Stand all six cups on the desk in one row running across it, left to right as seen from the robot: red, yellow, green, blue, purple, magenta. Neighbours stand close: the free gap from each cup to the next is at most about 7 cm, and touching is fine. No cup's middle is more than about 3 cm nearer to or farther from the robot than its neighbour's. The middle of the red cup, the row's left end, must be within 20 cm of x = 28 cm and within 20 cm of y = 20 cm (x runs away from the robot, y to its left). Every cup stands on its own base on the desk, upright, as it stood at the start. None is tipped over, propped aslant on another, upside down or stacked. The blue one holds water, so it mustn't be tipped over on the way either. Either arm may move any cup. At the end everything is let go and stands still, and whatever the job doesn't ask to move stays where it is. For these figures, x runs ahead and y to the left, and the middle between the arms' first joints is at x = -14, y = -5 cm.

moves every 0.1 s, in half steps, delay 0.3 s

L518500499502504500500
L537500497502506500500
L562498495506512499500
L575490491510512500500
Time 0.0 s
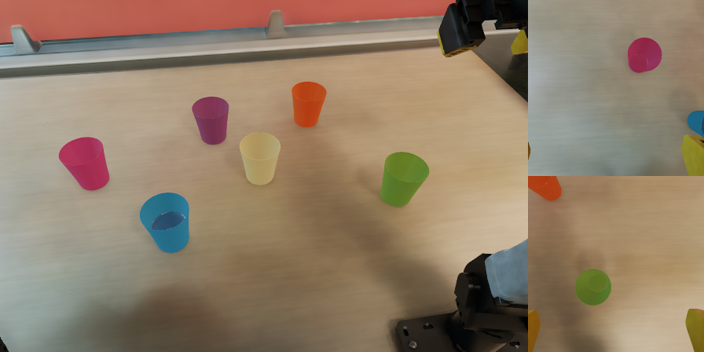C547 R578565369494588547599501512093 L403562342494587550599499513093

L577484488516512501500
L577480490518512501500
L574484493518512499500
L574486497518514499500
L571492499519514497500
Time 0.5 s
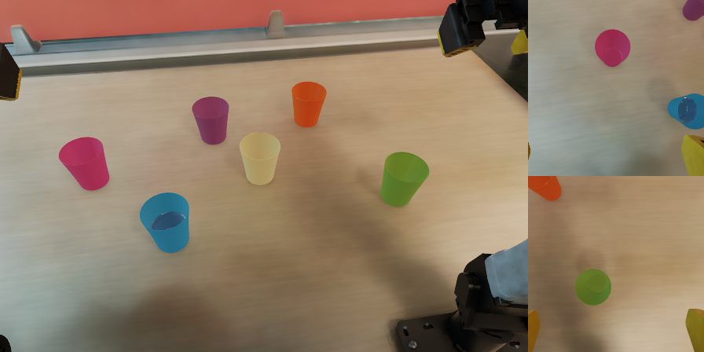C547 R578565369494588547599501512093 L419564341504586550600497497093

L571496501521514498500
L569504502523516498500
L568508504523516496500
L564516507525516496500
L561520511525516494500
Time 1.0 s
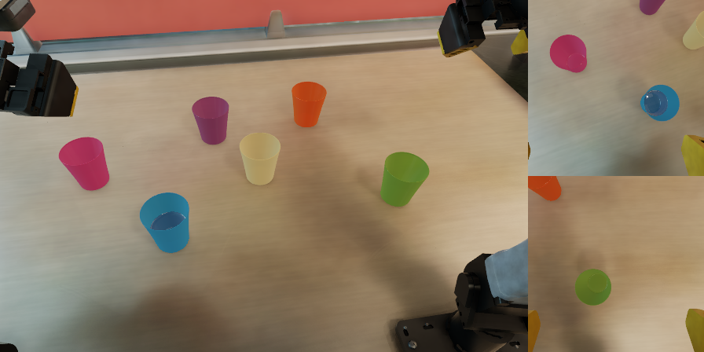C547 R578565369494588547599501512093 L437567338514584553598497480093

L557526512528516493500
L554526514528516493500
L550530515528518491500
L549530519528518491500
L543534520528518491500
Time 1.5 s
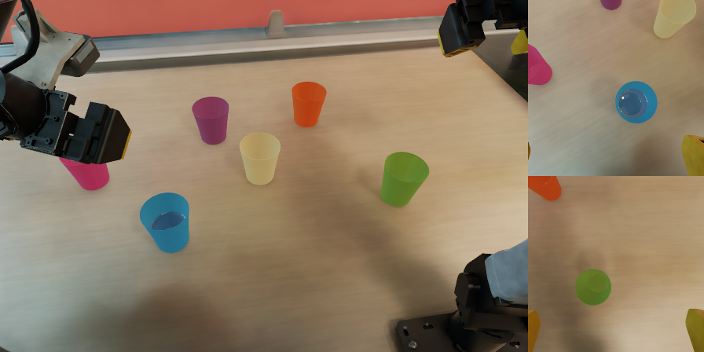C547 R578565369494588547599501512093 L450579336523581554593497464093

L545536518528520491500
L542536518528520491500
L539536519528520489500
L533536520524514490500
L531530520522512490500
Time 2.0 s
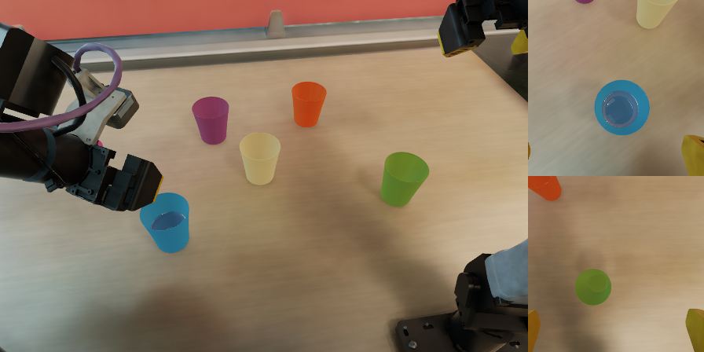C547 R578565369494588547599501512093 L456595335530578555589499454093

L529510519520510489500
L527506521516508493500
L526504523511506494500
L523510520507506497500
L520514516502504498500
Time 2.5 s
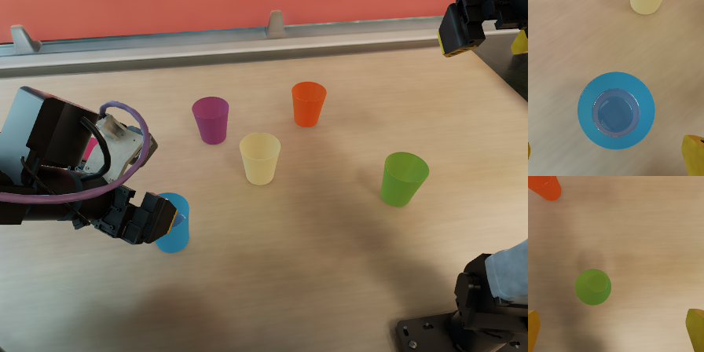C547 R578565369494588547599501512093 L458607336533575557587500451093

L516504513505504497500
L516500513504504499500
L514502511502504498500
L514506511500504500500
L514506513500504500500
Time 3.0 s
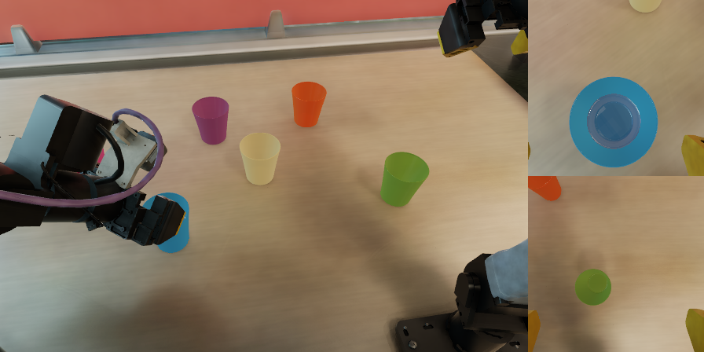C547 R578565369494588547599501512093 L460610338532576556587500450093

L516502515500504500500
L516496515
L516486513505504497500
L516478515509504496500
L516476515509504496500
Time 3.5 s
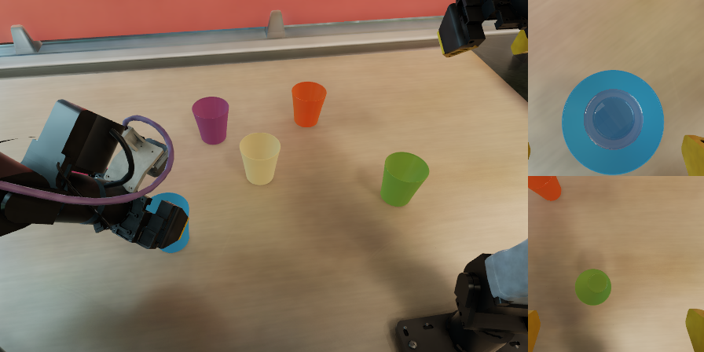C547 R578565369494588547599501512093 L460616338530581551587500450093

L516476515509504496500
L516476515509504496500
L514478513507504495500
L512480512507504495500
L509486508505502497500
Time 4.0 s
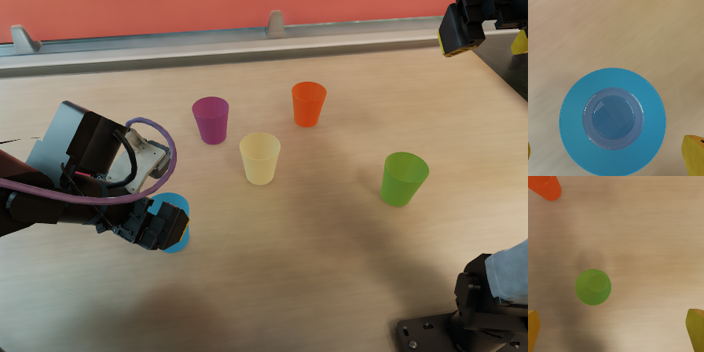C547 R578565369494588547599501512093 L460615338530580552586500450093

L506494503
hold
hold
hold
hold
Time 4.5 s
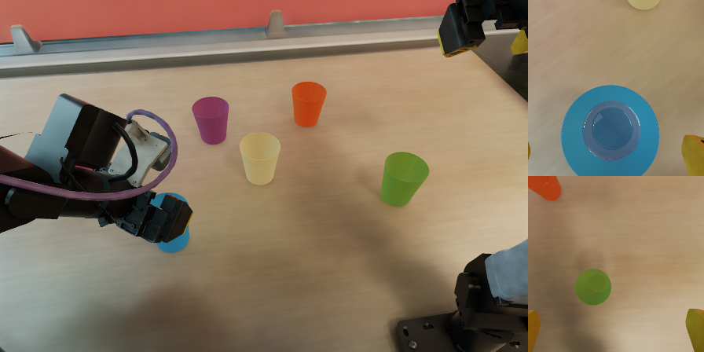C547 R578565369494588547599501512093 L462613340532578554586500449093

L503522505491500504500
L508544510482500509500
L512562514477500514500
L512564514475500514500
L508548512482500511500
L504532509488500508500
L500518502493500505500
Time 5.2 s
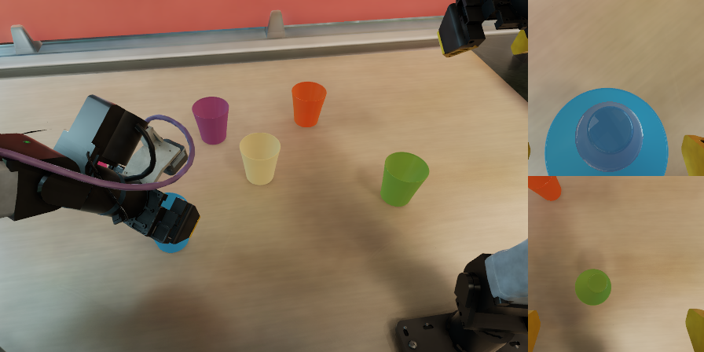C547 R578565369494588547599501512093 L464621342527586544585500448093

L498510500
L496508497498500502495
L496506497498500502495
L497508495498500502491
L495508495495500503491
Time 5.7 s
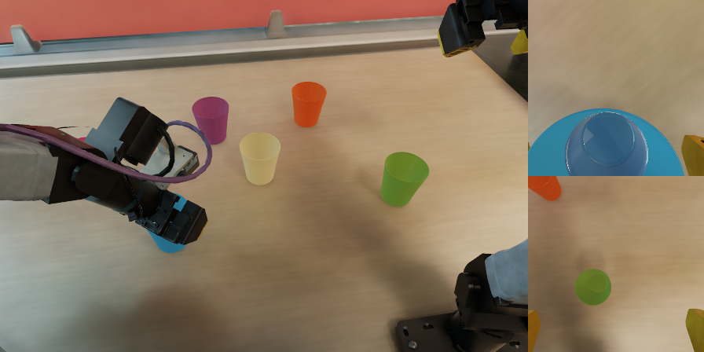C547 R578565369494588547599501512093 L465625344525588540585500448091

L495508495495500503491
L495508495497500504491
L495506495498500502491
L495504495498500502491
L495492495498500502495
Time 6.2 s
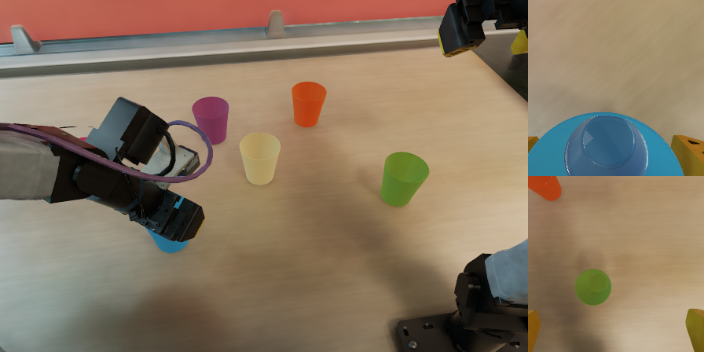C547 R578565369494588547599501512093 L465625344525588540585500448075

L495480495498500502495
L508464501498500502495
L521450508500500500506
L543448520500504498500
L551462523500508500500
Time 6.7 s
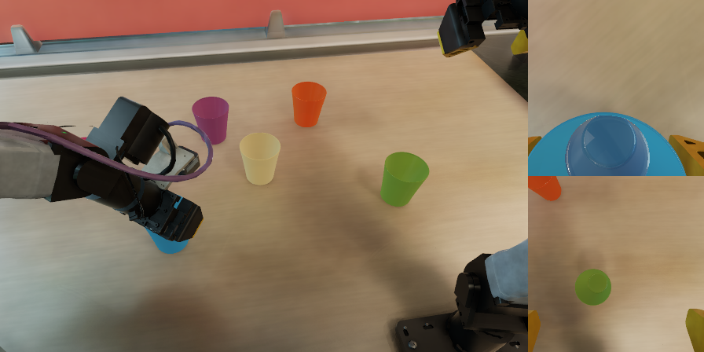C547 R578565369494588547599501512093 L465624344524589539585500448075

L536484515495504503500
L529498509495504503500
L525500507495504503500
L528498511498506502500
L528496511
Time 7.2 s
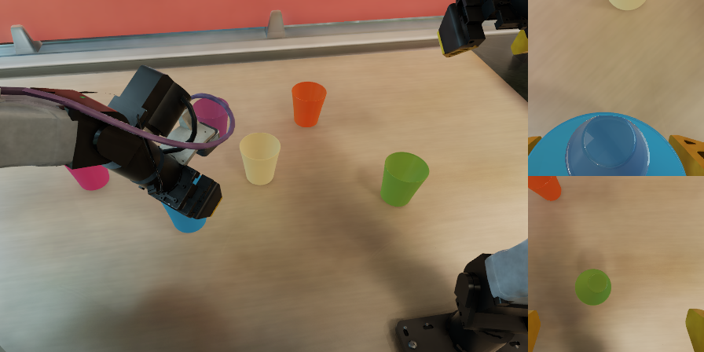C547 R578565369494588547599501512093 L474617349527588539582500443075

L525494509500504500500
L519498507
L517500507
L515504507
L517506507
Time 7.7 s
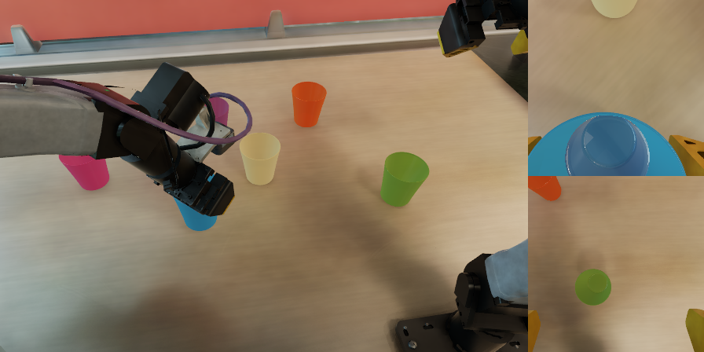C547 R578565369494588547599501512093 L478618351527589537580500440075

L517502509
L514494511505500497500
L512488514507500495500
L512486514507498495500
L512486514507498495500
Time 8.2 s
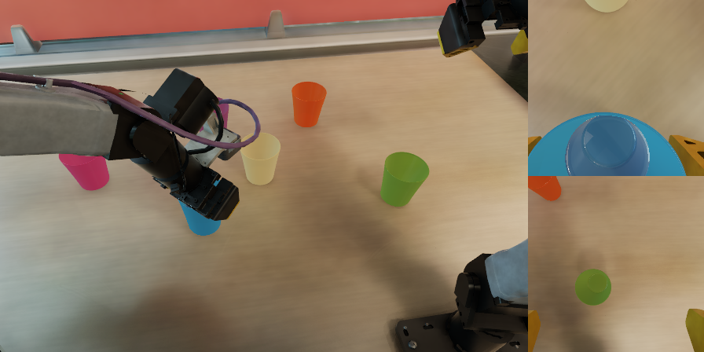C547 R578565369494588547599501512093 L480621350526591534579500439075

L512486514507498495500
L510488512507498495500
L506490509505498497500
L503496505
L500496502
hold
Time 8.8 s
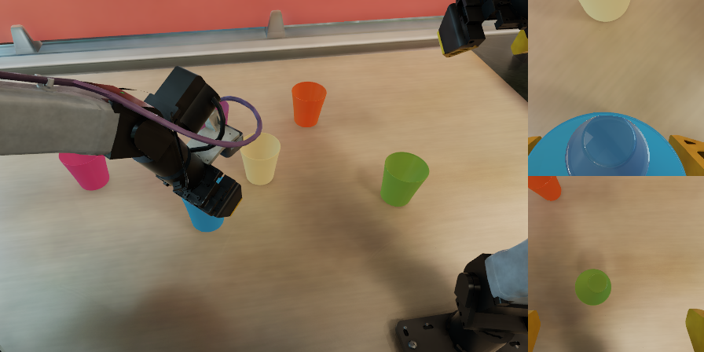C547 R578565369494588547599501512093 L481620351527589536579500439075

hold
hold
R485500514 L498510500
R473500528504498501500 L498520500
R455498547506496501500 L498528500
R448494564510498502500 L497538495
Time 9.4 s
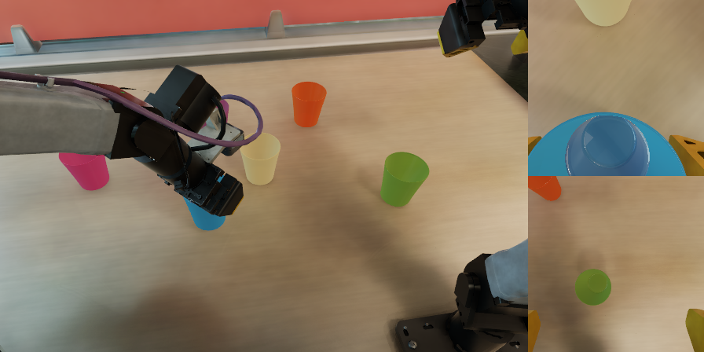C547 R578565369494588547599501512093 L481619352528589536580500439075

R444488573514500501500 L492544490
R443482579518500501500 L488544488493500505500
R445478579522502502500 L488538488495500505518
R447478582522502502500 L490532488495500503518
R445480581524500502500 L488530486495500503512
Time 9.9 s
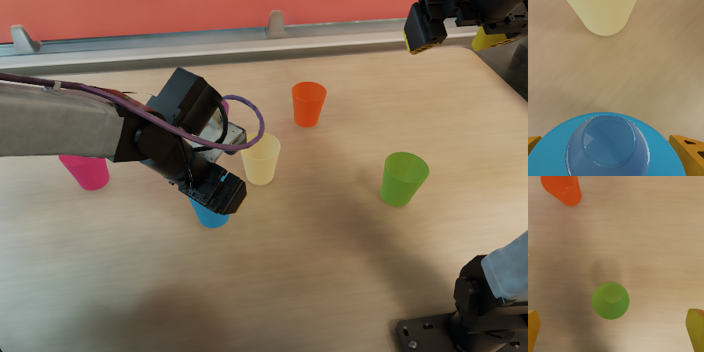C547 R565567378488588546598503520093 L483621353529588538580500439075

R442482583524500502500 L483534481493500507500
R442490583524498504500 L482520478495500505500
R442496585524498504500 L482504478498500502500
R444506583526498505500 L485470483505500495500
R445514579526498505500 L490436488514500490500
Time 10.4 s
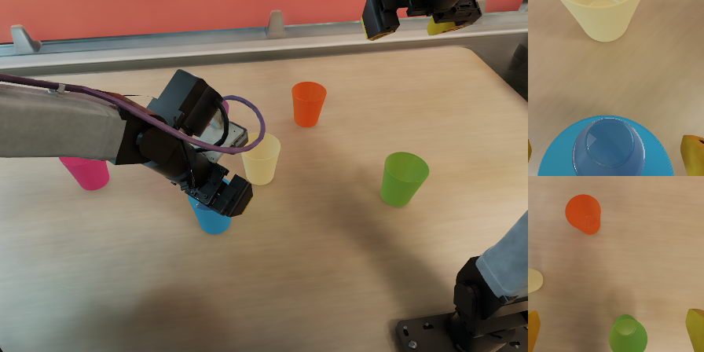C547 R553568390485584552597502525093 L483621354530587540580500439092

R448530574526498505500 L493420495514500490500
R450544572522498504500 L496422499507500493500
R455556569520498504500 L504438511
R457556569522496504500 L512442523
R460560562524496504500 L518458536493500505500
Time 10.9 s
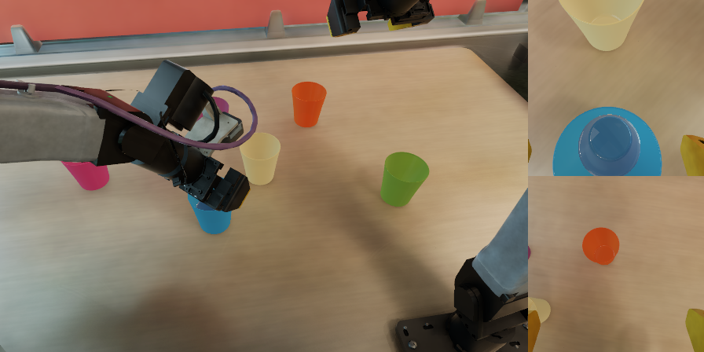C547 R542574401480578559595502530093 L483613354535582545580500439092

R463562558524496504500 L521488540488498510500
R466564553524496504500 L521518540483498513500
R469564549522496504500 L519528540484498511500
R474566544520496504500 L517532540486498510500
R479560539518498503500 L518532538488498508500
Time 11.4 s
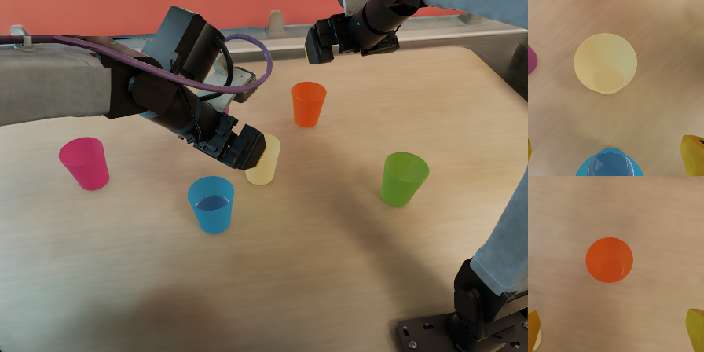C547 R536590409476575562594502534093 L491601364537580548580500439092

R482542531516498503500 L508530526490498508500
R484532532514498501500 L501534518490498508500
R484524534512498500500 L498536512488498508500
R484528532508498499500 L498536514488498508500
R487530524 L496534511488498508500
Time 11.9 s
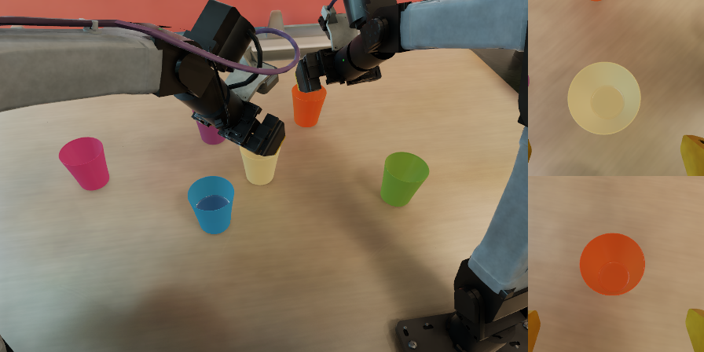C547 R533604412475572565594502534093 L497605372535582546580500439092

R491522519 L491530504491498506500
R491514517 L488526500491498506500
R489514518 L487526502491498506500
R489520518503498496500 L489528504491498506500
R488522520 L491532504490498508500
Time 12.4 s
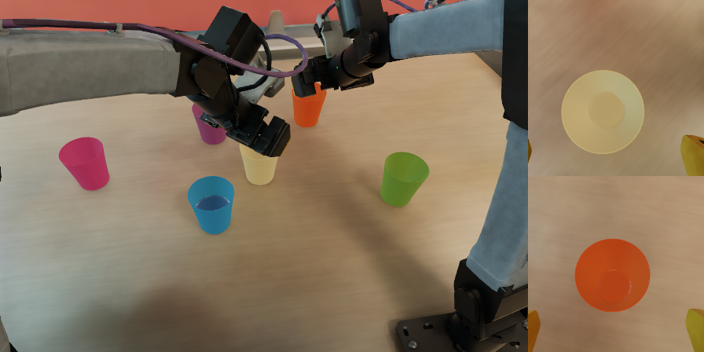C547 R532608415474571566594502535093 L499608375534583544580500439092

R488516522 L491530504490498508500
R490504523 L489526502491498506500
R490490523508500499500 L486520499491498506500
R490484523508500499500 L485518495491498506500
R490482523510500500500 L484518497491498506500
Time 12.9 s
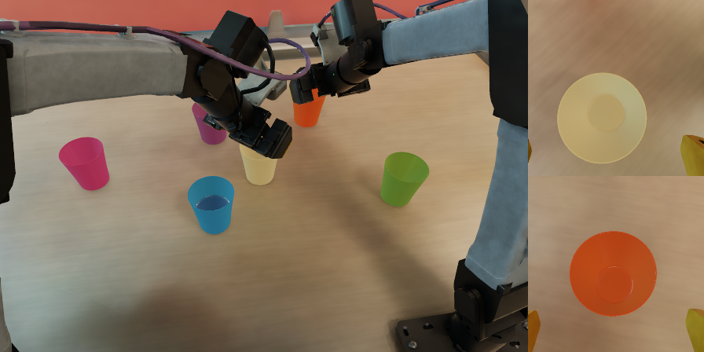C547 R532613416475574563594502535093 L500611376533584543580500439092

R490484521508500499500 L485518495491498506500
R491488519508500499500 L485520495491498506500
R493490517506500499500 L485518495493498505500
R498492512 L488512498495500503500
R501494508 L494506499
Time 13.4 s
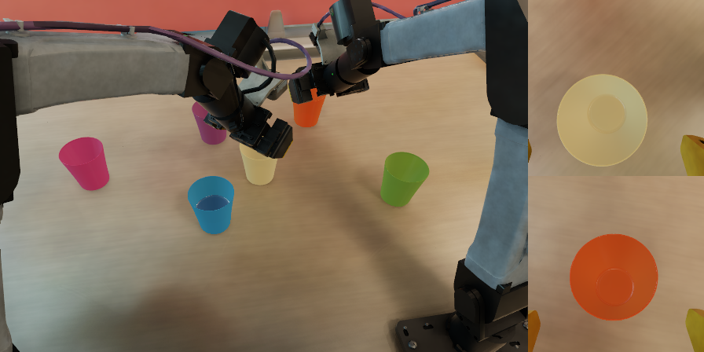C547 R531612417475573564594502535093 L500611376532585542580500440092

R501496504 L498504498
L500502498
hold
hold
hold
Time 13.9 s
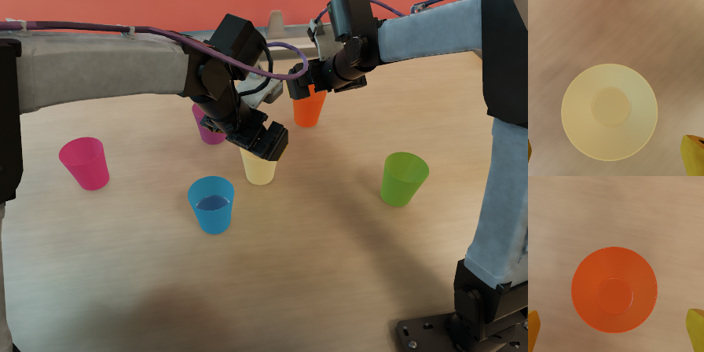C547 R530611419475571566594500535093 L498613376530586541580500441092

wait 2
R495522517498500500500 L509522508498500502500
R488544534494500499500 L519544518495502505500
R484562546492500497500 L525560529493502505500
R484570546491500496500 L529562532493502505500
R488550534494500499500 L524542525
R491530525 L519520520
R496512513 L514502513
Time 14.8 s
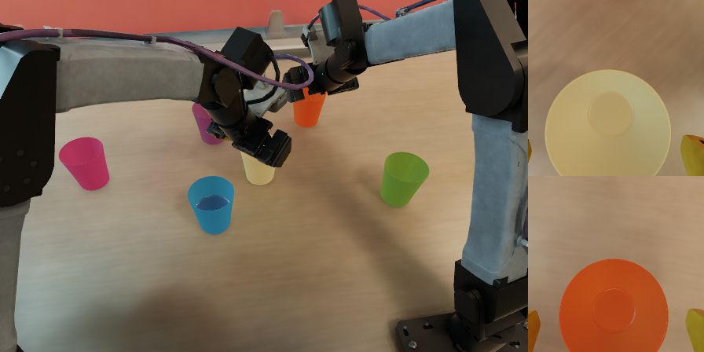C547 R528620426476574563594500535093 L500623379527589537580500441092

R498504510 L512494510
R499502506500500500495 L511492508502502498495
R500504502498500500495 L511492508502502498495
R502504500498500500491 L511494506502502498491
R503506496498500500491 L508496503502502498491
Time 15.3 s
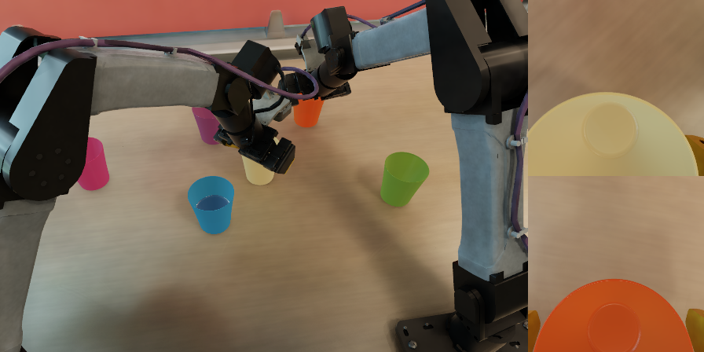C547 R526624429476574563594500535092 L502627381526590535580500441090

R503508494496500499491 L506498501500502500491
R503508496496500499491 L506498501500500500491
R503508496498500500491 L504498501500500500491
R503508496498500500491 L500500498500500500491
R503494496498500500491 L498488500500500500495
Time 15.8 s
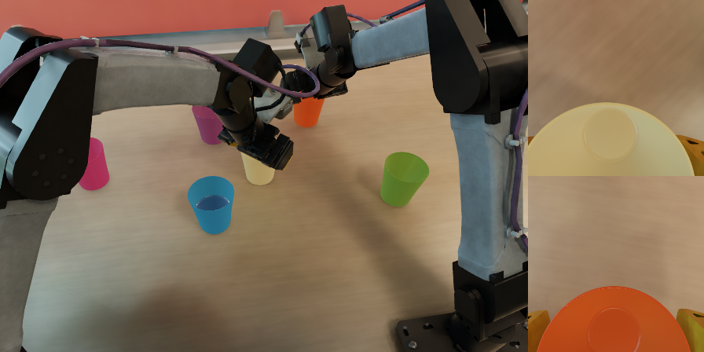C547 R526624430476574563594500535077 L503626382527589536580500441075

R501482496498500500495 L498476500500500500495
R496470487498500500495 L492454499500500500495
R490456478498500500495 L486434499502500498506
R480448464500498500506 L466426496502496498500
R472440450500494500500 L446416496502492498500
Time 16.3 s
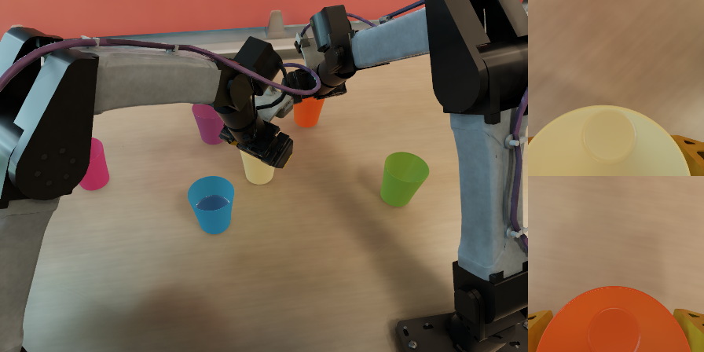C547 R526624429477575562594500535075 L503625382527590536580500441074

R466436439502492502500 L427406497505486497500
R467438433502492502500 L419398498507484495500
R470448432502492502500 L414408491507484495500
R472458432500492502500 L410430482505482497500
R470464432500490502500 L407450477502482498500
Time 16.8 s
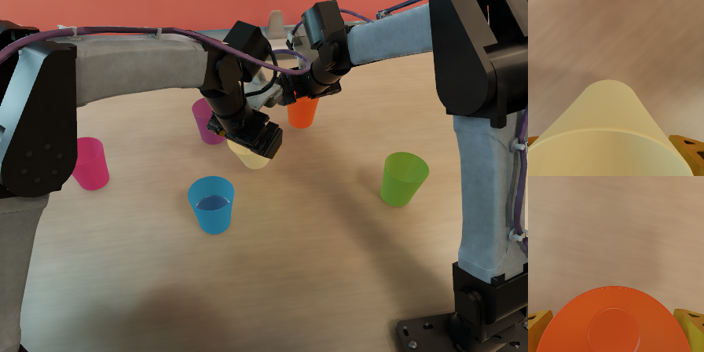C547 R520619423474575561592500540075 L494617383524590536583500445074

R470464432502490502500 L407460475502480498500
R467462433502490502500 L409460475504478499500
R467462435504488503500 L409460475505478497500
R464462439504488503500 L411460474507476497500
R464466439504488503500 L409464473509474497500
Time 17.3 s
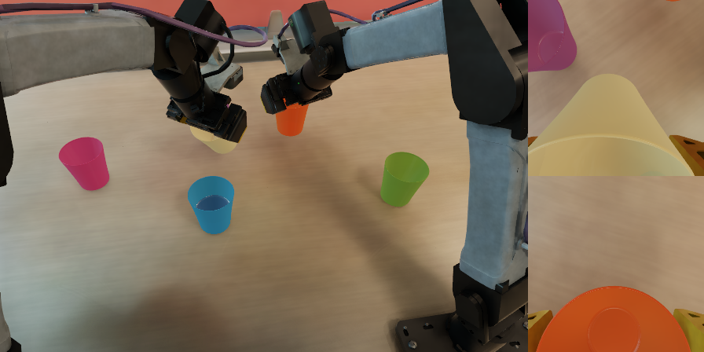C547 R513617412469576557588500548075 L477611381519591538589500454074

R462468442503488505500 L412468470509472497500
R462470442503486505500 L414470468511472496500
R459470446503486505500 L416468469511472496500
R456468449503486505500 L416468469513472496500
R452466451503484505500 L421468467514472499500
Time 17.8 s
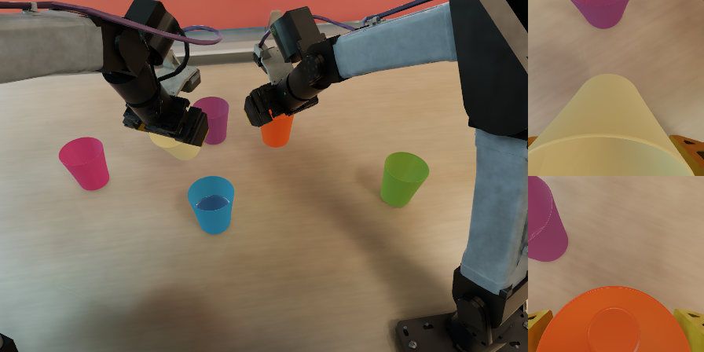C547 R504616401464577553583500556075 L461610375514592537594499466074

R450466450503484505500 L422472461514472499500
R449466454503484505500 L422476457514472499500
R447466456503482505500 L423480456514472501500
R446466462503482505500 L425484454514472501500
R441466465503482507500 L427490452514472501500
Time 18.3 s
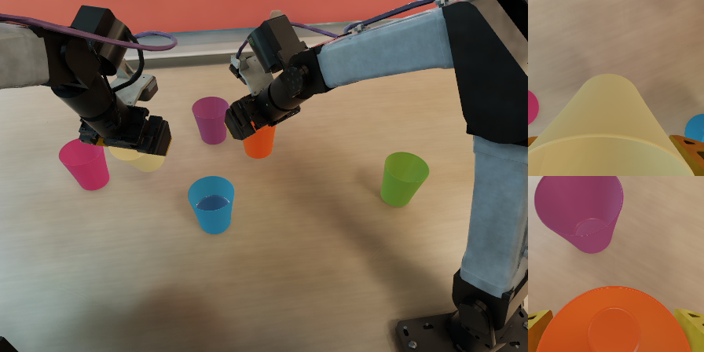C547 R494616393459577549576500565075 L446609366510592538598498479074

R437470468503482507500 L430496451514474502500
R437482468501482504500 L430500451514476502500
R434494470498482502500 L434508451514478502500
R436500470496482499500 L436514452516480503500
R436500472496484499500 L445522455514486502500
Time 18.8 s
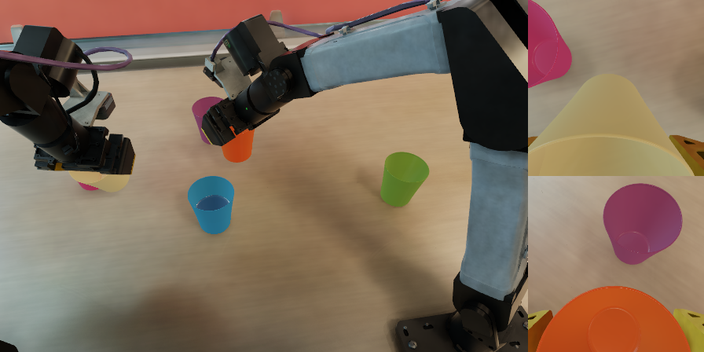C547 R483612387452574547569499572075 L433611354505592539600498492074

R436500470496484501500 L452526463514492502500
R436500472496484501500 L467526480516498503500
R436502472496484501500 L479528490516500503500
R436504474496484501500 L493512503516502501500
R442506473496486501500 L496498509516502501500
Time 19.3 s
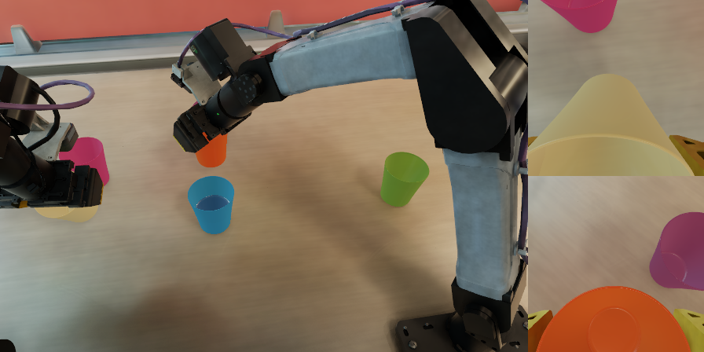C547 R470614384449574543562498578075 L422618343499592539600499503074

R456504476496488501500 L498486514516502501500
R465504479496492499500 L498486510514500501500
R469504482496494501500 L499488508512500500500
R470502484496494501500 L499488506512500500500
R475504483 L499490506510500500500
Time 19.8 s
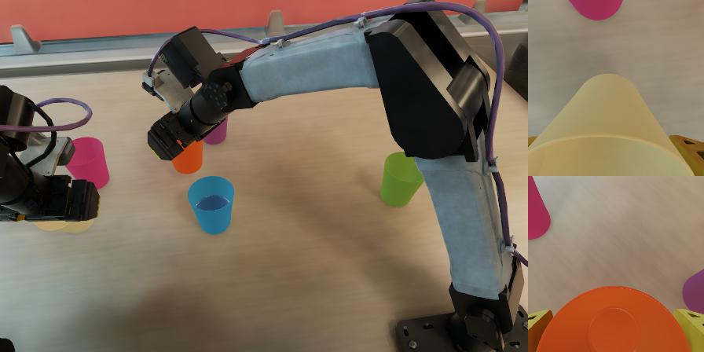C547 R460616382446574540557498582075 L421621343499591541600500501074

R482500487 L498496502506500499500
R484502487
R486504487
R484508487
R482508487
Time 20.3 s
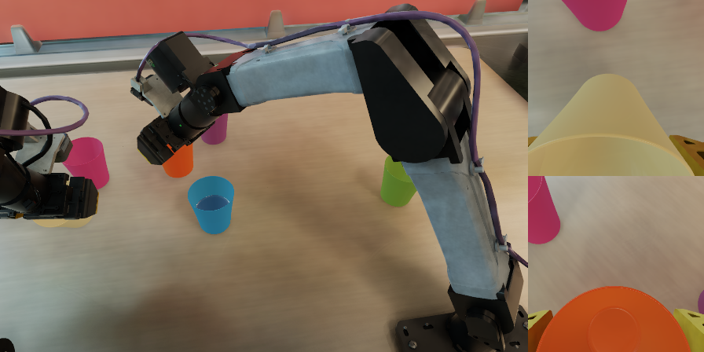C547 R455617381445574538556498583075 L421620344499589545600500502074

R484502489
R487494492
R491490494
R491490494
R493490493
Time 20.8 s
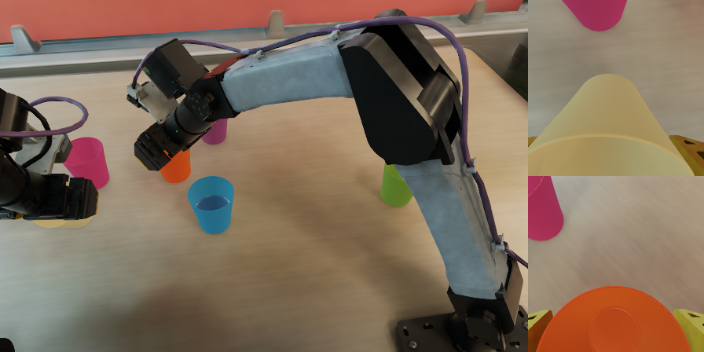C547 R454620380446575537555498584075 L421620344500589545600500501074

R493490493
R493492495
R495492495
R497494495
R501500496
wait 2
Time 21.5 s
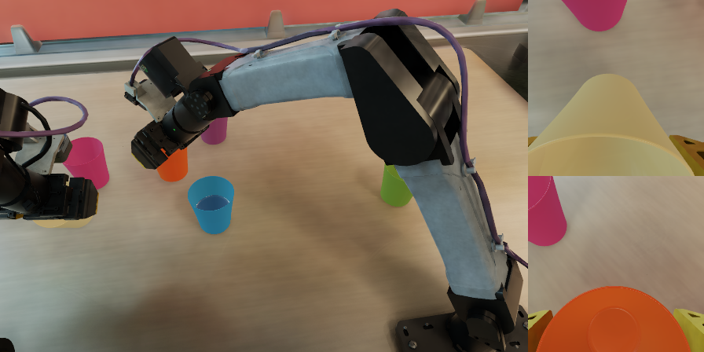C547 R453618379445575537555499583075 L421620344500589545600500501074

hold
L501492496496500501500
L500486490492500501500
L500486488480500500500
L500484490467500500500
L501488494460500499500
L501502486451500499500
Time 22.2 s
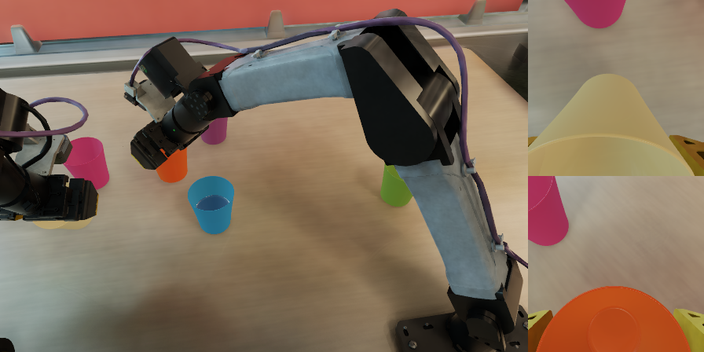C547 R453619379445575537555500583075 L421620342500590543600500501074

L501510472445500500500
L502508468445500500500
L502506468447500501500
L500506465447500499500
L500512465457500500500
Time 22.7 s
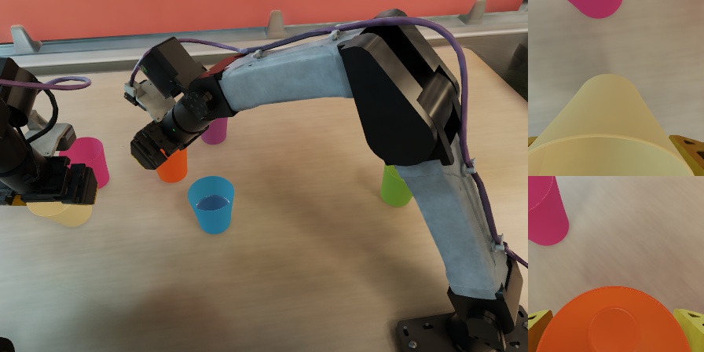C547 R453619379445575537555500583075 L421617345500597523600500501074

L500516465467500500500
L500520467476500500500
L501520474480500500500
L500518476480500500500
L500518476482500501500
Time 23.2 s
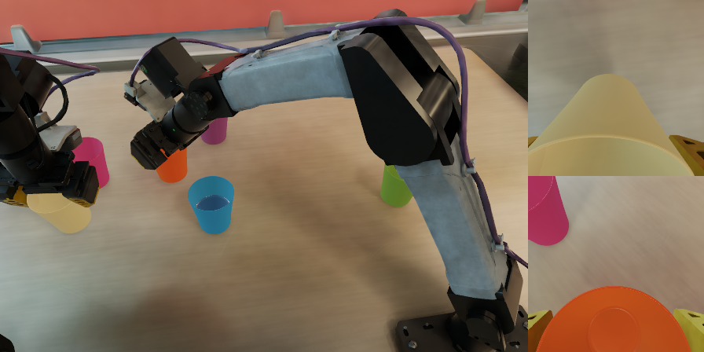C547 R453619379445575537555500583075 L421618344500600509600500501074

L500516476482500501500
L500514476482500501500
L500514476482500501500
L500514476482500501500
L500512478486500501500
L501504484490500500500
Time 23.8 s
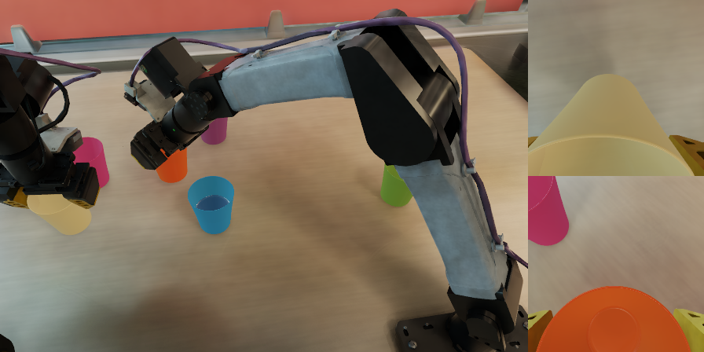C547 R453619379445575537555500583075 L421619343500600507600500501074

L499500492
L499498496
hold
L499496504
L499496506
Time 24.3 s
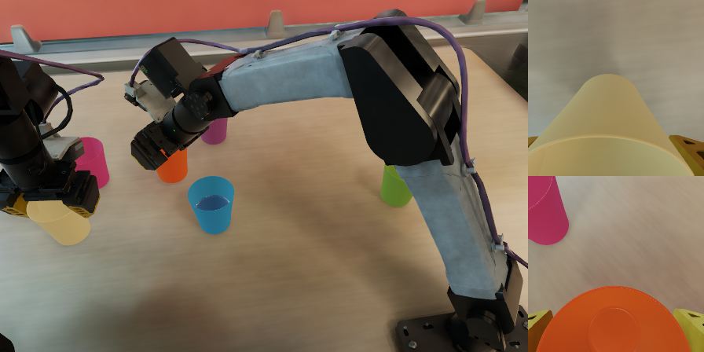C547 R453619379445575537555500583075 L421621340500600499600500502074

L499496506
L499498506
L499498504
hold
hold
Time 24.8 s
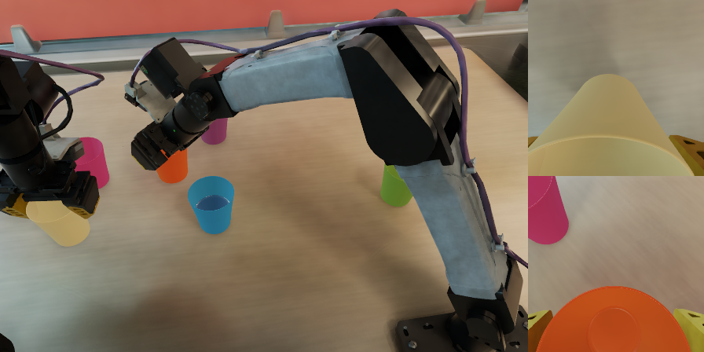C547 R453619379445575537555500583075 L421620340500600499600500502074

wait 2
R500508500 L500514502
R500518500 L500528502
R498524500 L500538502
R493522505 L500546500
R488514508503500505500 L500542498
R486512510505500505500 L500534500
R488512508503500505519 L500524502504500501519
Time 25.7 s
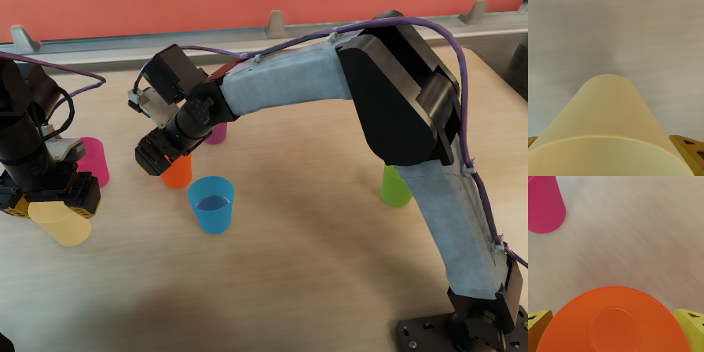C547 R455622378447577535555500583075 L421623340500600499600500502074

R488514508503500505519 L500520502504500501519
R489514506503500505512 L500518498502500500512
R489512506 L501518496
R491496506503502505500 L501502496506500499500
R490480508505502507500 L501486496514500501500
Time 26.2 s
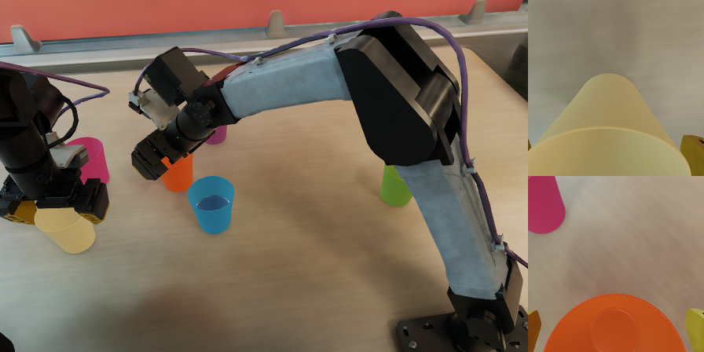C547 R454622378446576536555500583092 L421626341500600500600500502092

R491454506508500512500 L500456500526500501500
R491428506511500516500 L501426506540500501500
R496408511510502514500 L501426508535500500500
R501392516510502514500 L499442504522500500500
R517396528508506510500 L500460498510500500500
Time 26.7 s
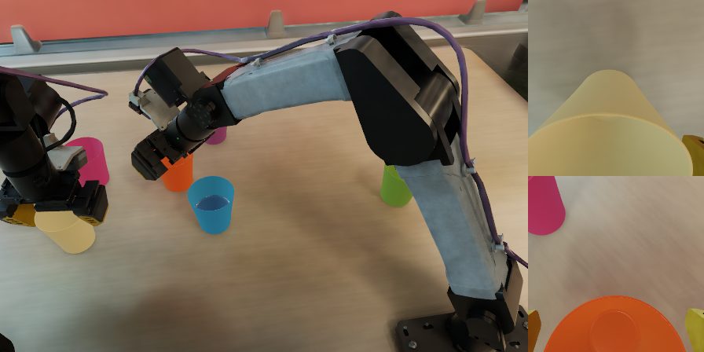C547 R454622378445575536555500583092 L421622340500600507600500501092

R534404535505510507500 L501456496506500499500
R554424548502516502500 L500446498514500501500
R565440556502520502500 L500440498522500500500
R569456557500522500500 L501444494526500501500
R569466555500522500500 L501448494526500501500
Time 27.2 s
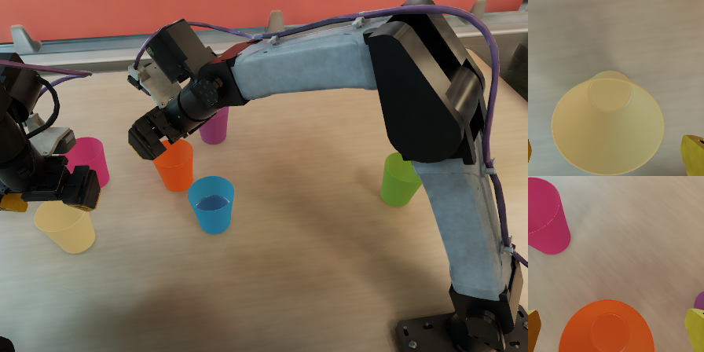C547 R457609382443571541558500582092 L421614341500599516600500501092

R572476552500522500500 L499458492526500501500
R576484552498524500500 L499468492524500500500
R576494550498522498500 L500472490522500500500
R569500547500520498500 L501472496524500500500
R555500534500514498500 L500476500522500500500
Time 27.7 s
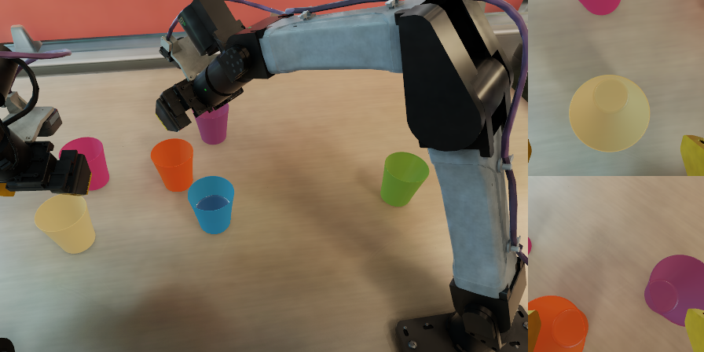C547 R470605392448571547567500574092 L421606339500595530600500501092

R535504529500510500500 L502476502522500500500
R519502530502506500500 L501476506522500500500
R511504528 L501478508522500500500
R507510528 L500478510520500500500
R502510525 L500482510518500501500
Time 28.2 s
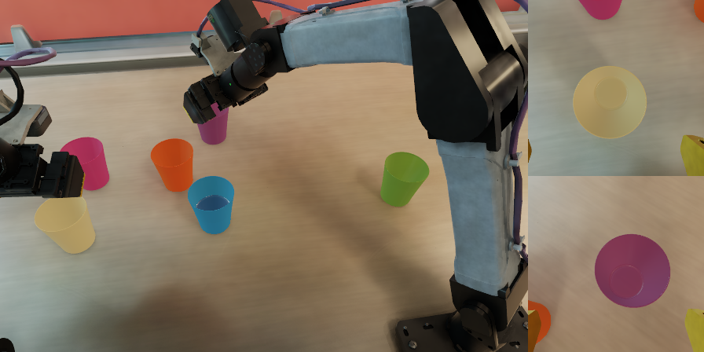C547 R479608399453574549573501569092 L421602337500593537600500501092

R496514524 L500484510516500501500
R491518525 L500484510516500501500
R487522526 L501482508516500499500
R487526528 L501482506518500499500
R484522530502502500500 L501482506518500499500
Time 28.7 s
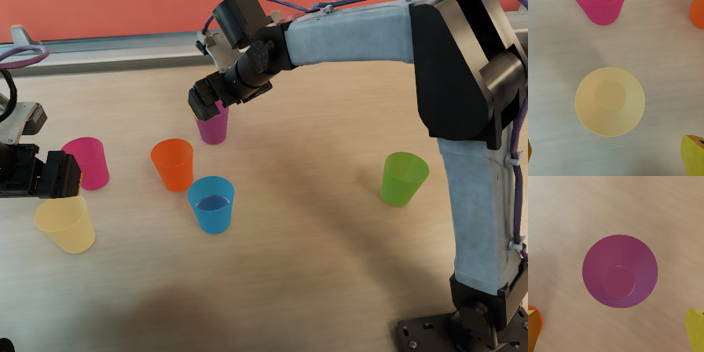C547 R480608400454573550574501568092 L421601336500591540600500501092

R487510528 L501484508516500501500
R487502526 L500486512514500501500
R490500523 L500488512512500500500
R492500523 L500488512512500500500
R492500523 L500488512512500500500
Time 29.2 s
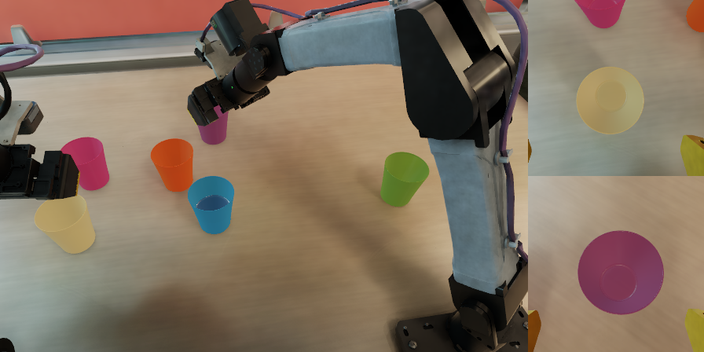C547 R480612401455575549574501568092 L421600336500590543600500501092

R492500523 L500490510512500500500
R494502519 L501492508510500500500
R498502514 L499496506
R501502508 L499498504
hold
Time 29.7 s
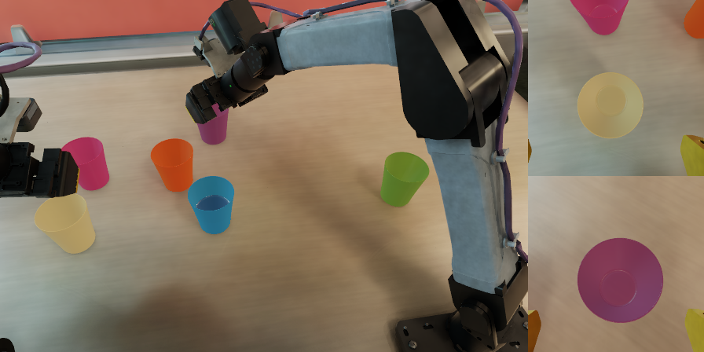C547 R478612403454574550574501567092 L421598337500588547600500501092

hold
hold
hold
R495508505 L499502516504500501500
R492516513 L496500534508498499500
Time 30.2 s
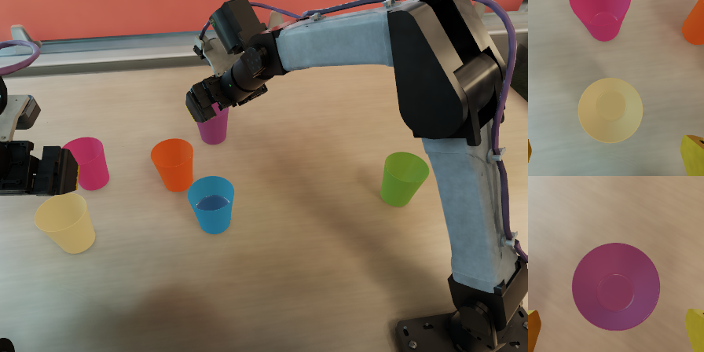C547 R478612404454573550574501567092 L421598337500587548600500501092

R482534523498500498500 L494500558518498501500
R476548532 L492502576524496500500
R474556534497500495500 L490506588532496502500
R476556530 L489504596536494501500
R482540521 L486504599536494501500
R489528514 L485504603536494501500
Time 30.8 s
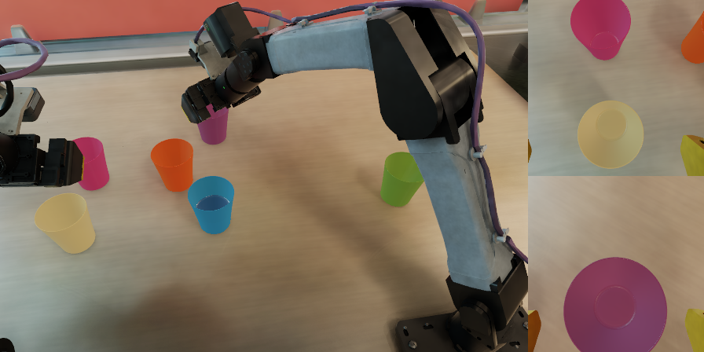C547 R474618410454573550574501567092 L421599346499582557600500501092

R495514507 L484512599528494501500
R497506504 L485522593520496500500
R500504500498500498495 L488530579510496500500
R502506498498500498495 L490538567504496499500
R503508496498500498491 L492534553498498500500
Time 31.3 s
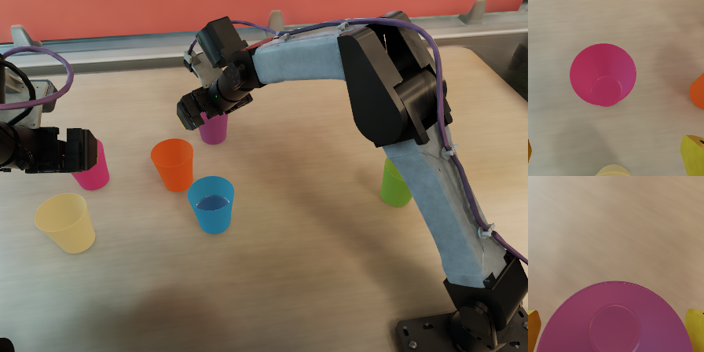C547 R471624413455574550574501567092 L420605361498573568600500503092

R505512495496500497491 L493528550496498499500
R505512495496500497491 L493508539
R505512495496500497491 L494488535506498499500
R505510495496500497491 L493478529508498499500
R505510495496500497491 L493478525508498499500
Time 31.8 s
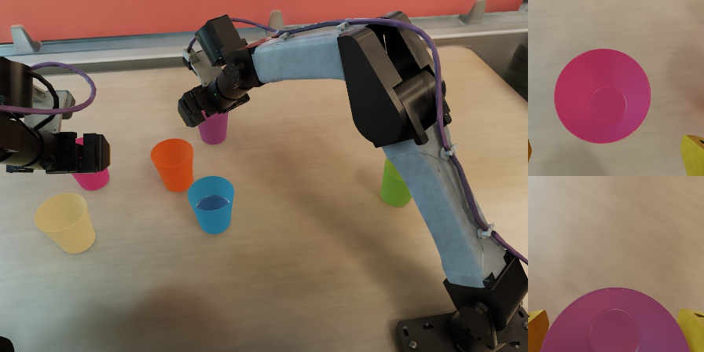C547 R471623413454573550574501567079 L419615368498577563600500503092

R505498495496500497495 L493480525506498501500
R505486495496500497495 L494480523506498501500
R514472492498500498495 L494486519
R521460487498500498506 L496496509
R532452481 L498504502
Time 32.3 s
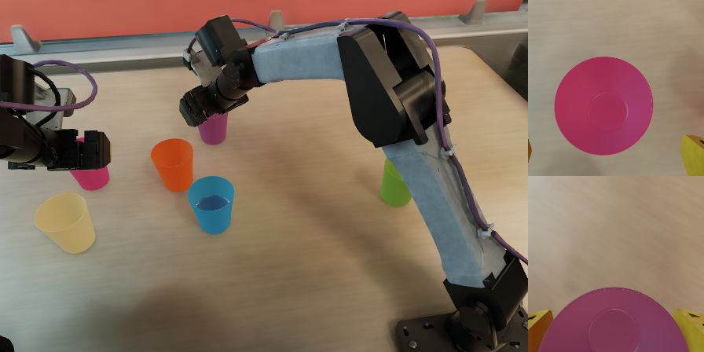C547 R471623413455574550574501567075 L419613370498576566600500503092

R545446474
R555442467500498500500
R553436467502496500500
R547432466503494505500
R541430465505492507500
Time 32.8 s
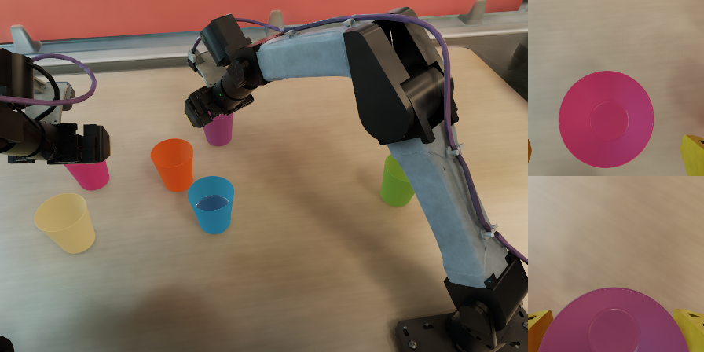C547 R476623411457576548575500566075 L418613371498575566600500504092

R540430460507492507500
R539430464508492510500
R537432464510492510500
R535432464512492512500
R533432461514492513500
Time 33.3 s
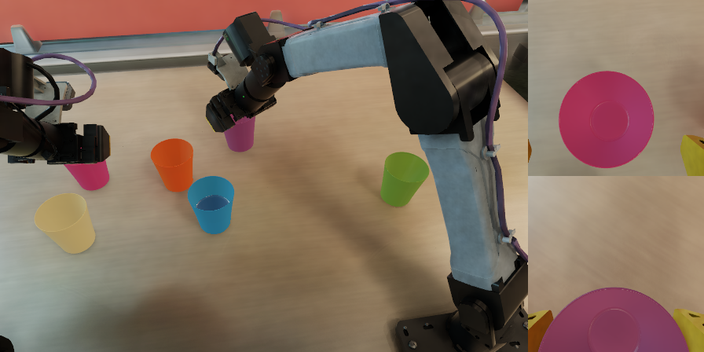C547 R487621404459580545574500568075 L418613371498575566600500504092

R532434459514490515500
R529436454514490515500
R527440452514490515500
R522444445512490512500
R519448440512490512500
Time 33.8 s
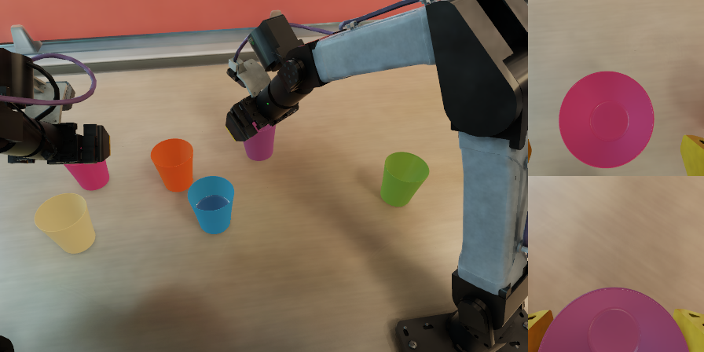C547 R497619395458580543572500570075 L418613371498575566600500504092

R516450432512490512500
R512456425512490512500
R504460419512490512500
R495462416512488512500
R491468415512490512500
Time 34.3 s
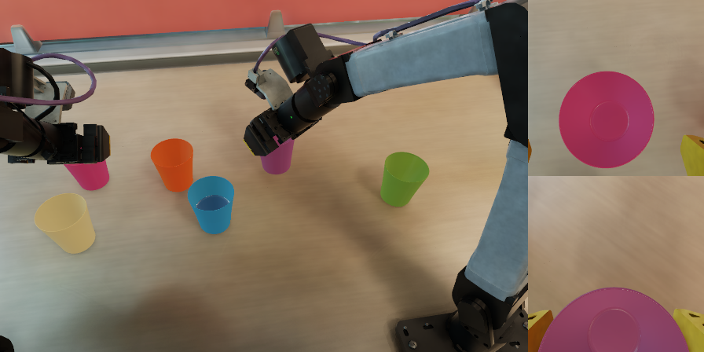C547 R506618383456579542570500572075 L418613371498575566600500504092

R491470425512494512500
R491470448510498512500
R493472460510502512500
R493476470510504512500
R496478469510504510500
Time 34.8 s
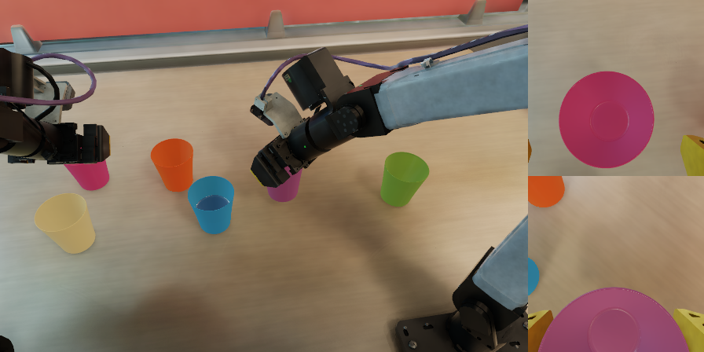C547 R506618365452579538563501578075 L418613371498575566600500504092

R494476475510504510500
R495470485510506510500
R494472489510506512500
R496476491510506512500
R496482487508504510500
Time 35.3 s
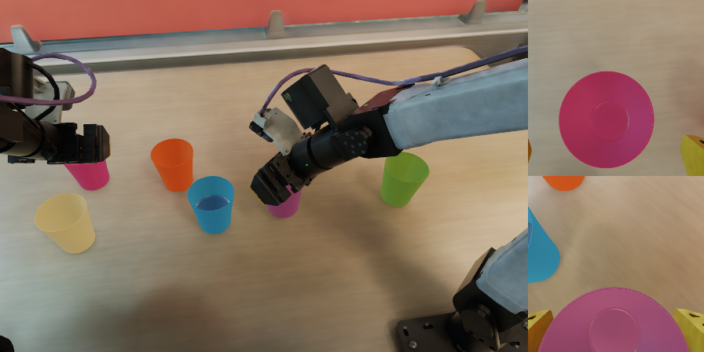C547 R506620359451579538562501578075 L418613371498575566600500504092

R494482489508504510500
R494480489510504512500
R493476493510506512500
R494472497510506512500
R491466503510506512500
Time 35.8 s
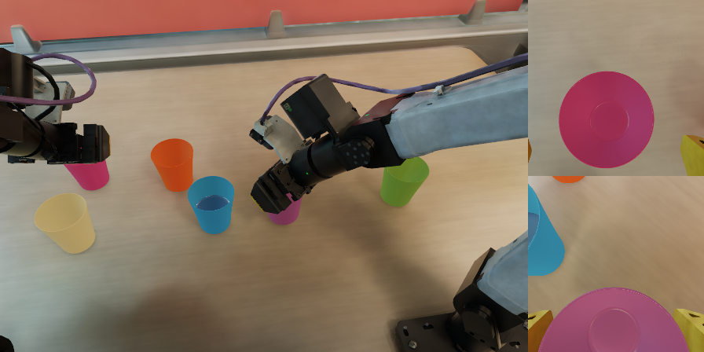C547 R506622357451579538562501578075 L418613371498575566600500504092

R493466503510504512500
R494468501510504510500
R494468501510504510500
R493472503508502510500
R497484504505502505500
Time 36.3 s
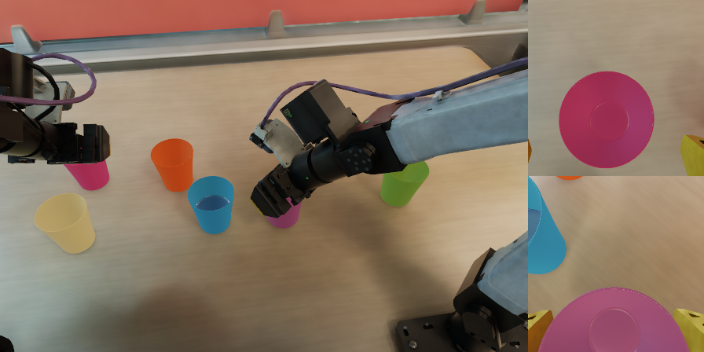C547 R506622356451578539563500578075 L418613371498575566600500504092

hold
R502504498
hold
hold
hold
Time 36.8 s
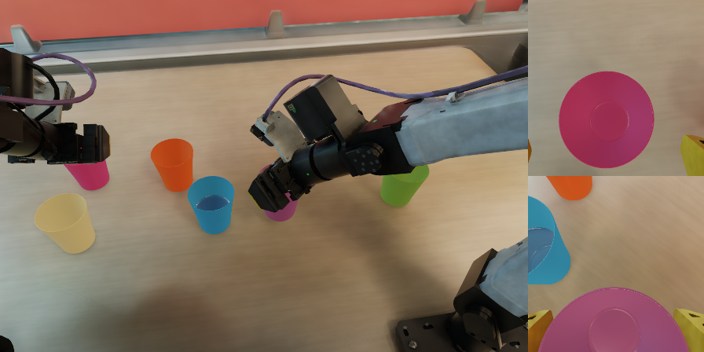C547 R505618357449574543564500577075 L418613371498575566600500504092

hold
R500508500 L499520514494500499500
R500516500 L497540530488498500500
R500524500 L497558540482498499500
R500528500 L497566540482498499500
R498526502 L497550530486498499500
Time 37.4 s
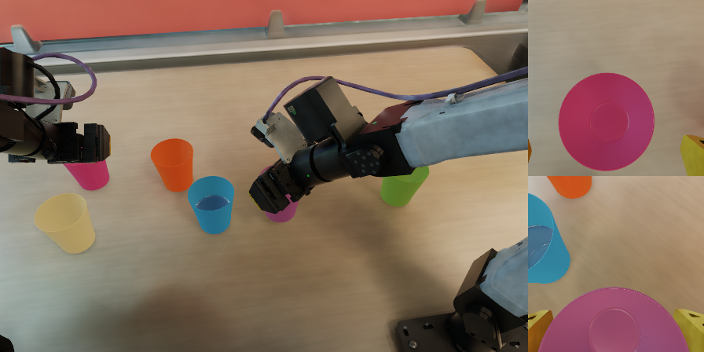C547 R505619356449574543564500577075 L418614374498576564600500504092

R498526502 L496536520492500499500
R498524502496500497519 L498518512
R500520500496500497519 L499512506498500500500
R500520500496500497512 L499508504498500500495
R502520498 L500506502498500500495
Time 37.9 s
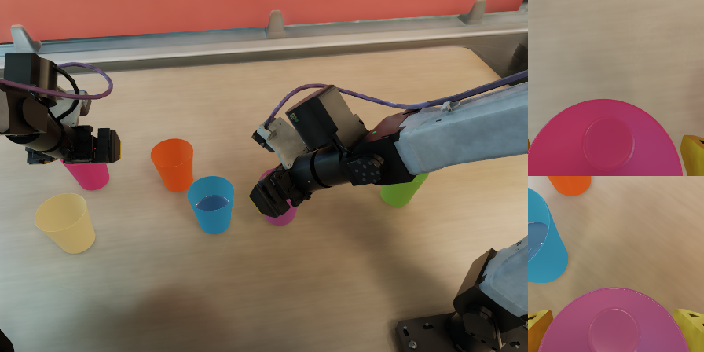C547 R505621356448573544564500577081 L417624379498582557600500504092

R502506498498500500500 L500508500498500500491
R502492498502500502500 L500508498498500500491
R502464498506500509500 L500510498498498502491
R500436500513500517500 L498508498498498502491
R508418501511500516500 L500506498498500500491
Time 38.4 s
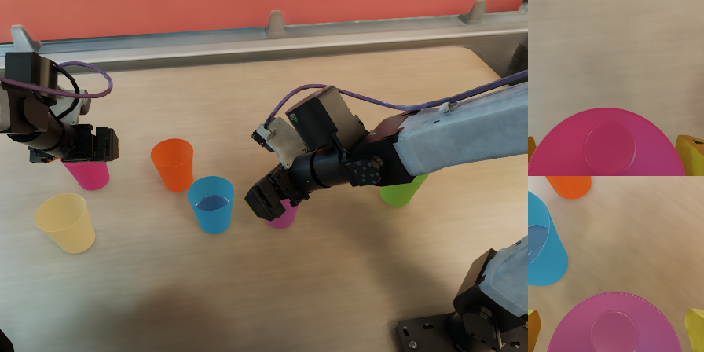C547 R505621357447572545564500577092 L417624380498582557600500504081

R516418503506502509500 L500502498498500500491
R540436503498508500500 L500492498498500500495
R558444506491516494500 L500480498498500500495
R579458510489522494500 L505456497498500500495
R590474508487526494500 L507438493498500500506
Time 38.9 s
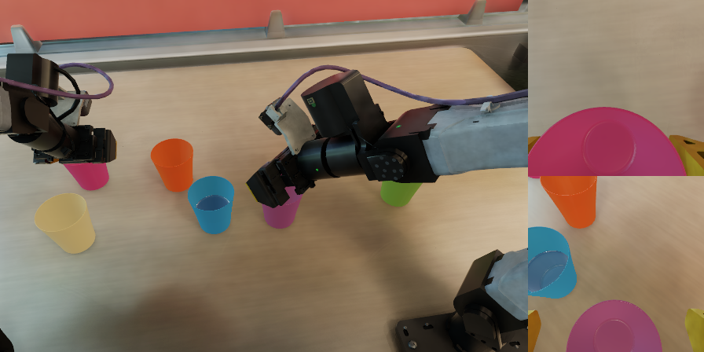C547 R506608357442564550565500576092 L417624380498582557600500504074

R598490508485530491500 L519422485496504499500
R599498506483532491500 L526410478498508500500
R599502504481534491500 L543402473498512500500
R601502504481536493500 L556404472498516500500
R601500502483538493500 L565416467496518499500
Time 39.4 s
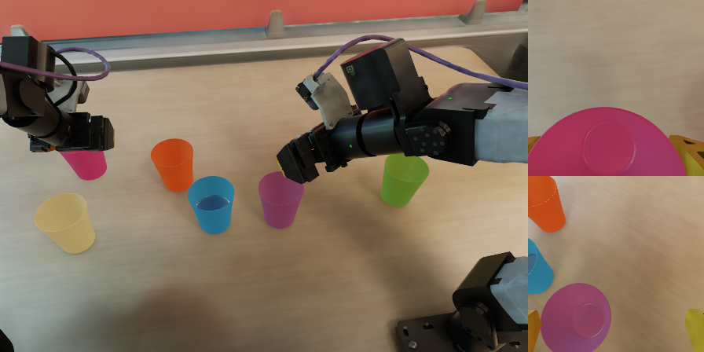C547 R521601360451566557577502564092 L418616382498582557600500504074

R599496502483538493500 L570428462496518499500
R597492501483538493500 L573438458494520501500
R599490504483540493500 L577440459496520501500
R599488504485540493500 L578442461498520500500
R597488501485540493500 L579446459498518500500
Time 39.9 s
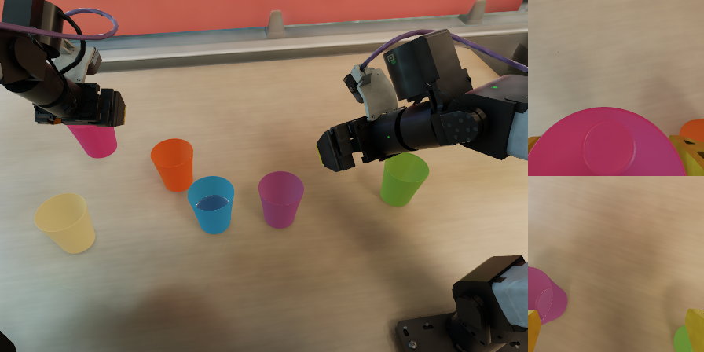C547 R540601363468572562590504542092 L430603381505582557600500492074

R596488499485538495500 L578454461500518500500
R596486499485536495500 L578458463500518500500
R596486499485536495500 L578466463500518500500
R592488498485534495500 L575470465502518500500
R590494498483530495500 L575476467502518502500
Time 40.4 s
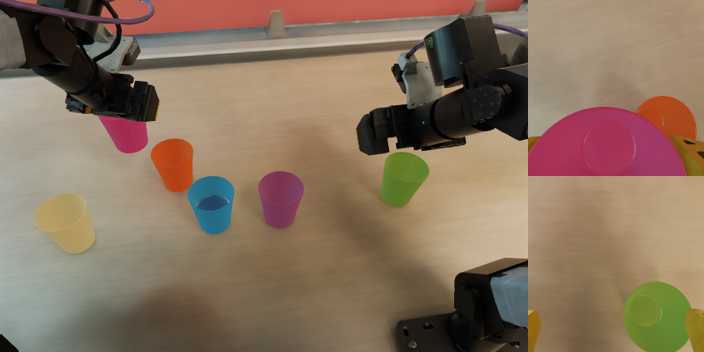C547 R559600366487577563599504516092 L448598378514583554597499477074

R590498498483528495500 L577480469500518502500
R584498497485522495500 L576482473500518502500
R576496497485518495500 L575490477500518502500
R562496497486512498500 L576502475495518505500
R549494499488506500500 L576506475495520505500
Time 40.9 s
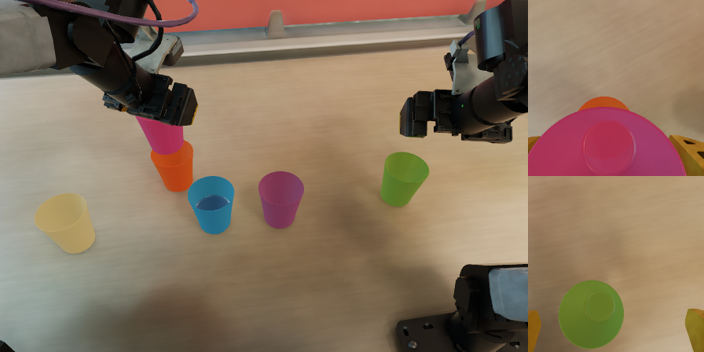C547 R578599368504580560599502490092 L465593374523581554592499462074

R527496495490500500500 L578502475495520505500
R509496494492496501500 L576500475497520504500
R495496493493492503500 L576500475497520504500
R495496493493492503500 L576502475497522506500
R495496493493492503500 L578502475497522506500
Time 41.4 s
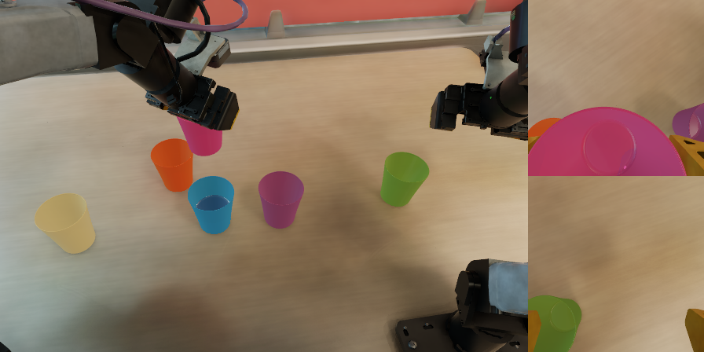C547 R589598369512582556598499480092 L483593371531581550586499449074

R495496493493494503500 L578502473497524506500
R495498493493496503500 L576502471495524505500
R497502493495496503500 L577504469495526505500
R499504496 L579504470497526506500
L579506468495526507500
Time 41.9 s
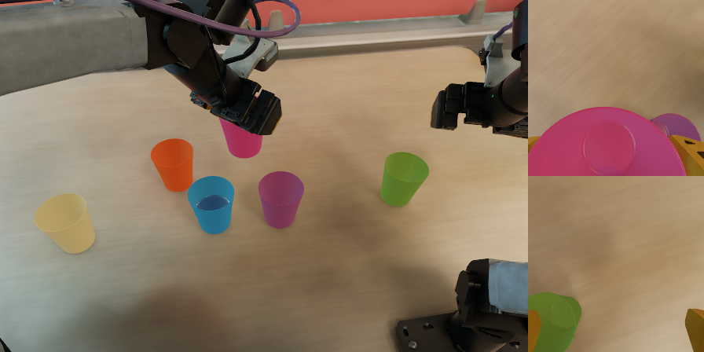C547 R588598368511583555598499482092 L500593369537581546578499438074

L579506466495526507500
L579506466495526507500
L578508463495526507500
L578510461493528507500
L574522463493526507500
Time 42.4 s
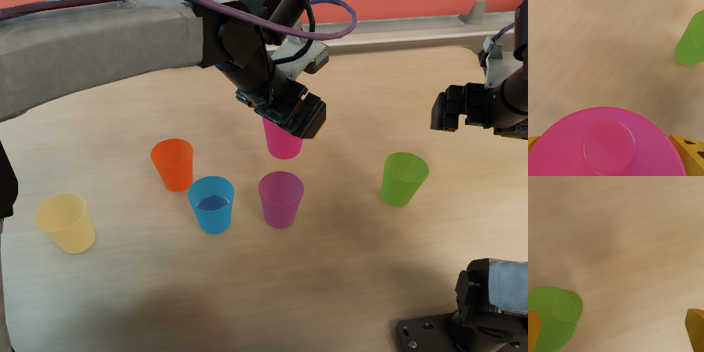C547 R588598368509584554599500484092 L517592367542580542570500428074

L570536462493526507500
L560558462492524509500
L553572465493524507500
L544578469495522505500
L538572479498520502500
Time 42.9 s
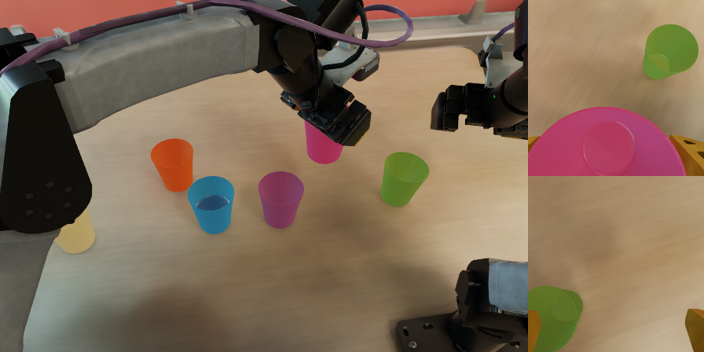C547 R588598368509584554599500484092 L533596365547581536561501420074

L530558483498518500500
L523558484498514500500
L519556483498512500500
L518554481498510502500
L518550481498510502500
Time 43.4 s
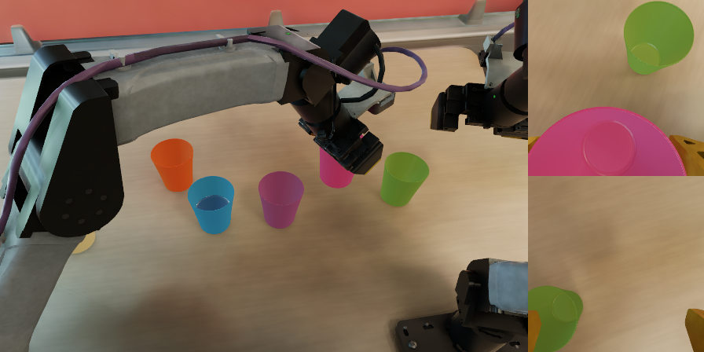C547 R588598368509584554599500484092 L539607363547582531555501416074

L515540482498510500500
L509536481498510502500
L507536483498510502500
L507536483498508502500
L507542481496508501500
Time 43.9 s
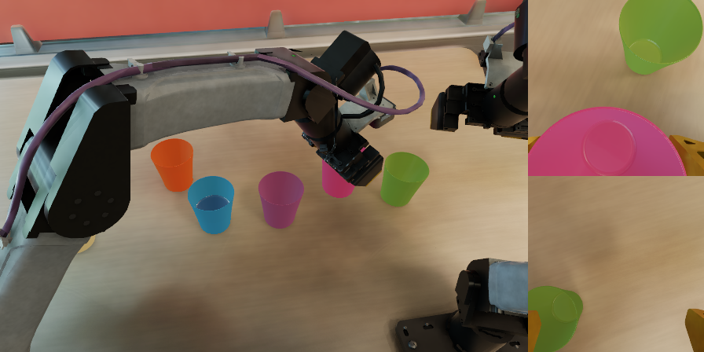C547 R588598368509584554599500484092 L540612362548582531554501416074

L507542481495508503500
L507538481495508503500
L506532481496508501500
L506526481496508501500
L504524480496508501500
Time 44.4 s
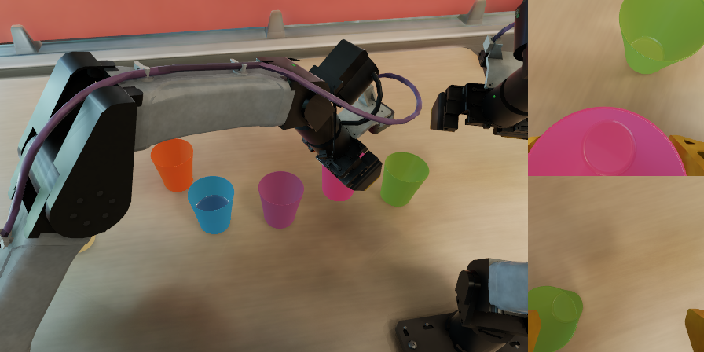C547 R588598368509584554599500484092 L540615363548582531554501416074

L506518481496508501500
L504518480496508501500
L504516480497508504500
L502512486498506502500
L501504492
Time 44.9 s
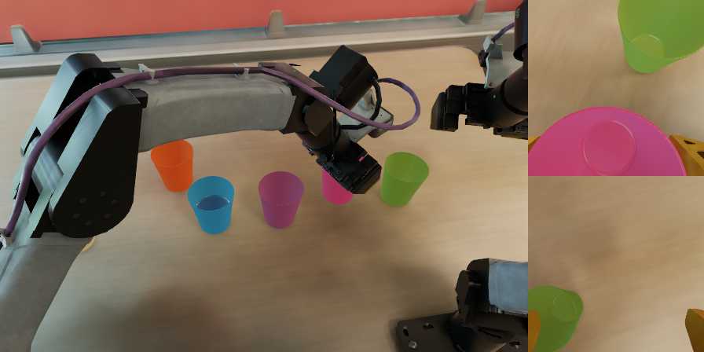C547 R588598368509584554599500484092 L541617362549582530553500415074

L498504498
hold
hold
L499496504
L499498504
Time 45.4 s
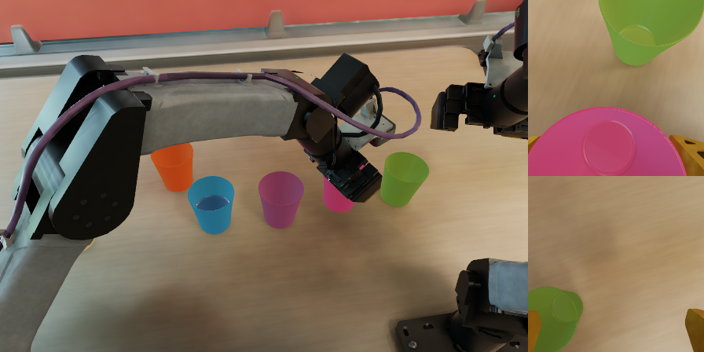C547 R588598368509584554599500484092 L541619360549583528550499414074

hold
L500498502
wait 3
L500508502
L500520502
L500528502
L498534500
L500528500
L502526502
L502520502500500502519
L500516502500500502519
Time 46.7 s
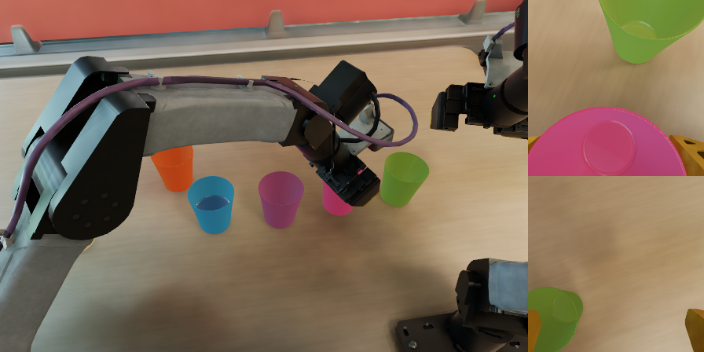C547 R588598368509584554599500484092 L541622360549582528550499414074

L500514500500500502512
L498512500
L498498500500500500500
L496484499502500498500
L496456499505500495500
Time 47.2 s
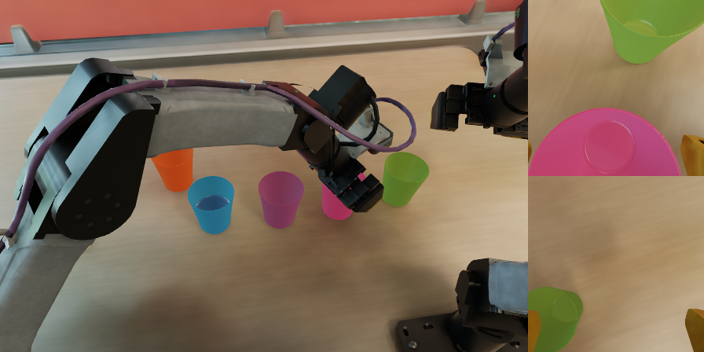C547 R588598368509584554599500484092 L541623360550582529550500414092

L498430500508500489500
L491406503508498489500
L485384503508498489500
L464372508506490491500
L443372512503482492500
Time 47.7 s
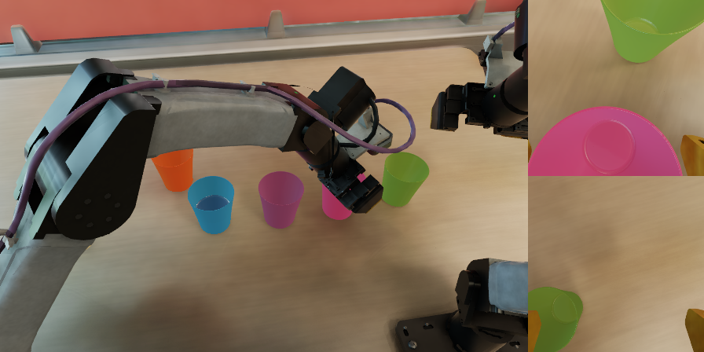C547 R588598368509583554599500484092 L541623360550582529550500414092

R492500501500492498500 L419390520501474494500
R484500501503482496500 L404412523499466496500
R477500502503468492500 L393444519496462499500
R471500503506458491500 L391464517494458501500
R465502500506450491500 L393470517494454501500
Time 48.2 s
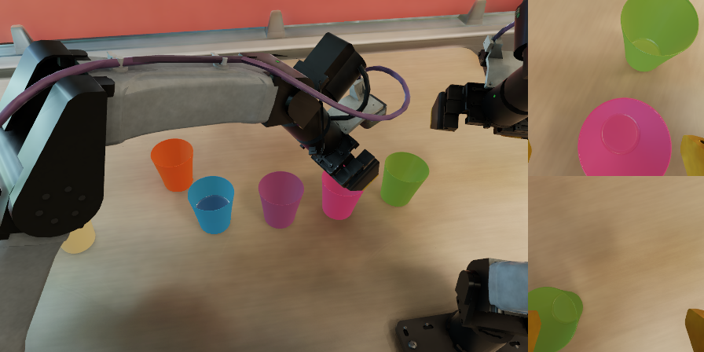C547 R588598368509583554599499485092 L534608363551579533556499417092

R464504498508446491500 L394464522496452499500
R462506495506444491500 L396456524498450498500
R463510493506444491500 L394452525498448498500
R467510494506444491500 L394454524498448498500
R469512494506444491500 L393460521498446500500
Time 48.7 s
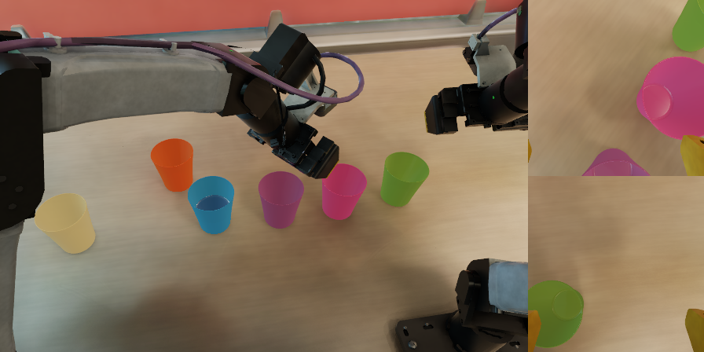C547 R584597370499581558599494511092 L516610366541583539573495432092

R469512492506444491500 L387466516496446501500
R467514494506444491500 L387468516496446501500
R467518492506444491500 L386468514496448501500
R467520492503444492500 L386468514496448501500
R467522492503444492500 L384468512495450503500
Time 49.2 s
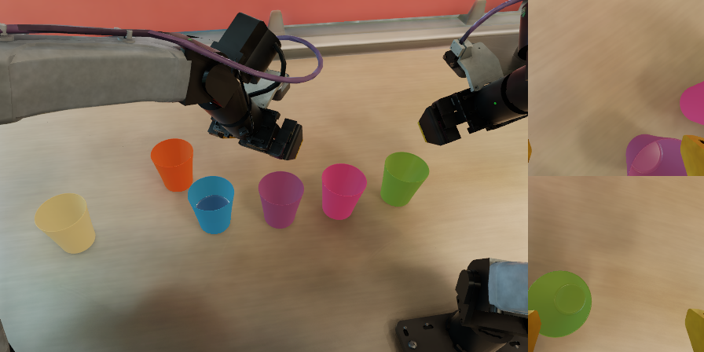C547 R579596370486579560590486540092 L500608371530584546589492455092

R465522492503444492500 L386470510495452503500
R463520491503444492500 L385474506495454503500
R461518491503444494500 L386476504495456503500
R449528491501448496500 L387478504497460504500
R439534491500454498500 L398478502497464504500
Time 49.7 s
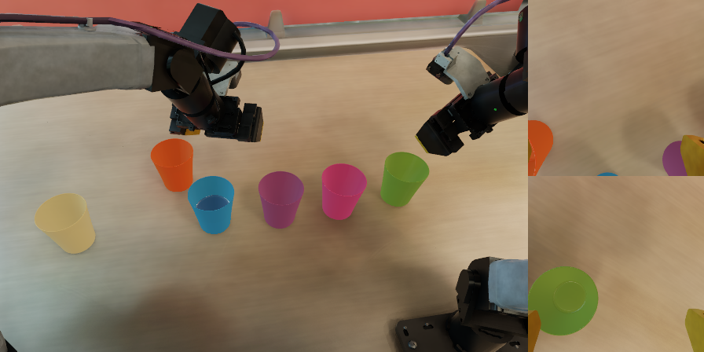C547 R575598371473578556572477565093 L482608377518586548598491480092

R443530490500466500500 L417476497499472506500
R455540488495478503500 L437486491497480506500
R470550484489488504500 L448492486497486508500
R476554486487492506500 L452498485497486508500
R479550484487494504500 L453498488497488508500
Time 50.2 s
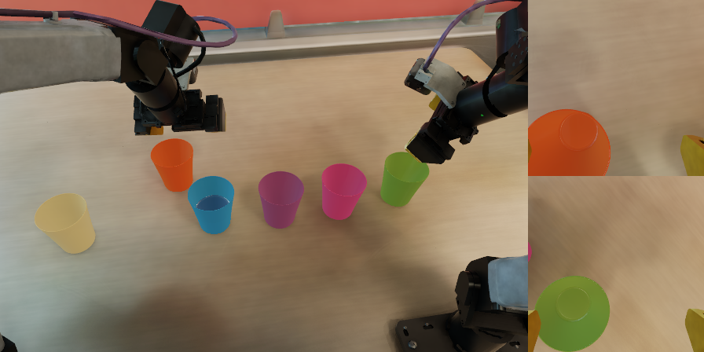C547 R567602372465578551554473579093 L467609380510587548599490497092

R482538485491496504500 L463492489499490506500
R487532483489496504500 L470492488499492506500
R491534484487498504500 L475494489497492506500
R491538482485498505500 L480498488497494506500
R491538480485498505500 L479502490497494508500
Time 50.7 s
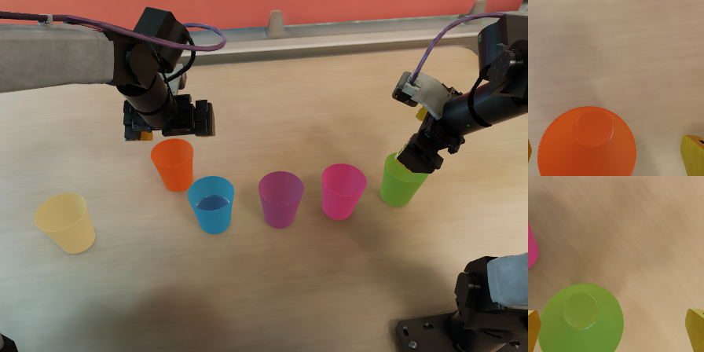C547 R565607371463580548552475582093 L463612380507589545600492501092

R492538478485498505500 L479508490495494507500
R492536478485498505500 L480508488495494507500
R492530478487498504500 L480508488495494507500
R491526480489498504500 L479508490495494507500
R491522480491498504500 L479508490495494507500
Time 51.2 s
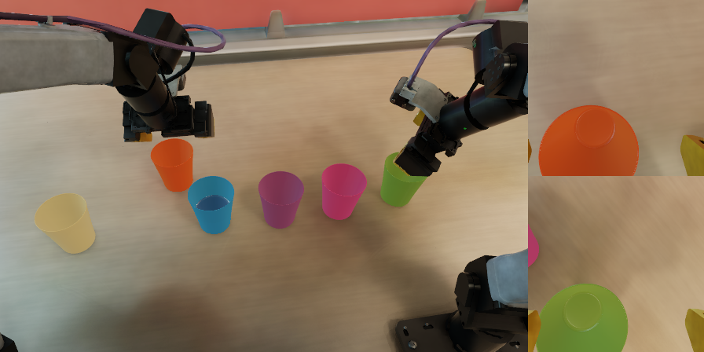C547 R565610372462581544552479583093 L463613379507589545600492501092

R492522478491498504500 L479508490495494507500
R492522478489498504500 L479508490495494507500
R491518480491498504500 L484506489495494507500
R492510486493498503500 L487504492497496506500
R492508488495498503500 L493502495
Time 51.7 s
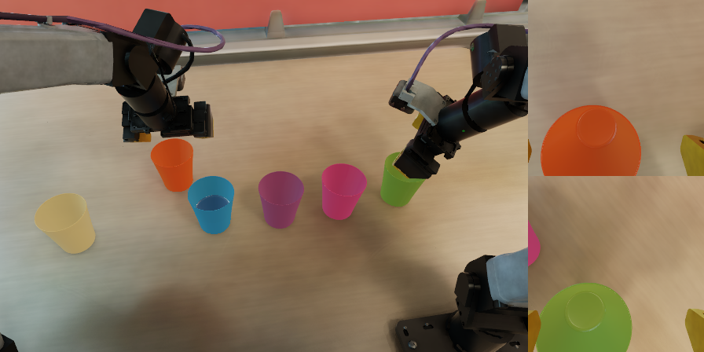C547 R565612371462582543552481583093 L462613379506589545600493501092

R493504493 L496500497
R495502493
R497500495
R499500496
R499500496
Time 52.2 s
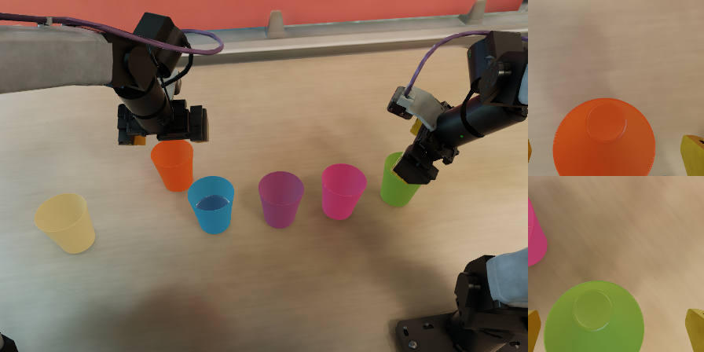C547 R564613370461582541551482584093 L460614378502590543600496503092

hold
hold
hold
hold
hold
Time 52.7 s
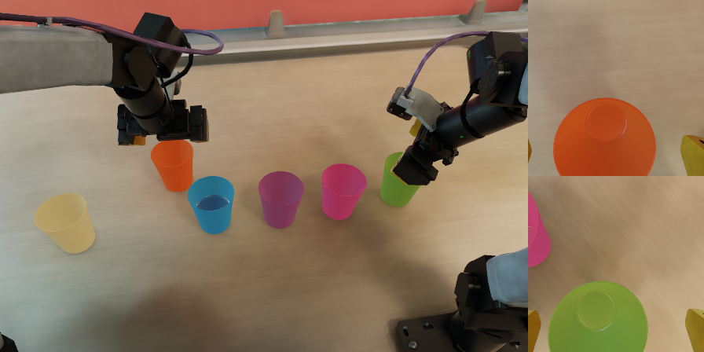C547 R564613369461583540551484584093 L460614378502590543600496503092

R498520498492500501500 L500518500496500501500
R497540495482500501500 L500540498489500504500
R497560491475500504500 L499560496485500505500
R500566490471502503500 L499576496481500507500
R501550492477502502500 L499564496485500505500
R501536494484502501500 L498546498489500504500
R502518498492502501500 L500528498493500503500
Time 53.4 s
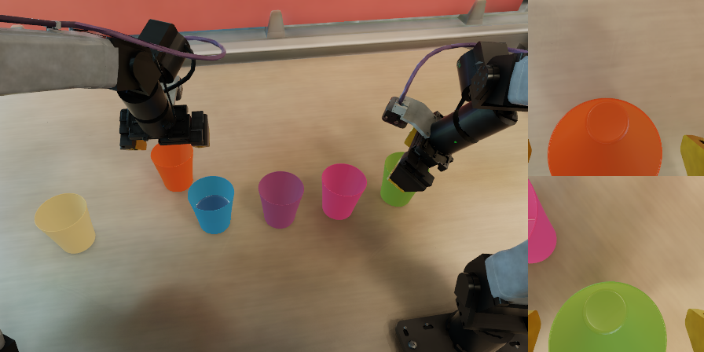C547 R563621368459586530551494586093 L460620378500592538600498504092

R502510500 L502520500
R502506502498502500495 L500518500496500501495
R504504503498502500495 L502516500496500501495
R504504503498502500491 L502514500496500501491
R504504503500502500491 L502512502496500501491
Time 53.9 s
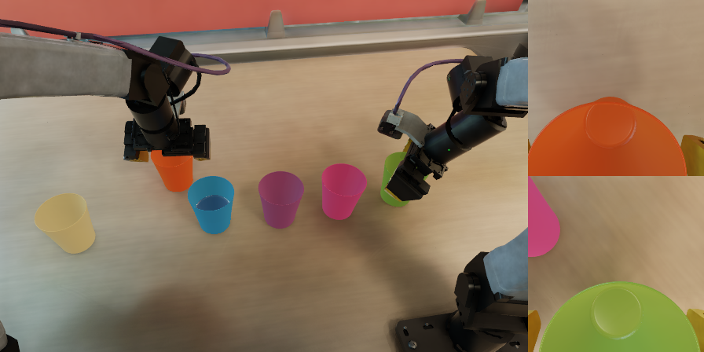C547 R563625367459588524551500586091 L460625377499594535600500504090

R504502503500502500491 L502512502498500500491
R504502503500502500491 L502508502498500500491
R502502502500502500491 L502500502500500500491
R502502502500502500491 L502498502500500498491
R502490502500502500491 L502486502500500498495
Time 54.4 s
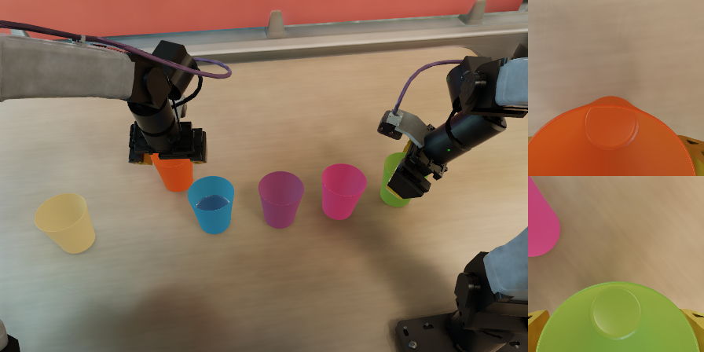C547 R563625367459588524551501586076 L459626377498594533600501504075

R502478502500502500495 L502474502500500500495
R500454502500500500495 L493462505500500498495
R497428504500500500495 L484454509502500498506
R493406505502498498506 L468456510500498498500
R488394498 L457456511500496498500
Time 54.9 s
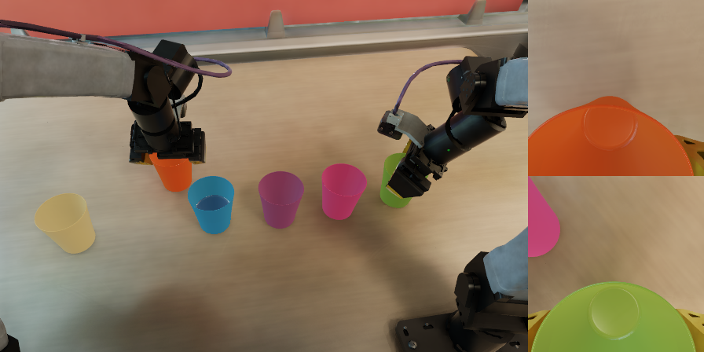C547 R563625366459588523551502586074 L459625377498595533600501504074

R478394488 L453454512502494498500
R471398481 L453454510504494499500
R462406477498498498500 L455456510505494497500
R456410474 L453452510507492497500
R446426474498500498500 L453450514507492497500
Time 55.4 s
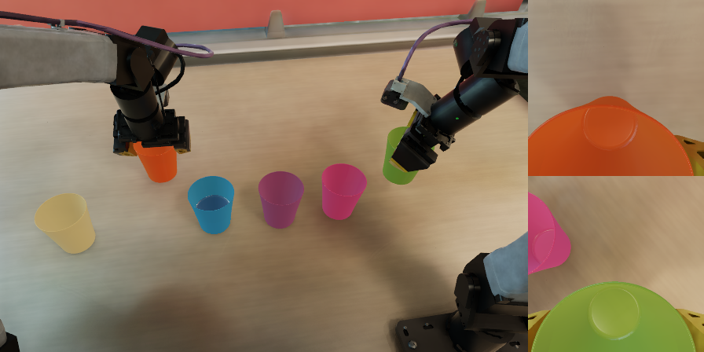C547 R560608369458587524550501586074 L450622379494595530599502512074

R438438474501500496500 L453448514509490497500
R431458475 L453448512509488497500
R429470479503504494500 L452452510509488497500
R430474485505506495500 L448452507509486497500
R430474493509508496500 L446452506509484497500
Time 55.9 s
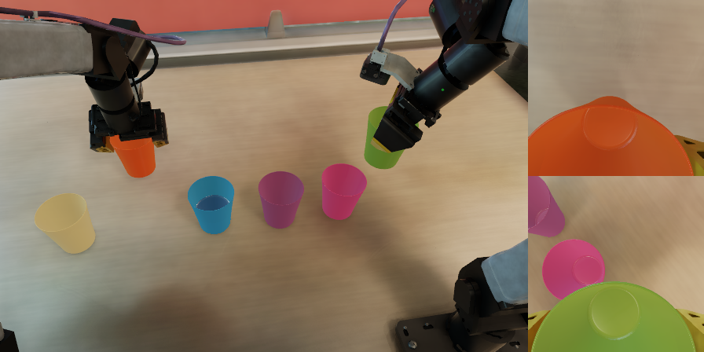C547 R546598364456588518545504589074 L439620382491595529597502522074

R428472503513508496500 L446452505509482497500
R425470511516508499500 L448452505511480498500
R422468516518508501500 L447452501511480498500
R419472520516508501500 L446454496510478500500
R415474521516508501500 L445454492510478500500
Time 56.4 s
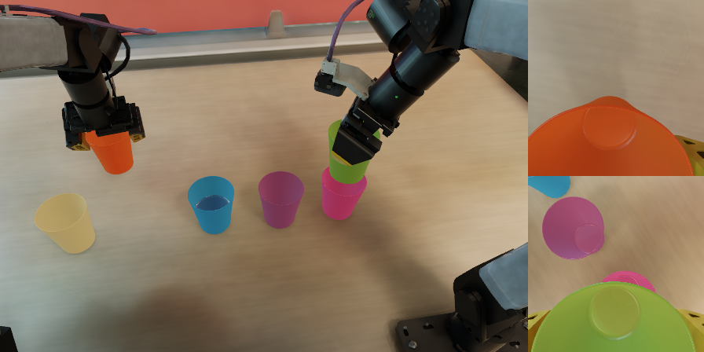C547 R530598357458590512542507590075 L428620383488596527594502534074

R413474521518508503500 L445452488512476502500
R411474520518508503500 L446452482512476502500
R411472520518508503500 L446454474512476502500
R409470522517506505500 L448462464508476501500
R407470520517506505500 L449468458506476503500
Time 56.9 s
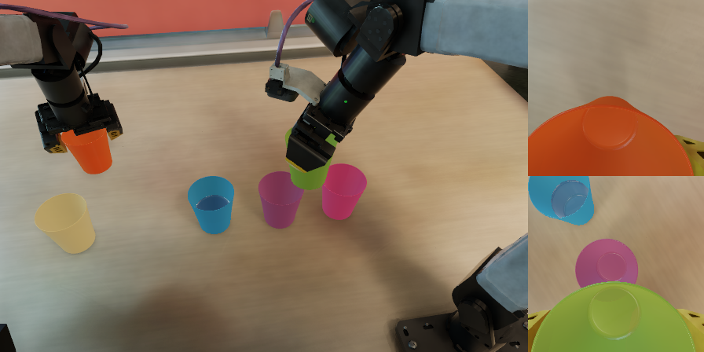C547 R513598353459591511540507591075 L417618382485595526588501547074

R407470520517506507500 L452472453506476503500
R405470517517506507500 L454472449506476503500
R405470517517506507500 L459472446508476503500
R404470515517506507500 L461472446508476503500
R402470515517504507500 L463472445508476503500
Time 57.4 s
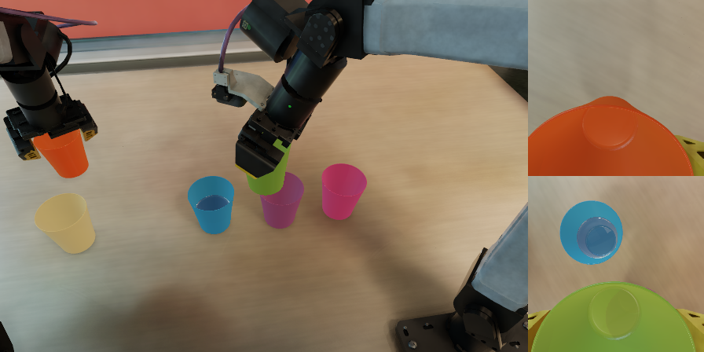C547 R496598350460591510538506592075 L407618375481596523580501561074

R404472513515504507500 L465474447507478505500
R404474513515504507500 L467476445509478506500
R409476510513504504500 L470478442509478506500
R412478504512504502500 L472478444509478506500
R414480503512504502500 L473478448511478506500
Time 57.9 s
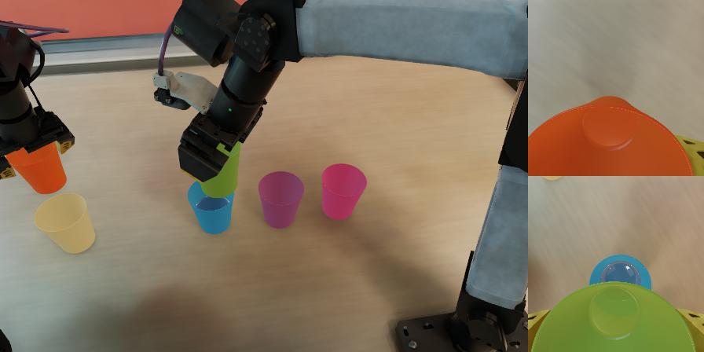C547 R477597349458590511536505593075 L400618365478596519570502572074

R420492502510504500500 L475480449511480506500
R425504501510504500500 L475484447511480506500
R435526502511504498500 L475484449511482506500
R442542504511504498500 L474484451511482506500
R454554508510504500500 L476488451511484506500
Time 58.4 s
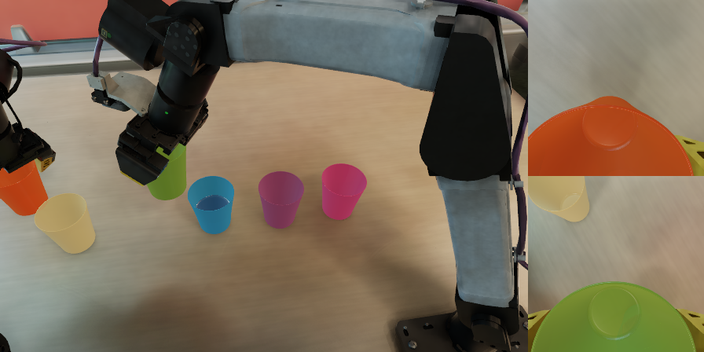C547 R458597346456589512534505594075 L396618353475596514560504580074

R457550515511504504500 L480488456511486506500
R460530519515504509500 L483488469511490506500
R466530520515504509500 L486488475511494506500
R470532517515504509500 L485490479511498506500
R474534518513504506500 L487492479511498506500
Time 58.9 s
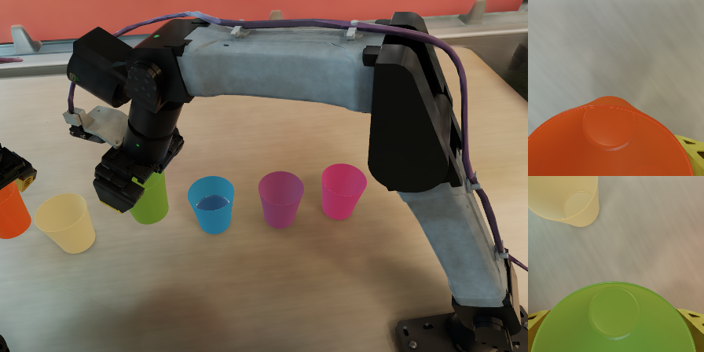C547 R452609344460591510534505594075 L393619343474596512551504586074

R476530518513504506500 L489490484511500506500
R476516518513504506500 L493488493511504506500
R478512518513504506500 L492488497509504506500
R481510517513504506500 L494490497509506506500
R483516515513504506500 L494494497509506506500
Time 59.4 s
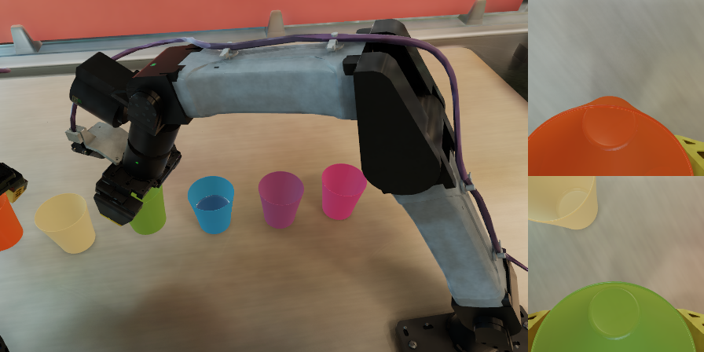C547 R450616344459591510534505594075 L391620338473596512548503588074

R485520516511504504500 L495494493509506506500
R483516515511504504500 L495494495509506506500
R483508517513502506500 L496490499509506506500
R485506518513502504500 L496488501509506506500
R485502516511502504500 L497486504509506506500
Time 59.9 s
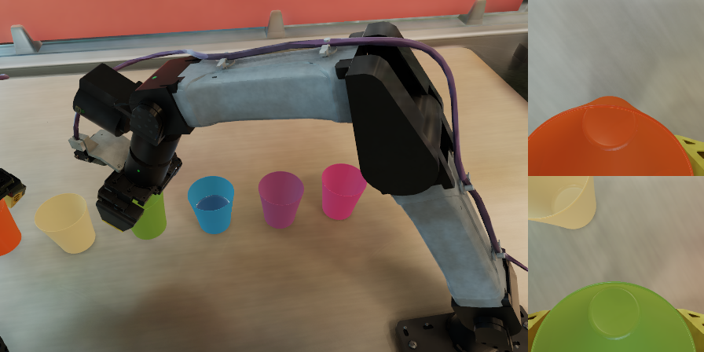C547 R449619344459590511534505594075 L391622337473596511548503588074

R485498518513502504500 L497486504509506506500
R485496518513502504500 L498486502509504506500
R485496518513502504500 L498486502509504506500
R487498514509502504500 L498488502507504505500
R490498508508502503500 L497492504506504503500
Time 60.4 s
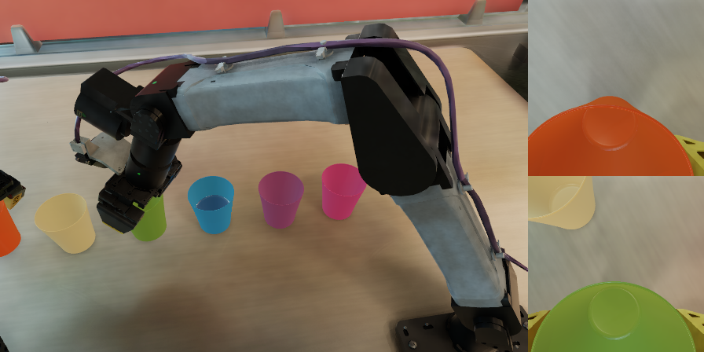C547 R449620344458590512535504594075 L391622337472595512548503588074

R495498505 L498498502
R497496504
hold
hold
hold
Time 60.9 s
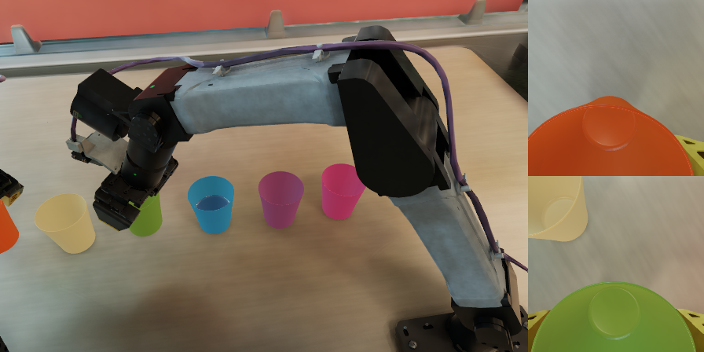C547 R447619346456589516536500593075 L390620337471594516550500587074

hold
R502512498 L500510500
R502524498 L500518500
R502530498 L500524500
R498528500 L500526502
R496522501 L499522504
R494518501 L497518506
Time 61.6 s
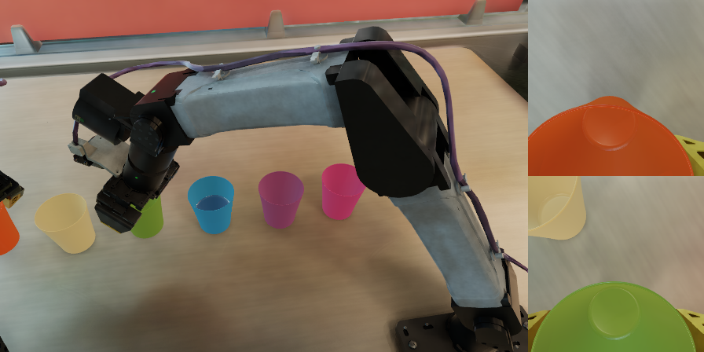C547 R448622346458589516536500593075 L391622336471594516550500587074

R496514501500500500520 L497514506498500500519
R496510501500500500520 L499514504496500499519
R498508500500500500512 L500514500496500499512
R498508500 L500514498
R500492500500500502500 L500500498500500500500
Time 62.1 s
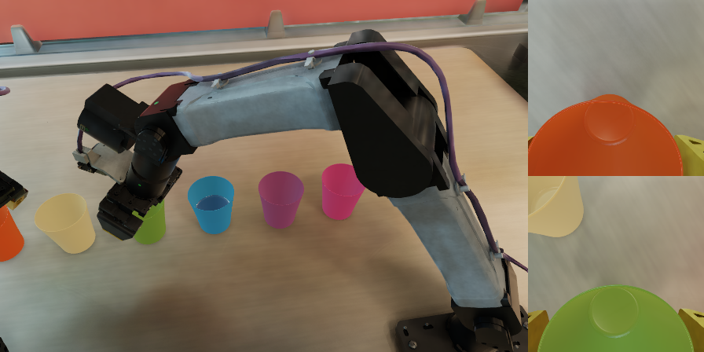C547 R448625346457589516536500593092 L390623337470594518550499587092

R500478500501498504500 L500484500508500503500
R500452500503498509500 L500456500519500507500
R500424500505500515500 L500430502528500511500
R507404497505500515500 L499428504525500509500
R513382494505500515500 L500444502513500504500
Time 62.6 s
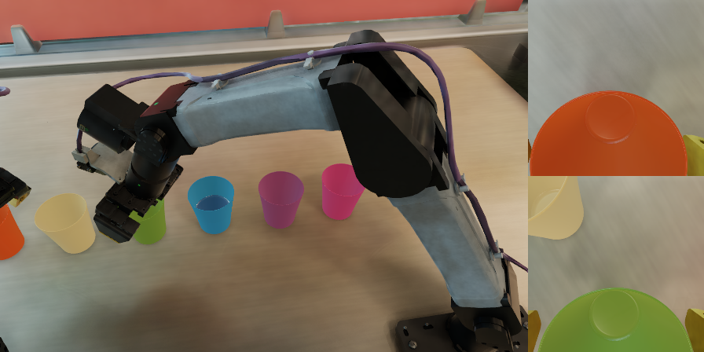C547 R447625346456588517536500593092 L390622337469593521550497587092

R522376490505500515500 L502460500504500501500
R537386484504500511500 L502454500502500500500
R550404481503500509500 L500444502509500504500
R559422478 L500440502517500505500
R561436477501500504500 L500444500521500508500
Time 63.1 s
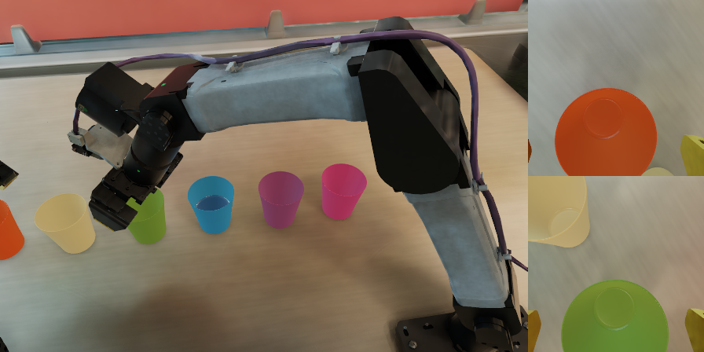C547 R448612346450584519536500593092 L390613337466589531550489586092

R557442478 L500452502521500508500
R546450482501500506500 L500468502515500505500
R537450486503500509500 L499476504511500504500
R535454486503500509500 L499482504511500504500
R530454489503500509500 L499480506511500504500
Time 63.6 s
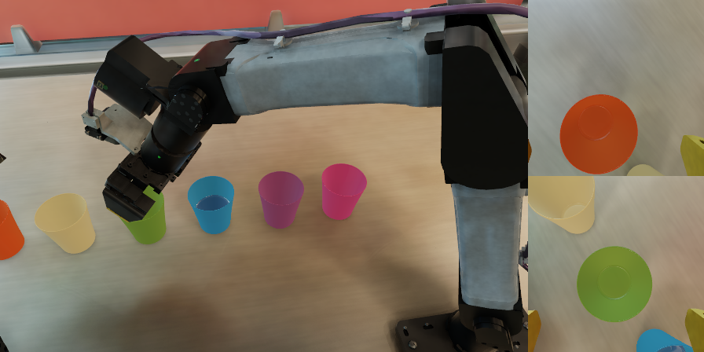C547 R457605342449584520536500593092 L390603337462583542551481584092

R522450492504500511500 L499480506511500504500
R513452494504500511500 L498482510509500504500
R513456494504500511500 L498482510509500504500
R515458495504500511500 L498482510511500504500
R518458493504500511500 L498478510511500504500
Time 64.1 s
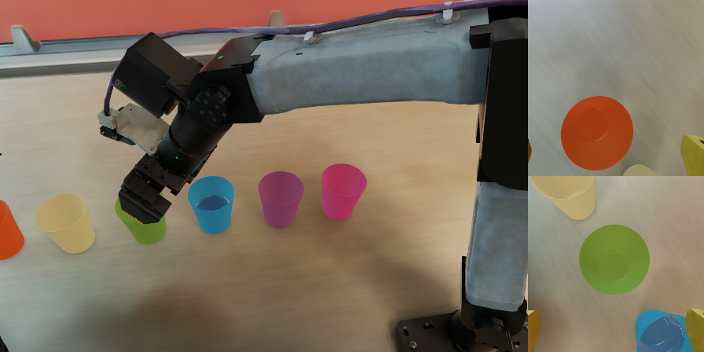C547 R463603340449584519536500593092 L390601337461580545551478583092

R515454495504500513500 L498476510511500504500
R509454497504500513500 L498482510510500502500
R504456499504500511500 L498484510508500501500
R502458498504500511500 L498486510508500501500
R502460500504500511500 L498486510508500501500
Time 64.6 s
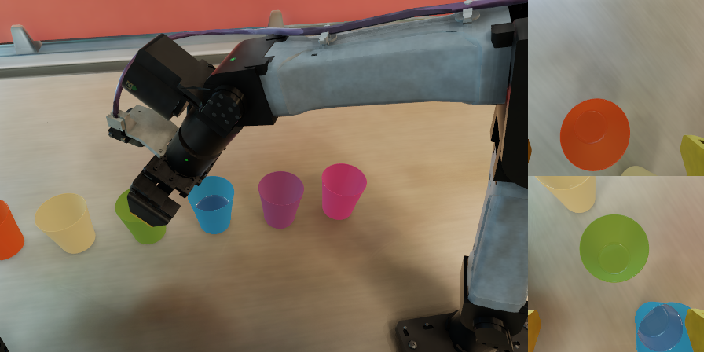C547 R465603339449584519536500593092 L390600337460579547551477583092

R502460498504500511500 L498486510508500501500
R502460498504500511500 L498486510508500501500
R502464500503500509500 L499488508508500501500
R500476500501500506500 L499490506
R500492500 L499494504
hold
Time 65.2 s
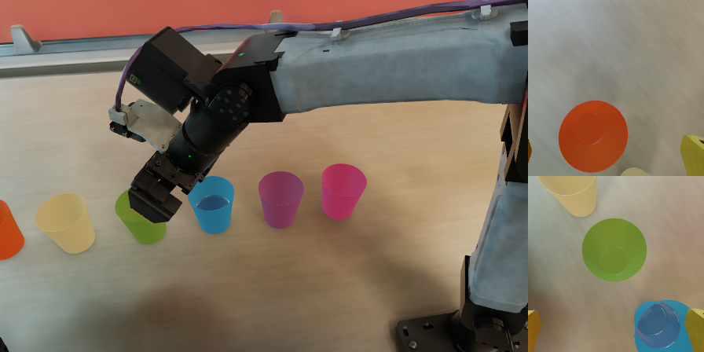C547 R466599339446581521536500593092 L390599338460578548551476582092

hold
hold
hold
hold
hold
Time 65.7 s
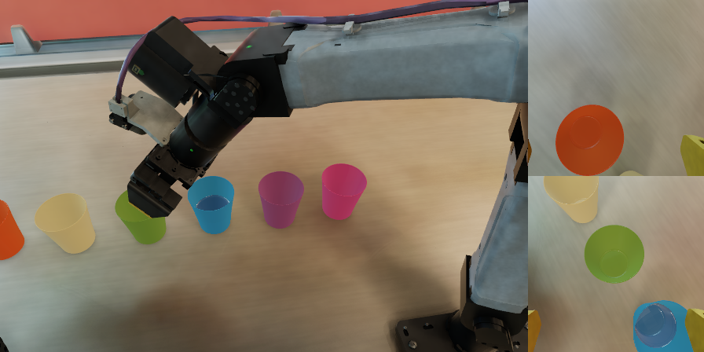C547 R466598339445581521536500593092 L389598338459576550551474582092

hold
hold
hold
hold
hold
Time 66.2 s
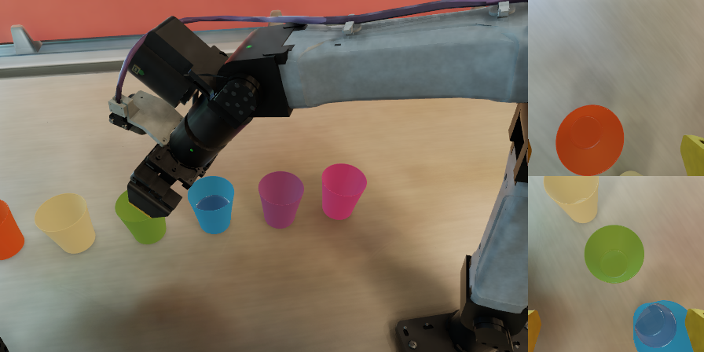C547 R466598339445581521536500593092 L389598338459576550551474582092

hold
hold
hold
hold
hold
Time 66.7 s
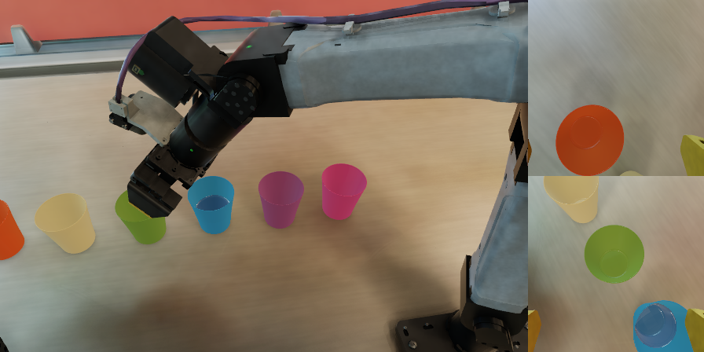C547 R466598339445581521536500593092 L389598338459576550551474582092

done
